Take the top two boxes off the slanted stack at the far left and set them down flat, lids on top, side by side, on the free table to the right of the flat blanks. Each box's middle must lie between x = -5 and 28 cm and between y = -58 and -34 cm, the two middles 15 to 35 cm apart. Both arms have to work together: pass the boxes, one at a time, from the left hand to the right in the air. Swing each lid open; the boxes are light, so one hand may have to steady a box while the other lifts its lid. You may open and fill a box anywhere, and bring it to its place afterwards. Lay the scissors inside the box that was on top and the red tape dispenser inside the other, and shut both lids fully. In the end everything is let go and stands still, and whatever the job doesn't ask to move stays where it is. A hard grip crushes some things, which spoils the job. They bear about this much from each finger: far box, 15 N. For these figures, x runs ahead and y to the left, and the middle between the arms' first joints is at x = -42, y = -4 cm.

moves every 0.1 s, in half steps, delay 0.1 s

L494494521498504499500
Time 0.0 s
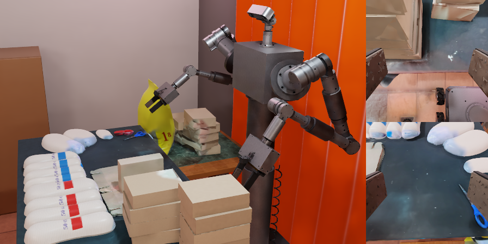C520 R452675782425560473465499594078e592652833 L548678581448583481465500594078e660659625

R500502504 L488486538497508501500
R500502504 L482470555494520498500e481514453
L476456566490530492500e445536418
L469442548483544487500
L465432530482552485500
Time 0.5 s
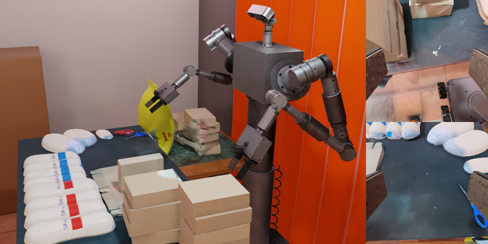C520 R452675782425560473465499594078e592652833 L545672594451586487484506599078e650663615

L458428514480556484500
L453430510480558486500
L442438500477558487500
L436450489476558489500
L429460480476556491500
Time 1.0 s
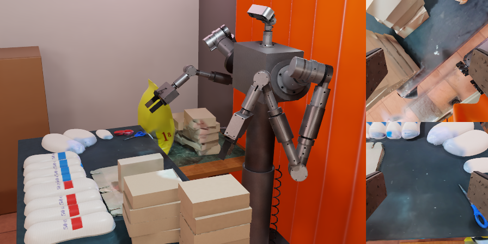C520 R452675782425560473465499594078e592652833 L536658598461592494535521591078e603670590

L424470474475556493500
L420478468475556493500
L416484462474554495500
L415486460474556495500e471440423
L417488461475556493500e471438428
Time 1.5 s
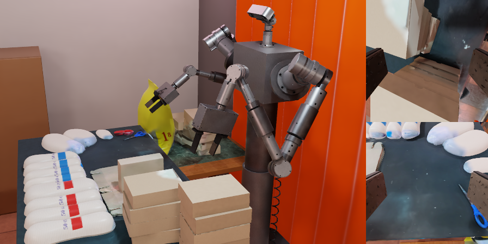C520 R452675782425560473465499594078e592652833 L514652590466594492582534546078e582656571

L417486461474556495500
L416486462476556495500
L418490468479556492500
L421492473481556493500
L425494477486556493500
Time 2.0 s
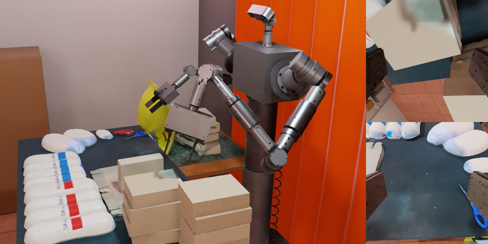C520 R452675782425560473465499594078e592652833 L492651581469594491594530486078e573640557

L430500482489556490500
L432504488494558487500
L434504493497558484500
L437508498500556483500
L439510503503558482500
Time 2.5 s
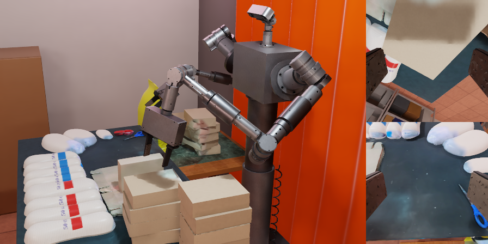C520 R452675782425560473465499594078e592652833 L474654577480598500574516434078e562627554

L442510506503556482500
L444508507502552484500
L459504506502536488500
L473498505500522494500
L487496501501510498500
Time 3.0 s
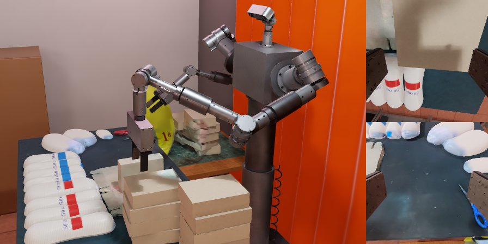C520 R452675782425560473465499594078e592652833 L461658578497600508539508408078e547615560

L494496500
L496496499
L498496499
L498496499
L498498499
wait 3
L482510491
L466522483498502499500
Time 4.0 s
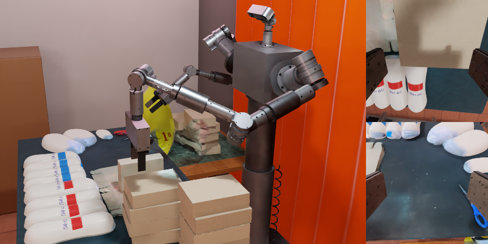C520 R452675782425560473465499594078e592652833 L459658577498600508536508407078e545613563

L440538473496502499500
L420550464494500498500
L439558475
L461564490
L486574497
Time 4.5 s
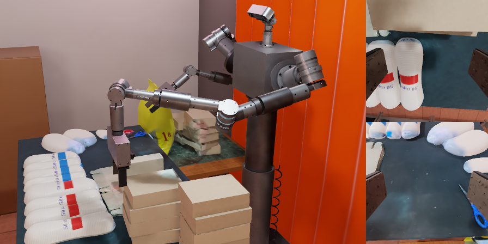C520 R452675782425560473465499594078e592652833 L444671570499600505536505407078e536607573

L501574503
L521546508
L536516513
L540506513
L543504512
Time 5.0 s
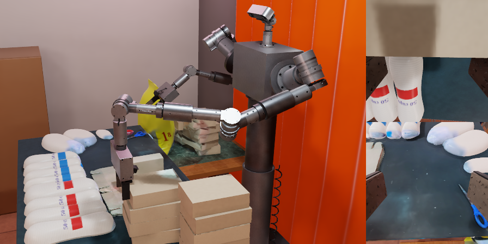C520 R452675782425560473465499594078e592652833 L448682573499600505535505407078e539615572

L539504510
L531504507
L512482507e508492484
L497462503e492472493
L490438505500500500490
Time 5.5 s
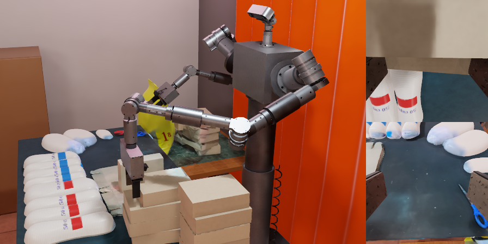C520 R452675782425560473465499594078e592652833 L455680575499600505536505407078e546620566

L492424510502498501490
L535444521511478506500
L577468533517460511500
L601486531522456510500
L605488533524454511500
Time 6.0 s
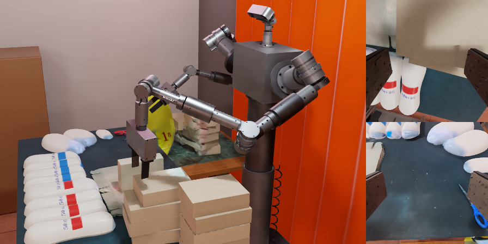C520 R452675782425560473465499594078e592652833 L464666582492599514554516417069e554622559

L603490532523454513500
L601492531520456514500
L588500526519458524500e633586503
L575506522515460533500e651588520
L570514519512460536500
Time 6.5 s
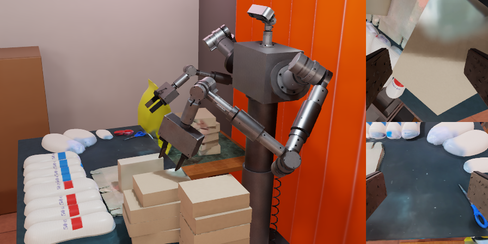C520 R452675782425560473465499594078e592652833 L488662590465590524577543452069e588643554

L562516517511462540500
L558522511509462546500
L557522513508462548500
L553530511510466547500
L550532510510470548500
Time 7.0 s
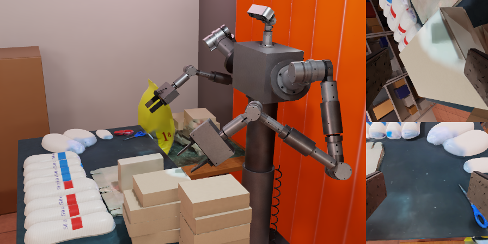C520 R452675782425560473465499594078e592652833 L502664595422562511560578483069e638659577

L545544504510476548500
L538552501511484551500
L525566495511498551500
L512572492511508551500
L506554489504510536500
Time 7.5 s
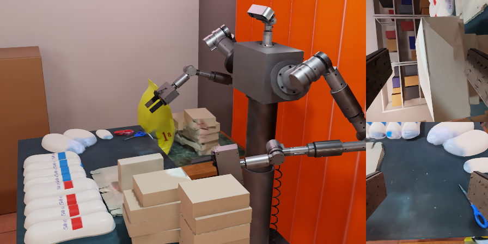C520 R452675782425560473465499594078e592652833 L509677596401515504515599499068e673648604

L501530496502508522500
L500512500500504511500
hold
hold
hold
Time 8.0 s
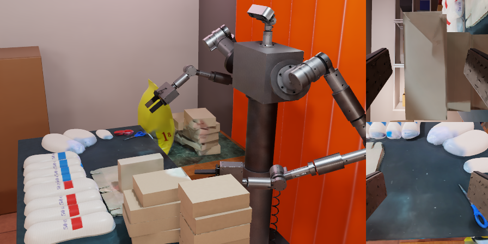C520 R452675782425560473465499594078e592652833 L510683595400501508501600500068e669648590

hold
L481496499
L462494499
L446496501
L438498505
L451496505
L464496504
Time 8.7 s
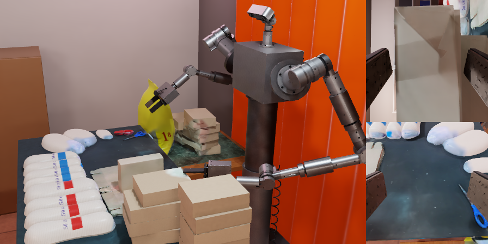C520 R452675782425560473465499594078e592652833 L498682596400501509501600499068e662654591

L480498501500500500477
L493498502500500500477
L500500500500500500493
L500502500
hold
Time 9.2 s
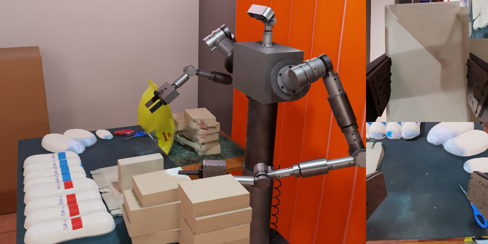C520 R452675782425560473465499594078e592652833 L495682596400501509501600499049e659656591

hold
R505484481505492510490 L499480504
R510470461511484521490 L497460508
R522452436519474535500 L491446529502502501500
R529436415524466545500 L488442551500506500500
R532432409526462546500 L482444577500510500500
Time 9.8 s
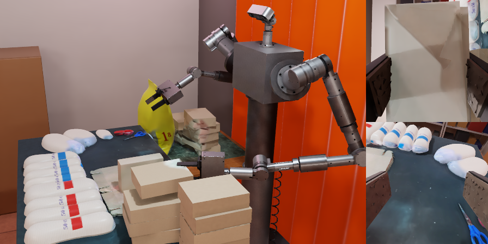C520 R455666771418546467453480586069e596647837 L493673600401501510501600500048e659657594

R530434409527462548500 L479448592500514500500
R529442410526462550500 L478452599502518501500
R530450413527462548500 L478454601502518501500
R529460415527462548500 L477458602500522500500
R528466414527462548500 L476460604499524502500
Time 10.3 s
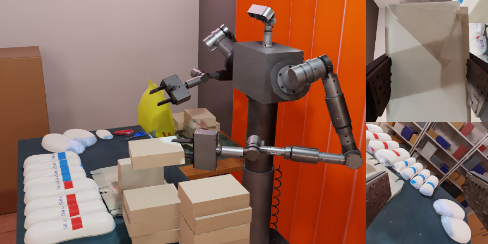C520 R463649746419518445447437557069e589642852 L488660626403501525501600500048e652661597

R526476418527462548500 L476464604499528502500
R527480421526462550500 L477468607500530500500e416512433
R527484422526462550500 L477470609500532500500
R527488422526460550500 L477470609497534501500
R526490424525462548500 L475468608499534502500
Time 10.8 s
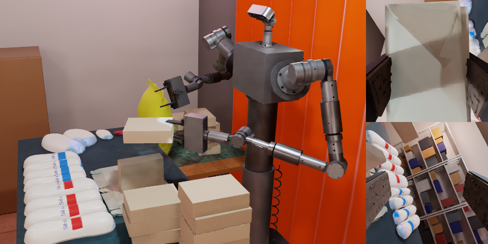C520 R470643724439501421471406521069e560646865 L482651655414501551501600500048e631664583

R525488426525464548500 L477468609499534502500
R518490447519474535500 L480470601499530504500
R510494467511482521500 L480472593499528502500
R504496484505492510500 L484480567499520502500
R500498496 L490486539499512502500
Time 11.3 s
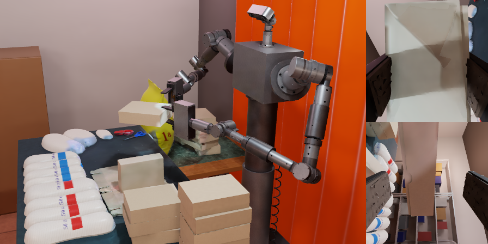C520 R475642711460500408500400500069e527643870 L476645681431501573501600500048e600660569

L496494518
L499498504
hold
hold
R490504486
R481506472
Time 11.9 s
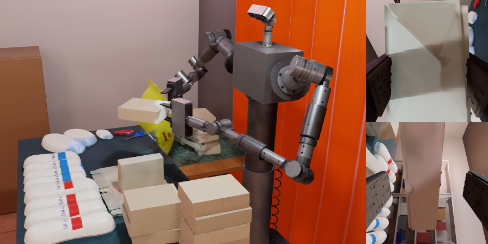C520 R475642710460500408500400500069e524644868 L476644685434501575501600499048e594657568

R474506456
R470506444
R472502443
R478498445
R484496458
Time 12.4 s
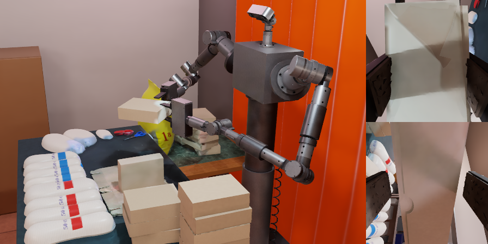C520 R468644697460500408500400500069e514650858 L476644685434501575501600499048e594657568

R488496470
R495500485500500500477
R500500496500500500477
R501500498500500500493
hold
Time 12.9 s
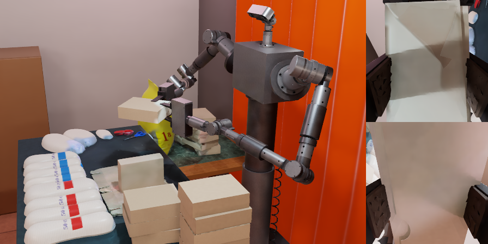C520 R466644692460500408500400500049e509653852 L476644685434500575500600500048e594657568

hold
hold
L500500500500500500530
L500500500500500500530
R508500520 L514500484500500500512
R516500542 L529498468
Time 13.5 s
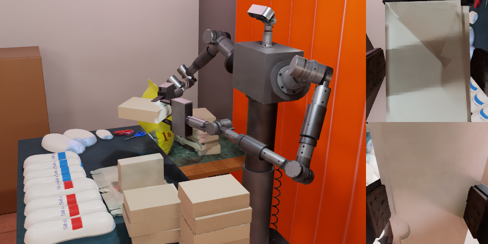C520 R466644693460500408500400500048e510652853 L476643684434500575500600500078e596657568

R505512566501506498500 L530504441497490497500
R492522580504512495500 L531506417495480496500
R467538590507520494500 L527510399494470493500
R447548596507524492500 L523512387495462490500
R442548598508526490500 L522512384495460490500
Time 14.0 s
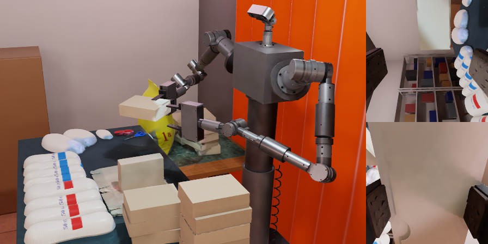C520 R463649712451504413497400497048e526647865 L484644664422506563504600496078e617660569

R443548596510528491500 L523514387493460489500
R441550595510528491500 L515514390492464486500
R442550594507528492500 L505514395491468484500
R446560582507528492500 L485516407485480477500e474500478
R449568573508528490500 L469520418481490472500e419492419
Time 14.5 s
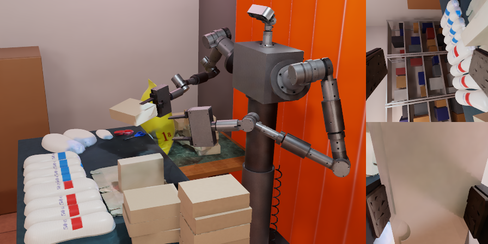C520 R447662737431515429488401491048e545645869 L487648635408522534520598491078e636663585

R455582554508530490500 L443518430475502465500
R458594538508530490500 L426520441473512458500
R464604523508530490500 L412514444470520455500
R467610515507528492500 L408516449469522452500
R478606507504520495500 L417510442469526457500
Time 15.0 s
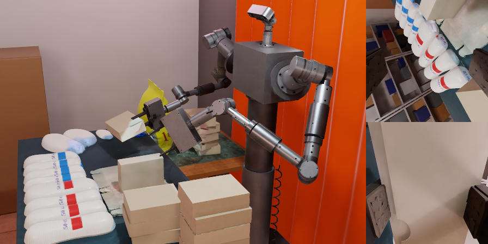C520 R434687749416526453477404488048e561657852 L470657617429564529554577466078e598650558

R488600504503512497500 L431516432471530457500
R496584500501506498500 L451518424472536462500
R500570500 L463516420471540468500
R500546500 L478520411471542470500
R500526500 L488520410471546470500
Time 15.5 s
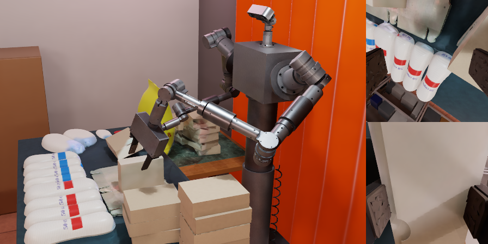C520 R432710750413529460474404488048e570664833 L457665596468592524557539428078e563625552

R500512500 L493520410473544471500
L491520416476542474500
L492512442483530483500
L496506464489516490500
L497504484496508494500
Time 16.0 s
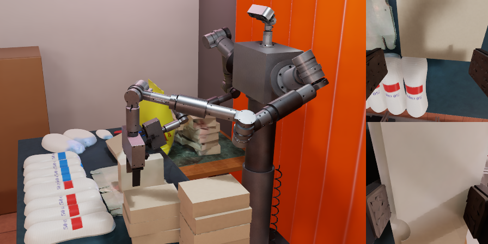C520 R432712750413529460474404488048e571665830 L456670574497599510533510406078e548610558

hold
hold
hold
hold
R503500499501500498520
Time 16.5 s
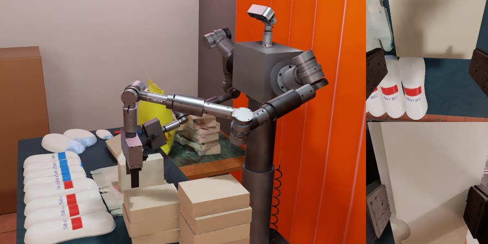C520 R432712750413529460474404488048e571665831 L455670573498600508531509405078e546609560

R502500501500500500520
R511500506502500494500
R522500510505500487500
R526500512507498488500
R526502512506500489500
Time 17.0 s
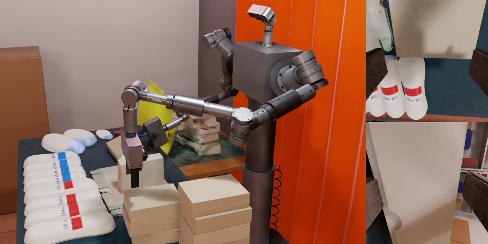C520 R435712752415535461468406485068e569663836 L455670573498600508531509405078e546609560

R518500509502500494500
R512500507
R511500506
R509500503
R509500503
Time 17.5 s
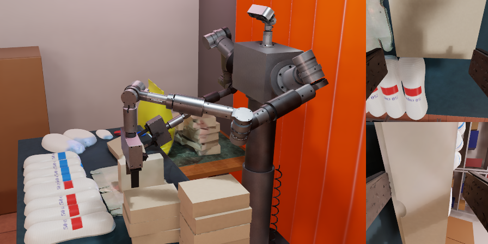C520 R439713754416539462465408484068e569661842 L455670573498600508531509405078e546609560

R511500504
R511500504
R509502503
R509500503
R511500504
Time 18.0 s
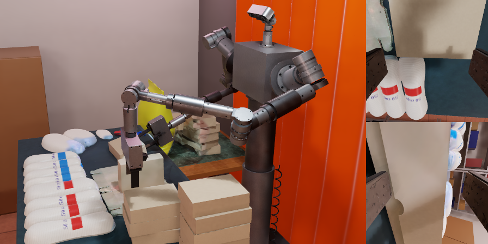C520 R441713755416539461465408484068e572660842 L455670573498600508531509405078e546609560

R511502504
R509500503
R506500502
hold
hold
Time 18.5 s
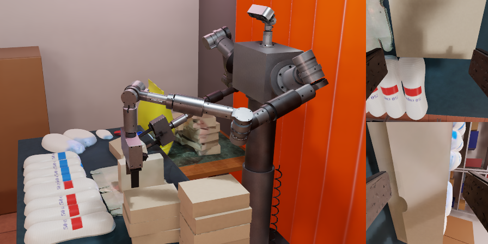C520 R443713755416539461465408484068e574659842 L455670573498600508531509405078e546609560

hold
R500510500501498498495
R498520499501496498495
R492518497
R489514494
R488506491
R486500493
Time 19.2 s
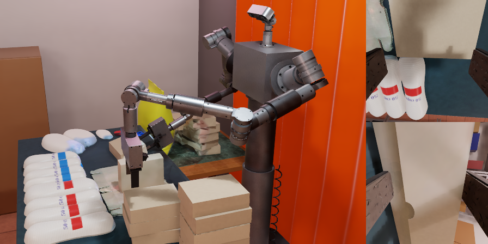C520 R442716754417539460465408483064e571660843 L455670573498600508531509405078e546609560

R491500497500498500481
R496500499500498500481
R500500500500500500494
Re507502494
hold
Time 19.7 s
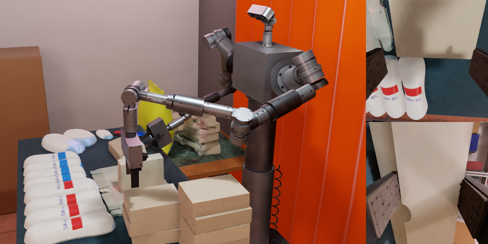C520 R440716753417539459465408483048e568660843 L455670573498600508531509405078e546609560

hold
hold
R500488500505500491500
R500474500510500480500
R499462502513500471500
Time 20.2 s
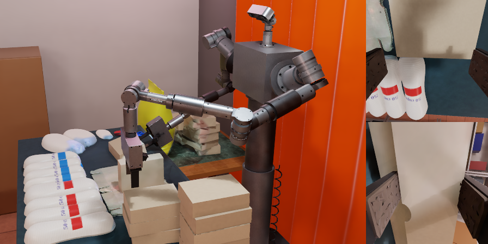C520 R440714754419545461460410480048e563660846 L455670573498600508531509405078e546609560

R498454499517500466500
R491446495518500462500
R486442491520500456500
R479440488521498455500
R477440483519498454500
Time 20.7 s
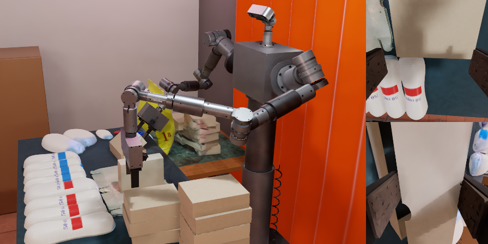C520 R439702753442577473431436466048e528658851 L455670573498600508531509405078e546609560

R472442479519500456500
R469446476519500456500
R465452474519500454500
R461454473519500454500
R457460471521498455500
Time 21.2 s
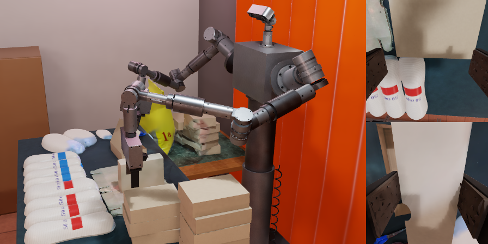C520 R431690750482598492412480457048e490653825 L455670573498600508531509405078e546609560

R455466471521498455500
R455472466519498456500
R452478467519498456500
R465484474514500467500
R478486479508498479500
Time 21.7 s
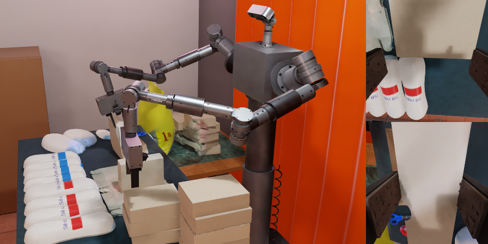C520 R419684745524596511413526458047e466633796 L455670573498600508531509405078e546609560

R490494488503498491500
R498498493
R501500496
R503500497
R503500497
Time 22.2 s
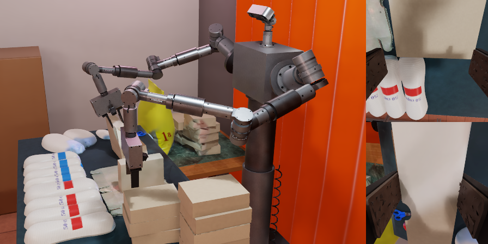C520 R416682743530594514415533459047e463626788 L455670573498600508531509405078e546609560

R501502496
hold
hold
hold
hold
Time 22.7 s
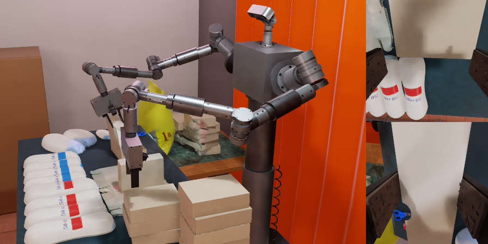C520 R417682743530594514415533459047e463626788 L455670573498600508531509405078e546609560

hold
R500498500500500500517
R500498500500500500517
R493480495
R488460493
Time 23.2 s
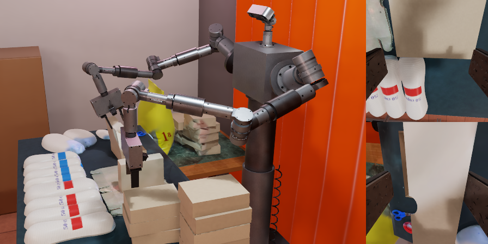C520 R417682743530594514415533459064e463626789 L455670573498600508531509405078e546609560

R492456521499510502511
R501462549498518506511
R514482584499528508500
R523498605498534510500
R525504612498536510500e542560601
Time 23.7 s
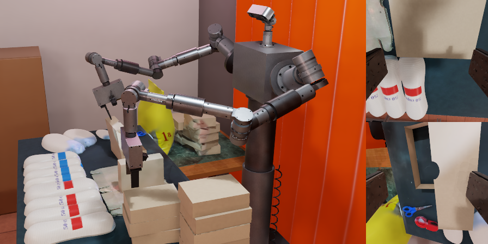C520 R418673754527596508408529473075e464629800 L455670573498600508531509405078e546609560

R527504612499536508500e547552597
R528502613499536508500
R528502615500538511500
R526514608500538511500
R524524601501536509500
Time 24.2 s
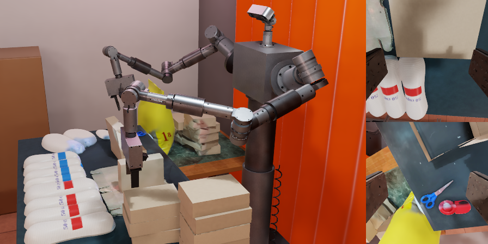C520 R424674784519598499402519507075e478642826 L455670573498600508531509405078e546609560

R522542591503536510500
R521560580503536510500
R519580569504534508500
R518592562504534508500
R519596558505536508500
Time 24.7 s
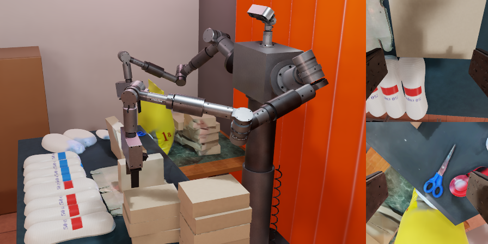C520 R429689805509600496409510539075e497650842 L455670573498600508531509405078e546609560

R517598558505536508500
R517592553504532506500
R516584549504530506500
R510560536502522505500
R509536522501512503500
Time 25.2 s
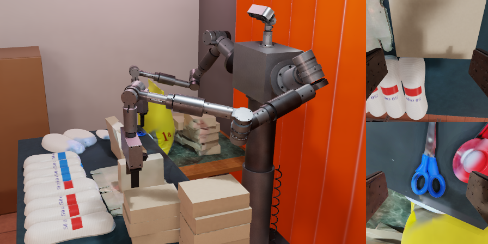C520 R432713819501600499424501565075e515657846 L455670573498600508531509405078e546609560

R504514508
R499502502
hold
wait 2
R512514509
R523530519
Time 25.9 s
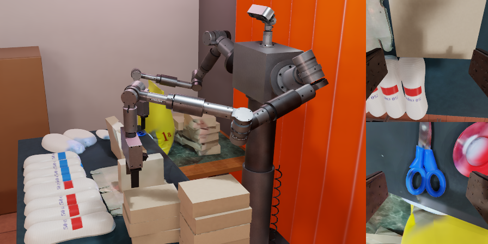C520 R433716821499600499427500568075e519658846 L455670573498600508531509405078e546609560

R523542519
R519550513
R511540506
R504528501
R500514500500502500495
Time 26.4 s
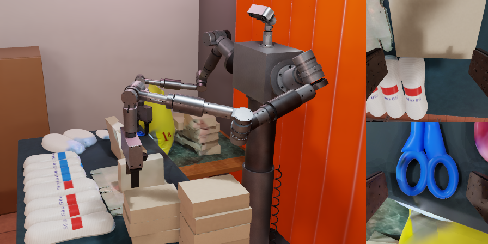C520 R437727824499600499427500568075e525660847 L455670573498600508531509405078e546609560

R500504500500502500495
R500502500500500500490
R500500500500500500490
R500500500500500500490
R500500500500500500490
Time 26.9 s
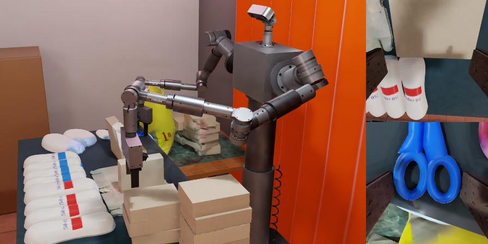C520 R437728824499600499427500569061e525660847 L455670573498600508531509405078e546609560

R500500500500500500490
R500500500500500500495
R500476500500500500495
R500452500500500500495
R496430482502484505505
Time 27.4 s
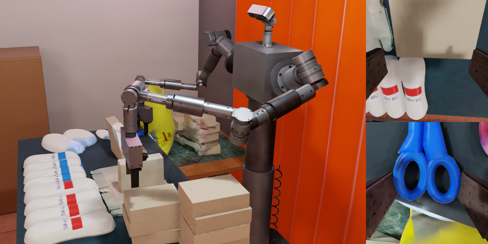C520 R438725824500600499427501569058e525660847 L455670573498600508531509405078e546609560

R494416464505470508500
R493422433507446515500
R489432409509426522500
R487446397508426524500
R483454396506428524500
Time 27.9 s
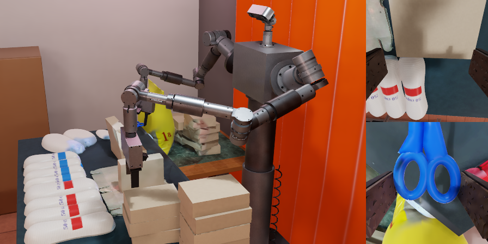C520 R436705808486599502405486528058e521657850 L455670573498600508531509405078e546609560

R478468392503434520500
R473482390501438520500
R472492391497444518500
R472500396496450516500
R479502424498466512500
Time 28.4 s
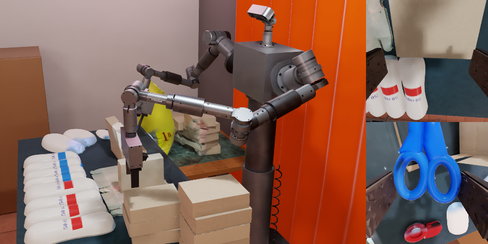C520 R429699778469594488411467470058e514656849 L455670573498600508531509405078e546609560

R487500455498480506500
R494500481499490502500
R500500496
hold
hold
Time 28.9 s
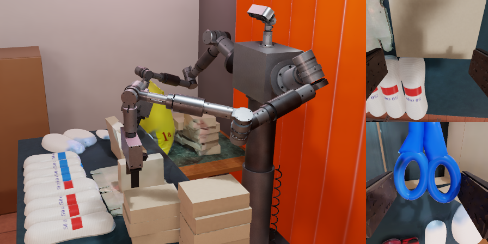C520 R427699770467593483417463458058e510656846 L455670573498600508531509405078e546609560

R492516497
R487532495
R482552491
R477566487
R477564487
R479558488
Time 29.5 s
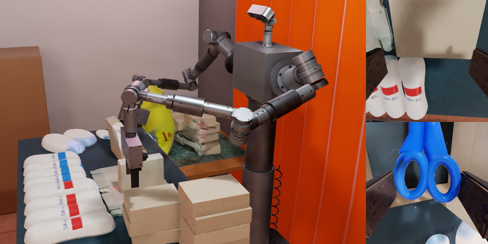C520 R422712768467593483417463459058e511658843 L455670573498600508531509405078e546609560

R485544490
R489532494
R491524495
R493520495
R497510497500500500515
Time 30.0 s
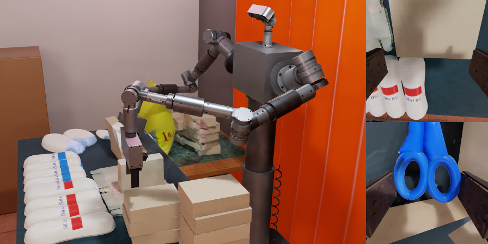C520 R418722766467593483417463459058e511660840 L455670573498600508531509405078e546609560

R501500498500500500515
hold
hold
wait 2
R509476505
R516454508
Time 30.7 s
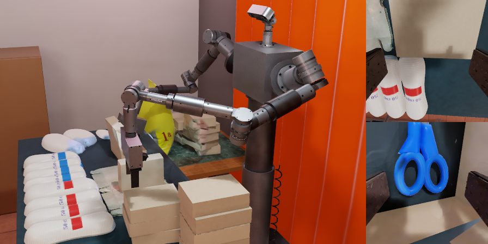C520 R419722766467593483417463459073e510660840 L455670573498600508531509405078e546609560

R526428512
R533408514
R533400504500500500495
R533398491501500498495
R531396475501500498490
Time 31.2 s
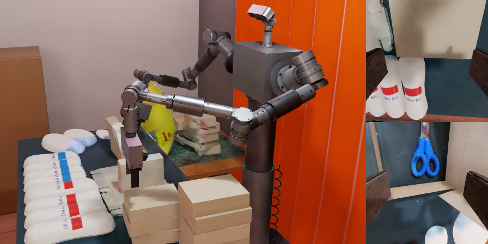C520 R427700768468593484417464459069e508656844 L455670573498600508531509405078e546609560

R527396461501500498490
R504412455501500498490
R481428453501500498490
R448452451500500500490
R421470447500498500493
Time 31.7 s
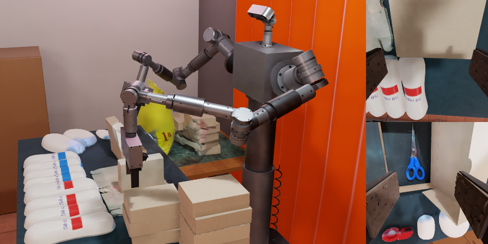C520 R428677757470594484416466459050e493652833 L455670573498600508531509405078e546609560

R404482447
R394488446
R396494447
R399498445
R435532463
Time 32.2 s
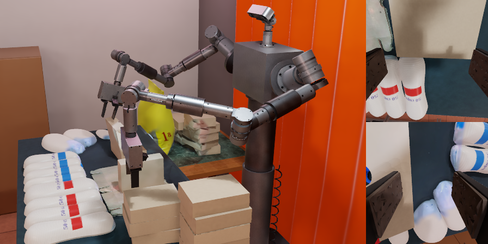C520 R404674745470594484416466458046e478645818 L455670573498600508531509405078e546609560

R470564483
R527552512
R572522535
R588522545
R591526547
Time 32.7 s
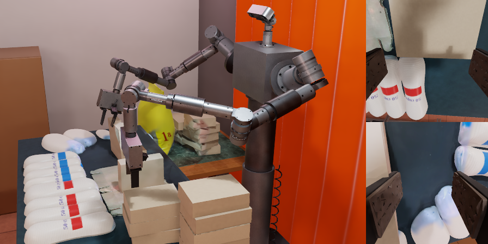C520 R404684744470594484416466458046e482649819 L455670573498600508531509405078e546609560

R586542545
R580558543
R568576536
R556588527
R540586519
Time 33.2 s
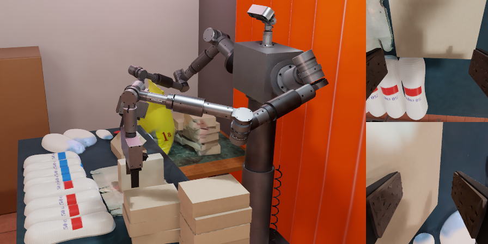C520 R425698755470594484416466458046e499657834 L455670573498600508531509405078e546609560

R525580513
R511556506
R506532502
R502514501
R500504500
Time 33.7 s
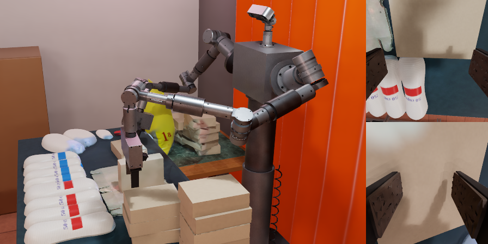C520 R429713757470594484416466458046e508660838 L455670573498600508531509405078e546609560

hold
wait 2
R502484501
R504466501
R542478520
R579496540
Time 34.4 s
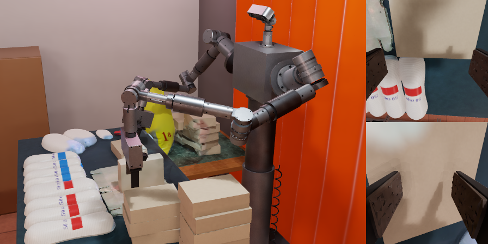C520 R432710758470594484416466458046e510660839 L455670573498600508531509405078e546609560

R593512549
R591518547
R559544530
R526570516
R491552497
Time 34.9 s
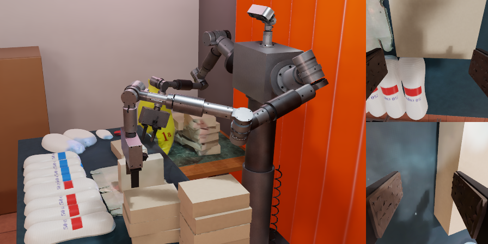C520 R450716767470594484416466458046e525659850 L455670573498600508531509405078e546609560

R466528483
R450510475
R444502473
R440498471
R441498470
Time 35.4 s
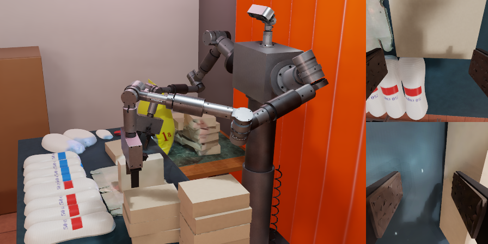C520 R440722762470594484416466458046e520661844 L455670573498600508531509405078e546609560

R441498470
R441498470
R455498477
R468498484
R484500492
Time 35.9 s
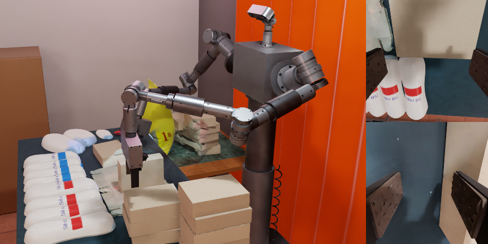C520 R426722756470594484416466458046e509661836 L455670573498600508531509405078e546609560

R495498496
hold
hold
R518486509499500502500 L485512494
R534472517 L471524491498500499500
R541438517490498522522 L449544488494500498500
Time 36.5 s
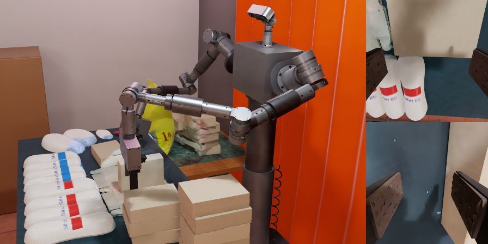C520 R427720756470594484416465458046e511661838 L453672572499600508531508405078e544609563

R543408516478494541522 L430560482494500500500
R545408512474490548500 L452566493
R540408506470490553500 L476570502
R538414501468488552500 L495568502
R537420499466486551500 L504562506
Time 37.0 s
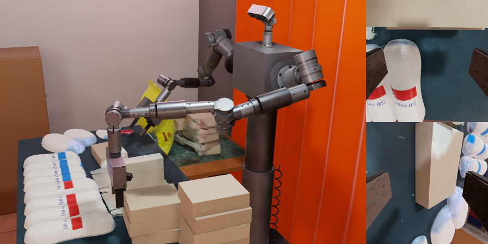C520 R437695756437567460442425466068e539654858 L442689569499600505531505405078e534608578

R538424491467486548500 L523536508
R540428483471486545500 L536510511
R542428467474482535500 L543506505
R546432455479480528500 L544506508
R550436440484478520500 L538504508
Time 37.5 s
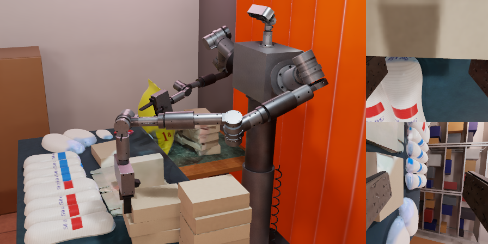C520 R447673750426522436483402487068e561643868 L449695573499600505530505405078e540616571

R554440428488476510500 L530502505
R555436420490474509500 L511480504
R555438414493472508500 L497458503
R556438412493472506500 L493436508499498502489
R557438415492474505500 L495424513501494503489
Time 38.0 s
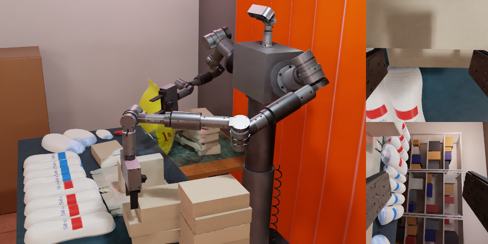C520 R462656730442507419495400494068e549642872 L454690574499600505530505405074e547618564

R553442420492476505500 L538444525503472516500
R549444424493476506500 L579470536504452529500
R535460447496482505500 L604492530506446530500e648560412
R521476467497490503500 L607492533506444530500e641554437
R510490485 L605490533507448533500
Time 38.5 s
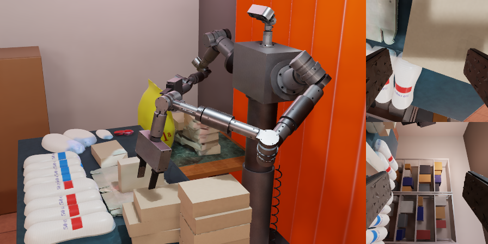C520 R475642711459500409501400500068e531644869 L469677584476597504561518423068e569625549

R503496497 L601494533511452534500
L593502526518458537500
L586508521524466539500
L581518511530472541500
L578522510535478545500
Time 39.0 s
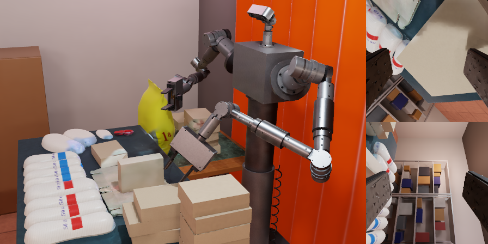C520 R475642710460500408501400500068e529645869 L492675592441580503572555458068e611639547

L576530503536480547500
L572534501536482547500
L563544498531484550500
L551552493527486553500
L531564492520490554500
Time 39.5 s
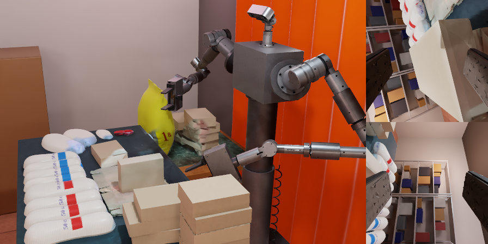C520 R475642710460500408501400500068e529645869 L507682594409539511539592491068e664645577

L515574488509494557500
L505556493506496543500
L500534496503498527500
L498512499501500513500
hold
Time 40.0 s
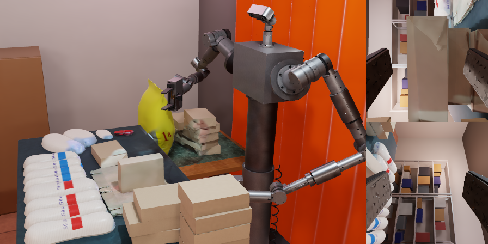C520 R475642710460500408501400500068e529645869 L510696592400502509502600499068e667652596

Le500502511
Le500502511
hold
hold
hold
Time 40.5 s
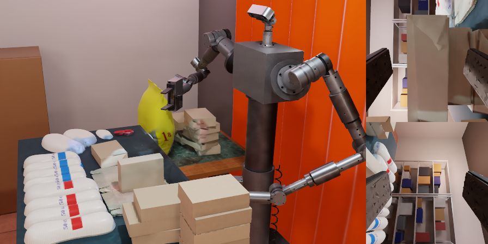C520 R475642710460500408501400500068e529645869 L510695592400501509501600500068e666653597

hold
hold
hold
L481500499
L462498499
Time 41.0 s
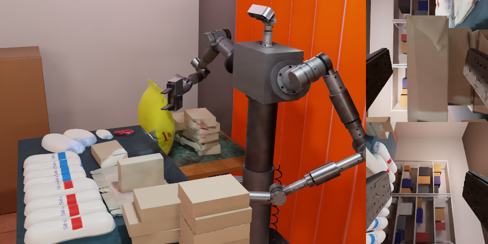C520 R475642710460500408501400500068e529645869 L509696592400501509501600500068e665653597

L448496502
L441498504
L454498504
L466496505
L482496502500500500479
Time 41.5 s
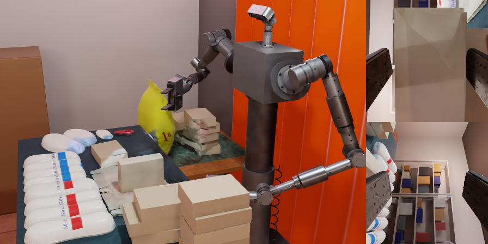C520 R475642710460500408501400500068e529645869 L497695593400501509501600500068e657659596

L494498500500500500479
L498500499500500500493
hold
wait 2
L498480506
L497460509
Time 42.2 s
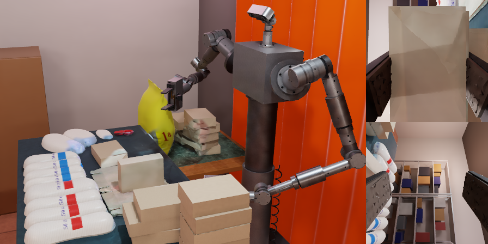C520 R475642710460500408501400500068e529645869 L495695593400501509501600500049e656660597

L493444525
L490434543500504500500
L485428565499508502500
L482430577500510500500
L480428582500512500500
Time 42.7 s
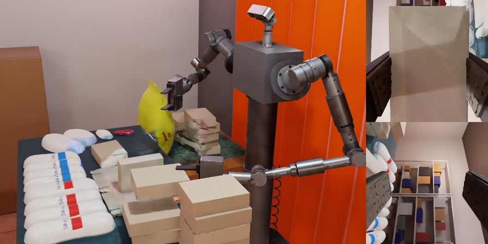C520 R475642710460500408501400500068e529645869 L492678604401501513501600500049e657659598

L479428584500512500500
L481434587500514500500
L480438589500516500500
L480448595500520500500
L479452597499522502500
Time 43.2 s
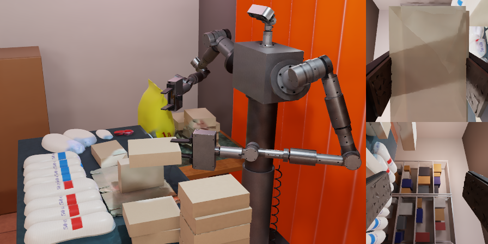C520 R475642710460500408501400500068e529645869 L487660628404501526501600500049e650662596

L480458601499526502500
L478464605499530502500
L479470608499530502500
L479470609500530500500
L479470609500532500500e378490433
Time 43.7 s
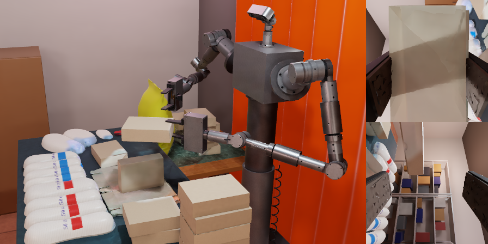C520 R475642710460500408501400500068e529645869 L481651656413501550501600500049e630664582

L479468608497532501500e367480438
L480472599497530503500
L482472594499528502500
L486478565499518502500
L492484540499510502500
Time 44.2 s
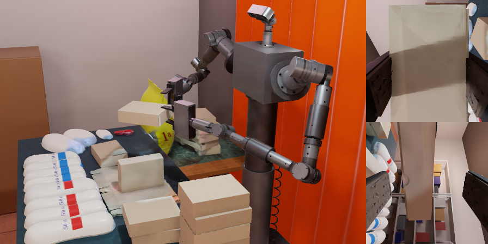C520 R475642710460500408501400500068e529645869 L476645682430501571501600500049e600659569

L496494518
L499498504
hold
hold
R490502486500502500500
R481506472500504500500
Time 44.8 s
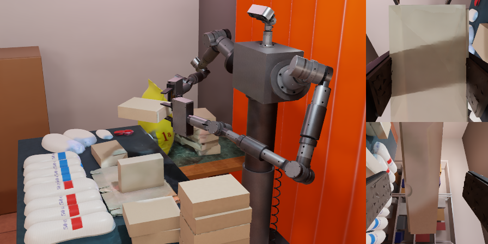C520 R475642710460500408501400500068e529646867 L476644686432501573501600499049e594658569

R475506459500506500500
R472504449
R473500447
R476498449
R483498460
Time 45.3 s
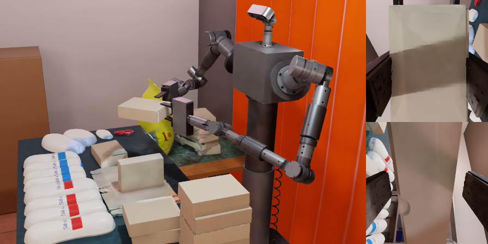C520 R468643698457500410500400500068e525656855 L476644686432501573501600499049e594658569

R489498472
R494498487500502500478
R498498495500502500478
R501500498500500500493
hold
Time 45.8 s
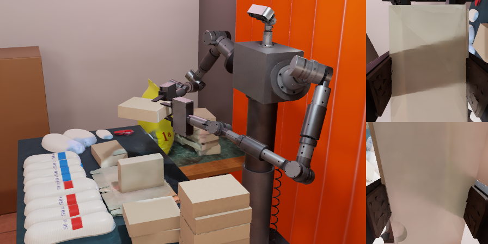C520 R466643693457500410500400500049e522659849 L476643686432501573500600499049e594658569

hold
hold
L502500501500500500530
L502500501500500500530
R508500518 L512500485500500500511
R517500536 L525500473
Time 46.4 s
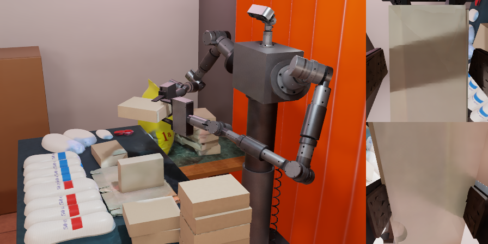C520 R466643694457500410500400500048e523659850 L476643685432501573500600499078e595657568

R516510559501504498500 L539498457
R515516576503508497500 L551494442
R498532591507516494500 L555490437
R484542601507522492500 L555488439
R483546604507524492500 L539490457
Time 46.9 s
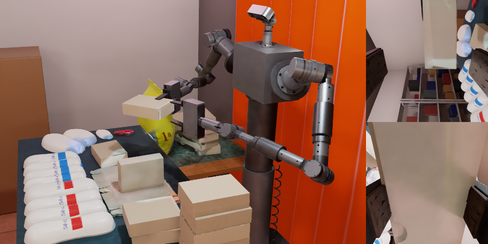C520 R468648713449504414497400497048e540651863 L488641673432501574500600499078e607651557

R483546604507524492500 L522496474
R482548606507524492500 L510498489
R483544604507524492500 L503500497
R483552598508524490500
R481556591508524490500
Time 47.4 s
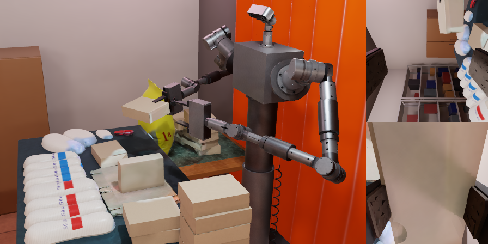C520 R463659740432513428489401492048e567640868 L493640668432501573501600499078e614647552

R479564573507524492500
R476576559507524492500
R472588541507526492500
R469596527507526492500
R470598517505524491500
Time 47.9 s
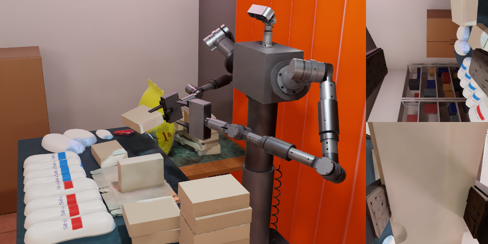C520 R456680757418523447480403488048e585642856 L493640668432501573501600499078e614647552

R472602511505524491500
R483596505504516495500
R492588499501506498500
R496574500
R498560499
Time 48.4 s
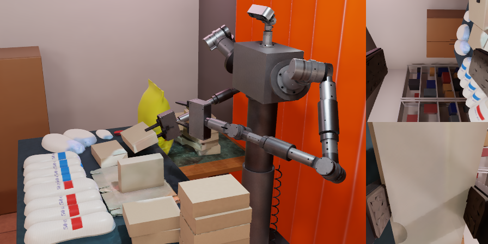C520 R451703759413529460474404488048e590652837 L493640668432501573501600499078e614647552

R501540498
R501524498
R500510500
hold
hold
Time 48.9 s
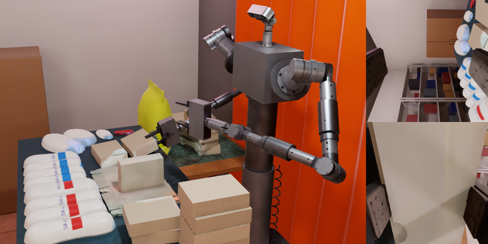C520 R451713760413529460474404488048e588655834 L493640668432501573501600499078e614647552

hold
R500500500500500500520
R500500500500500500520
R511500506502500494500
R524500511505500487500
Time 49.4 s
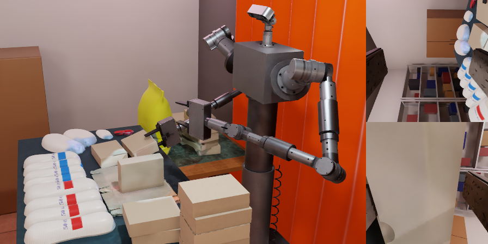C520 R451713760413530460473405487068e589654835 L493640668432501573501600499078e614647552

R526500512505500487500
R524502511506500489500
R518502509504500495500
R512500507
R511500506
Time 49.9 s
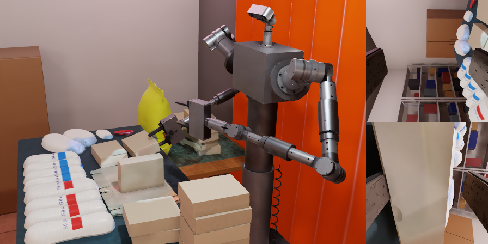C520 R457714762416539462465408484068e592650838 L493640668432501573501600499078e614647552

R509500503
R509500503
R509500503
R509500503
R509500503
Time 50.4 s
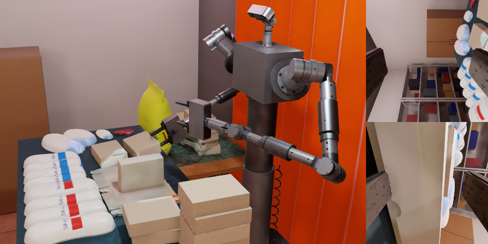C520 R459714763416539462465408484068e594648838 L493640668432501573501600499078e614647552

R509500505
R509500505
R509502503
R509500503
R505500504
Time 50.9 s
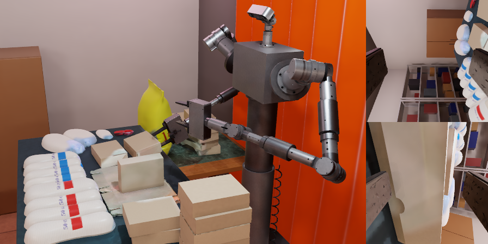C520 R462714764416539462465408484068e596647839 L493640668432501573501600499078e614647552

hold
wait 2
R499508497499498497495
R497518497499496497495
R493514495500496500500
R489508494500496500500
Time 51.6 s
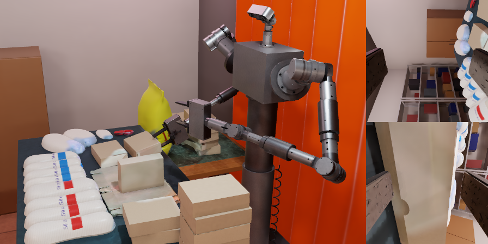C520 R461715764417539460465408483064e594647841 L493640668432501573501600499078e614647552

R488504493
R487500495
R492500497500500500481
R496500499500500500481
R500500500500500500494
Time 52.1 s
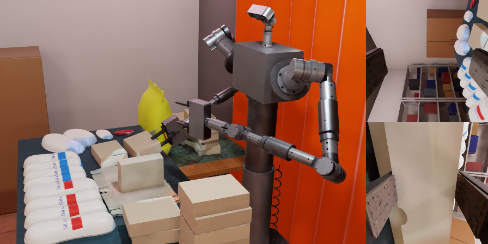C520 R459716763418539458465408482049e590649842 L493640668432501573501600499078e614647552

R500500500
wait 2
R500488500505500491500
R502474501510500480500
R500462500516500470500
R498452499517500466500
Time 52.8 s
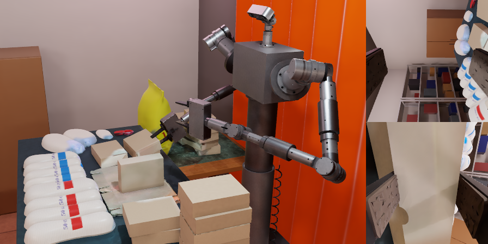C520 R459712763423550461455413477047e586650844 L493640668432501573501600499078e614647552

R491446495519500460500
R486442493523500455500
R479438488521500455500
R472438483521500455500
R464440476521500455500
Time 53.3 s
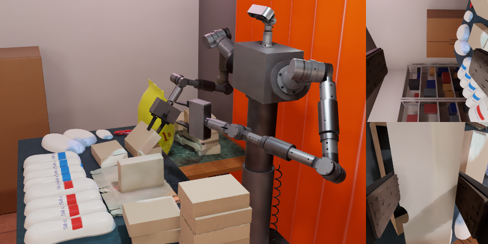C520 R457700762448581474428442463047e562662842 L493640668432501573501600499078e614647552

R462444475521500455500
R456450475521500455500
R452454474521500455500
R453460472523500455500
R449466470523500455500
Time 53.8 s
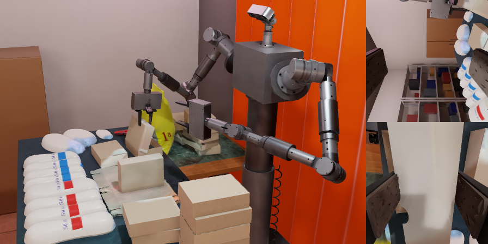C520 R449689758490599494412489455048e507666814 L493640668432501573501600499078e614647552

R447474472523500455500
R448480472523500455500
R462484477516500468500
R472488483510500478500
R486494493504500489500
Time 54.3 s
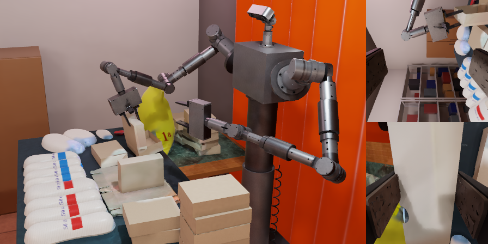C520 R436683751532594515417535458047e478646792 L493640668432501573501600499078e614647552

R497496497
hold
hold
hold
hold
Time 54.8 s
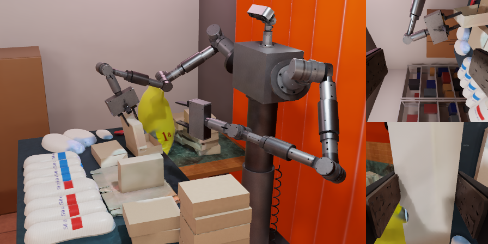C520 R435683750535592517418538458047e475643790 L493640668432501573501600499078e614647552

hold
hold
hold
hold
hold
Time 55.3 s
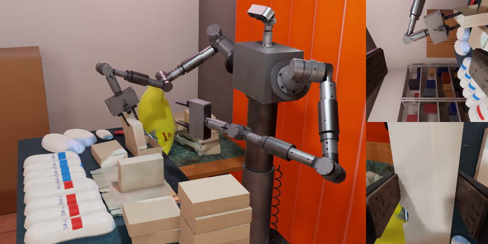C520 R435683751535592517418538458047e475643790 L493640668432501573501600499078e614647552

R498500499500500500517
R498500499500500500517
R492480497
R486460493
R477458517501514503510
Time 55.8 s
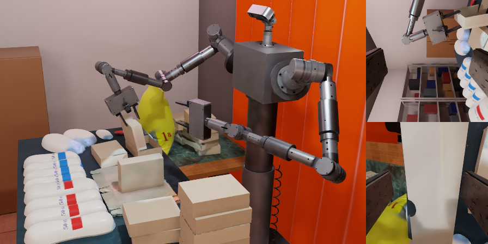C520 R434680750535592517418538458064e474642790 L493640668432501573501600499078e614647552

R469464544500528506510
R465482577500542511500
R463496599501554513500
R465502606502558511500
R465502605500556511500
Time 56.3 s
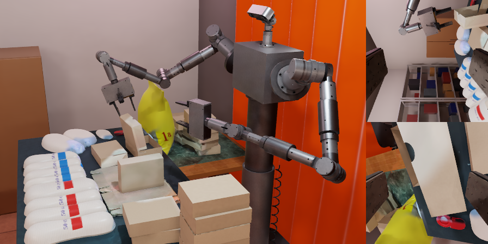C520 R426674765532595506406532486074e473641799 L493640668432501573501600499078e614647552

R465502606500556513500
R467502607501556513500
R469512601502556511500
R469522595502556511500
R473544584505556510500
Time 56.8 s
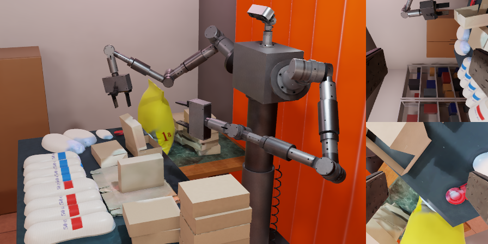C520 R416676795519598492412520543074e479645817 L493640668432501573501600499078e614647552

R477560575507556509500e535522537
R481578563508554507500e539526527
R483592558509552505500
R484596554509552505500
R484596554511554506500
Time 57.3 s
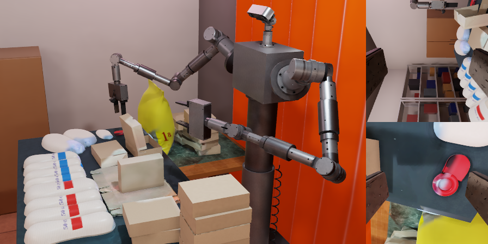C520 R410692812506599492441510580074e487651824 L493640668432501573501600499078e614647552

R486590548509550505500
R488584545507544505500
R493558531506530502500
R496534518504518501500
R497516508502508501500
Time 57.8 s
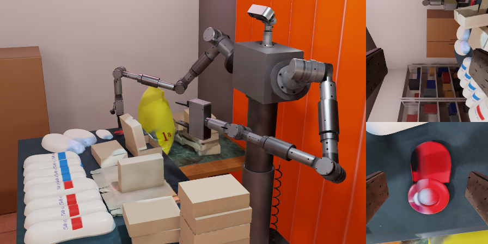C520 R406715825500600499482501598074e494657823 L493640668432501573501600499078e614647552

hold
hold
hold
R506516502500496500500
R511532504500492500500
R511544504500494500500
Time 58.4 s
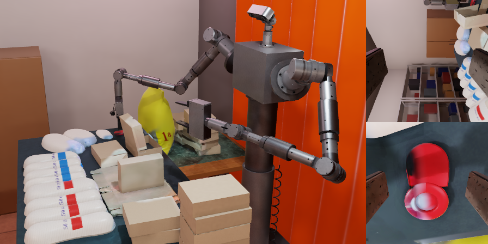C520 R406718826499600500482500598074e495657823 L493640668432501573501600499078e614647552

R508548503
R504536501
R502524501
R500514500500498500495
R500504500500498500495
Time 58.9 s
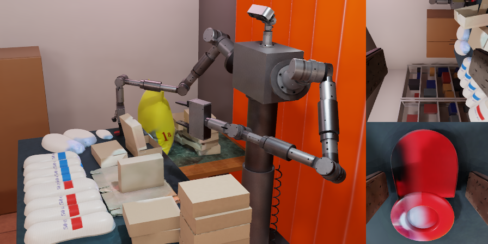C520 R407727826499600500480500598073e498659823 L493640668432501573501600499078e614647552

R500500500500500500490
R500500500500500500490
R500500500500500500490
R500500500500500500490
R500500500500500500490
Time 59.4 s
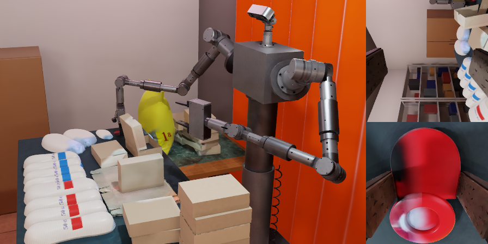C520 R407727826499600500480500598056e498659823 L493640668432501573501600499078e614647552

R500500500500500500490
R500500500500500500490
R500500500500500500495
R500478500500500500495
R500454500500500500495
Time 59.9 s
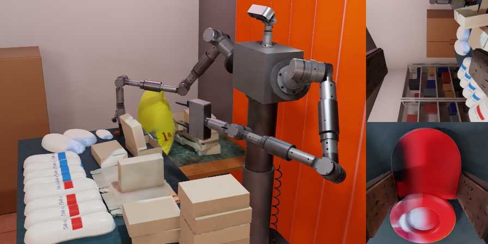C520 R408727826499600499480500598055e499659823 L493640668432501573501600499078e614647552

R508438490501484503505
R518430479504468506500
R533446463508444512500
R544462450511422517500
R553470443512416515500
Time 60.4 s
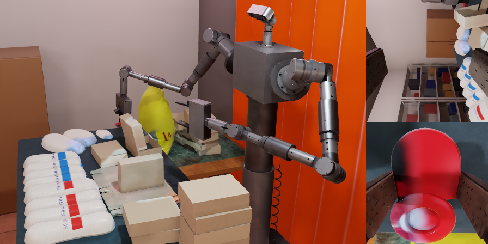C520 R412711820492600503448493585055e504661827 L493640668432501573501600499078e614647552

R555470444512416515500
R552470445511416517500
R552470445511416517500
R555474439510422514500
R555476437510428514500e544484555
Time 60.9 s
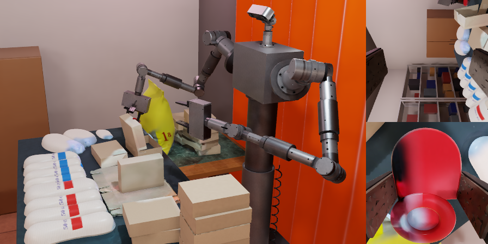C520 R427703803475597499405475519055e522664838 L493640668432501573501600499078e614647552

R556482429506438513500e537486544
R558488423505448510500
R562496414502460507500
R565502407500470506500
R560504407498476506500
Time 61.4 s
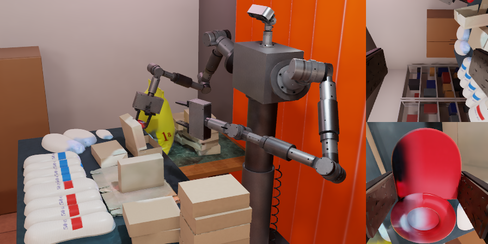C520 R442699782468594488411466470055e531662845 L493640668432501573501600499078e614647552

R556504412499478504500
R539502440499484502500
R524500464499492502500
R510500485
R501500496
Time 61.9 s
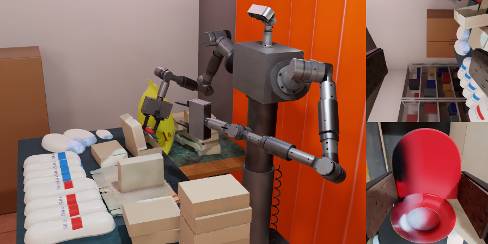C520 R453700766467593483417463457055e533665841 L493640668432501573501600499078e614647552

hold
hold
R494516498
R487532495
R482552491500498500500
R476566489
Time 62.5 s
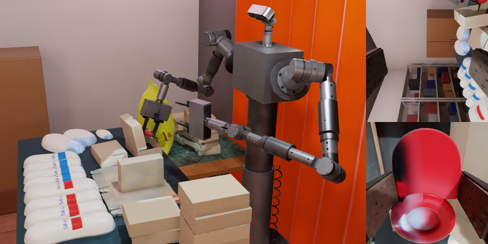C520 R452703764467593482418462458055e534665841 L493640668432501573501600499078e614647552

R478564490
R479560488
R485546490
R489532494
R491522495
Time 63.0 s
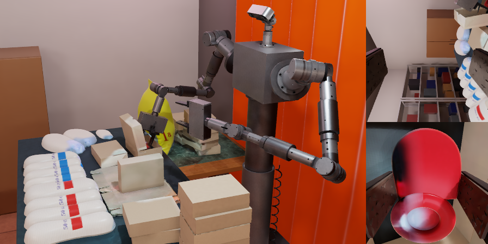C520 R446720762467593482418462457055e535666838 L493640668432501573501600499078e614647552

R493518495
R496510499500498500514
R500502500500498500513
hold
hold
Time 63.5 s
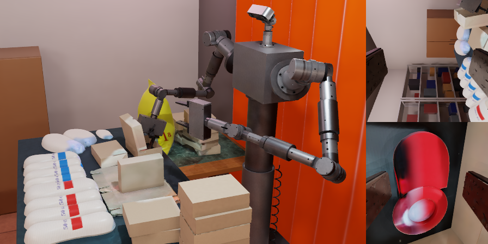C520 R445722761467593482418462457068e534667838 L493640668432501573501600499078e614647552

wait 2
R508478503
R514458507
R523432513
R530414517
R525404520501500498495
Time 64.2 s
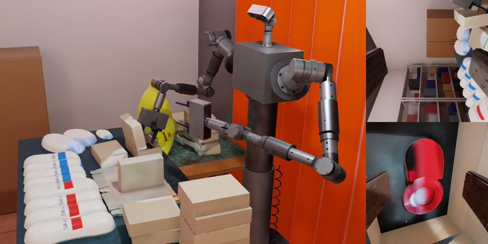C520 R449711763467593482418462456068e534666839 L493640668432501573501600499078e614647552

R521400518501500498495
R511396517501502498490
R504394518501500498490
R485408507501500498490
R467424496503500499490
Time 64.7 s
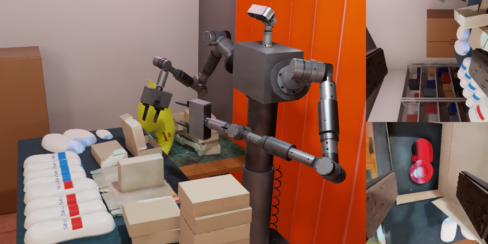C520 R453684768470594483417465456054e523663839 L493640668432501573501600499078e614647552

R443448477500500500495
R424468463
R410482454e415476458
R402492449e417472454
R400494448
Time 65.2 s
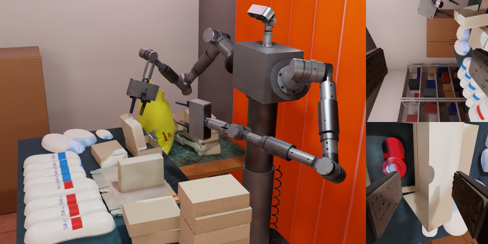C520 R434674760470594483417466456047e501659829 L493640668432501573501600499078e614647552

R399492445
R417512454
R432530464
R482544491
R529552513
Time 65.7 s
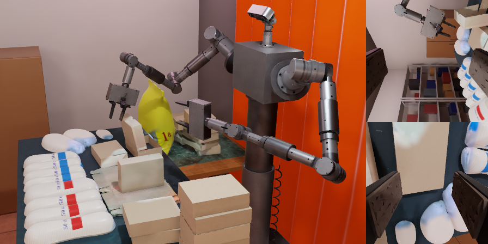C520 R413678749470594483417465456047e489655819 L493640668432501573501600499078e614647552

R565534533
R584510544
R587516547
R585530547
R578548544
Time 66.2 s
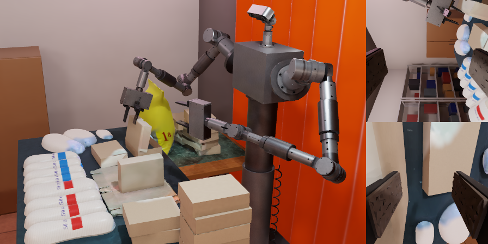C520 R431686758469594483417465456047e505661830 L493640668432501573501600499078e614647552

R571560539
R558574532
R550586527
R534580519e558498532
R520572510e539496521
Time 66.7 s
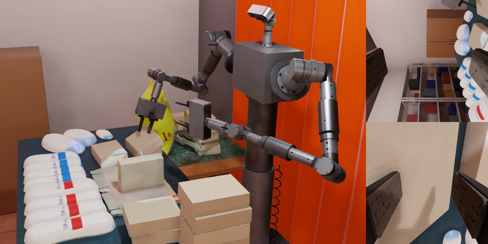C520 R447704766470594483417465456047e527663842 L493640668432501573501600499078e614647552

R511550506
R505530504
R502514501
hold
hold
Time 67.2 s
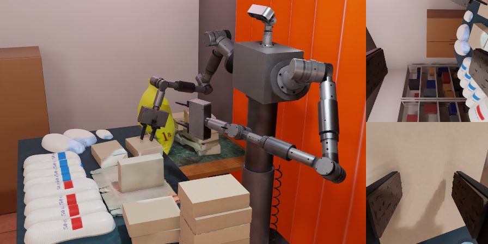C520 R449713767470594483417465456047e532663844 L493640668432501573501600499078e614647552

hold
R500480500
R500460500
R511436517500500500531
R521418536500500500531
R524422543502500501512
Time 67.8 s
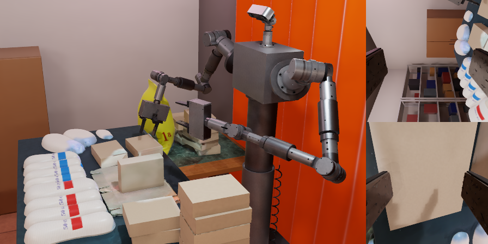C520 R451703770470594483417466456072e531662846 L493640668432501573501600499078e614647552

R526426544
R519448530
R510470519
R505488508
hold
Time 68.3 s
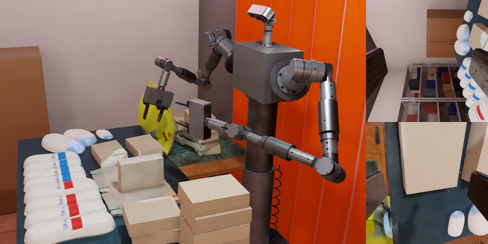C520 R455689778470594484417466456078e531658852 L493640668432501573501600499078e614647552

hold
hold
hold
hold
hold
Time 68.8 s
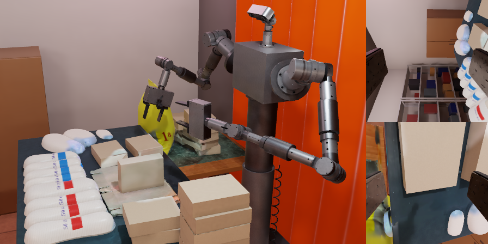C520 R455688778469594484417465456078e531658852 L493640668432501573501600499078e614647552

hold
hold
hold
hold
hold
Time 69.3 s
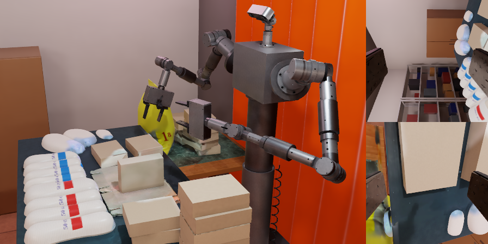C520 R455688778469594484417465456078e531658852 L493640668432501573501600499078e614647552

hold
hold
hold
hold
hold
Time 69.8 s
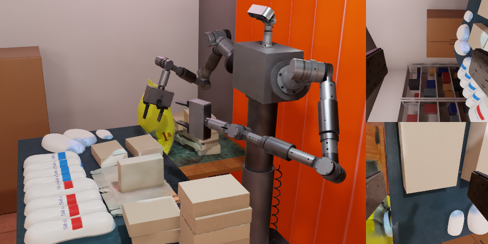C520 R455688778469594484417465456078e531658852 L493640668432501573501600499078e614647552

done
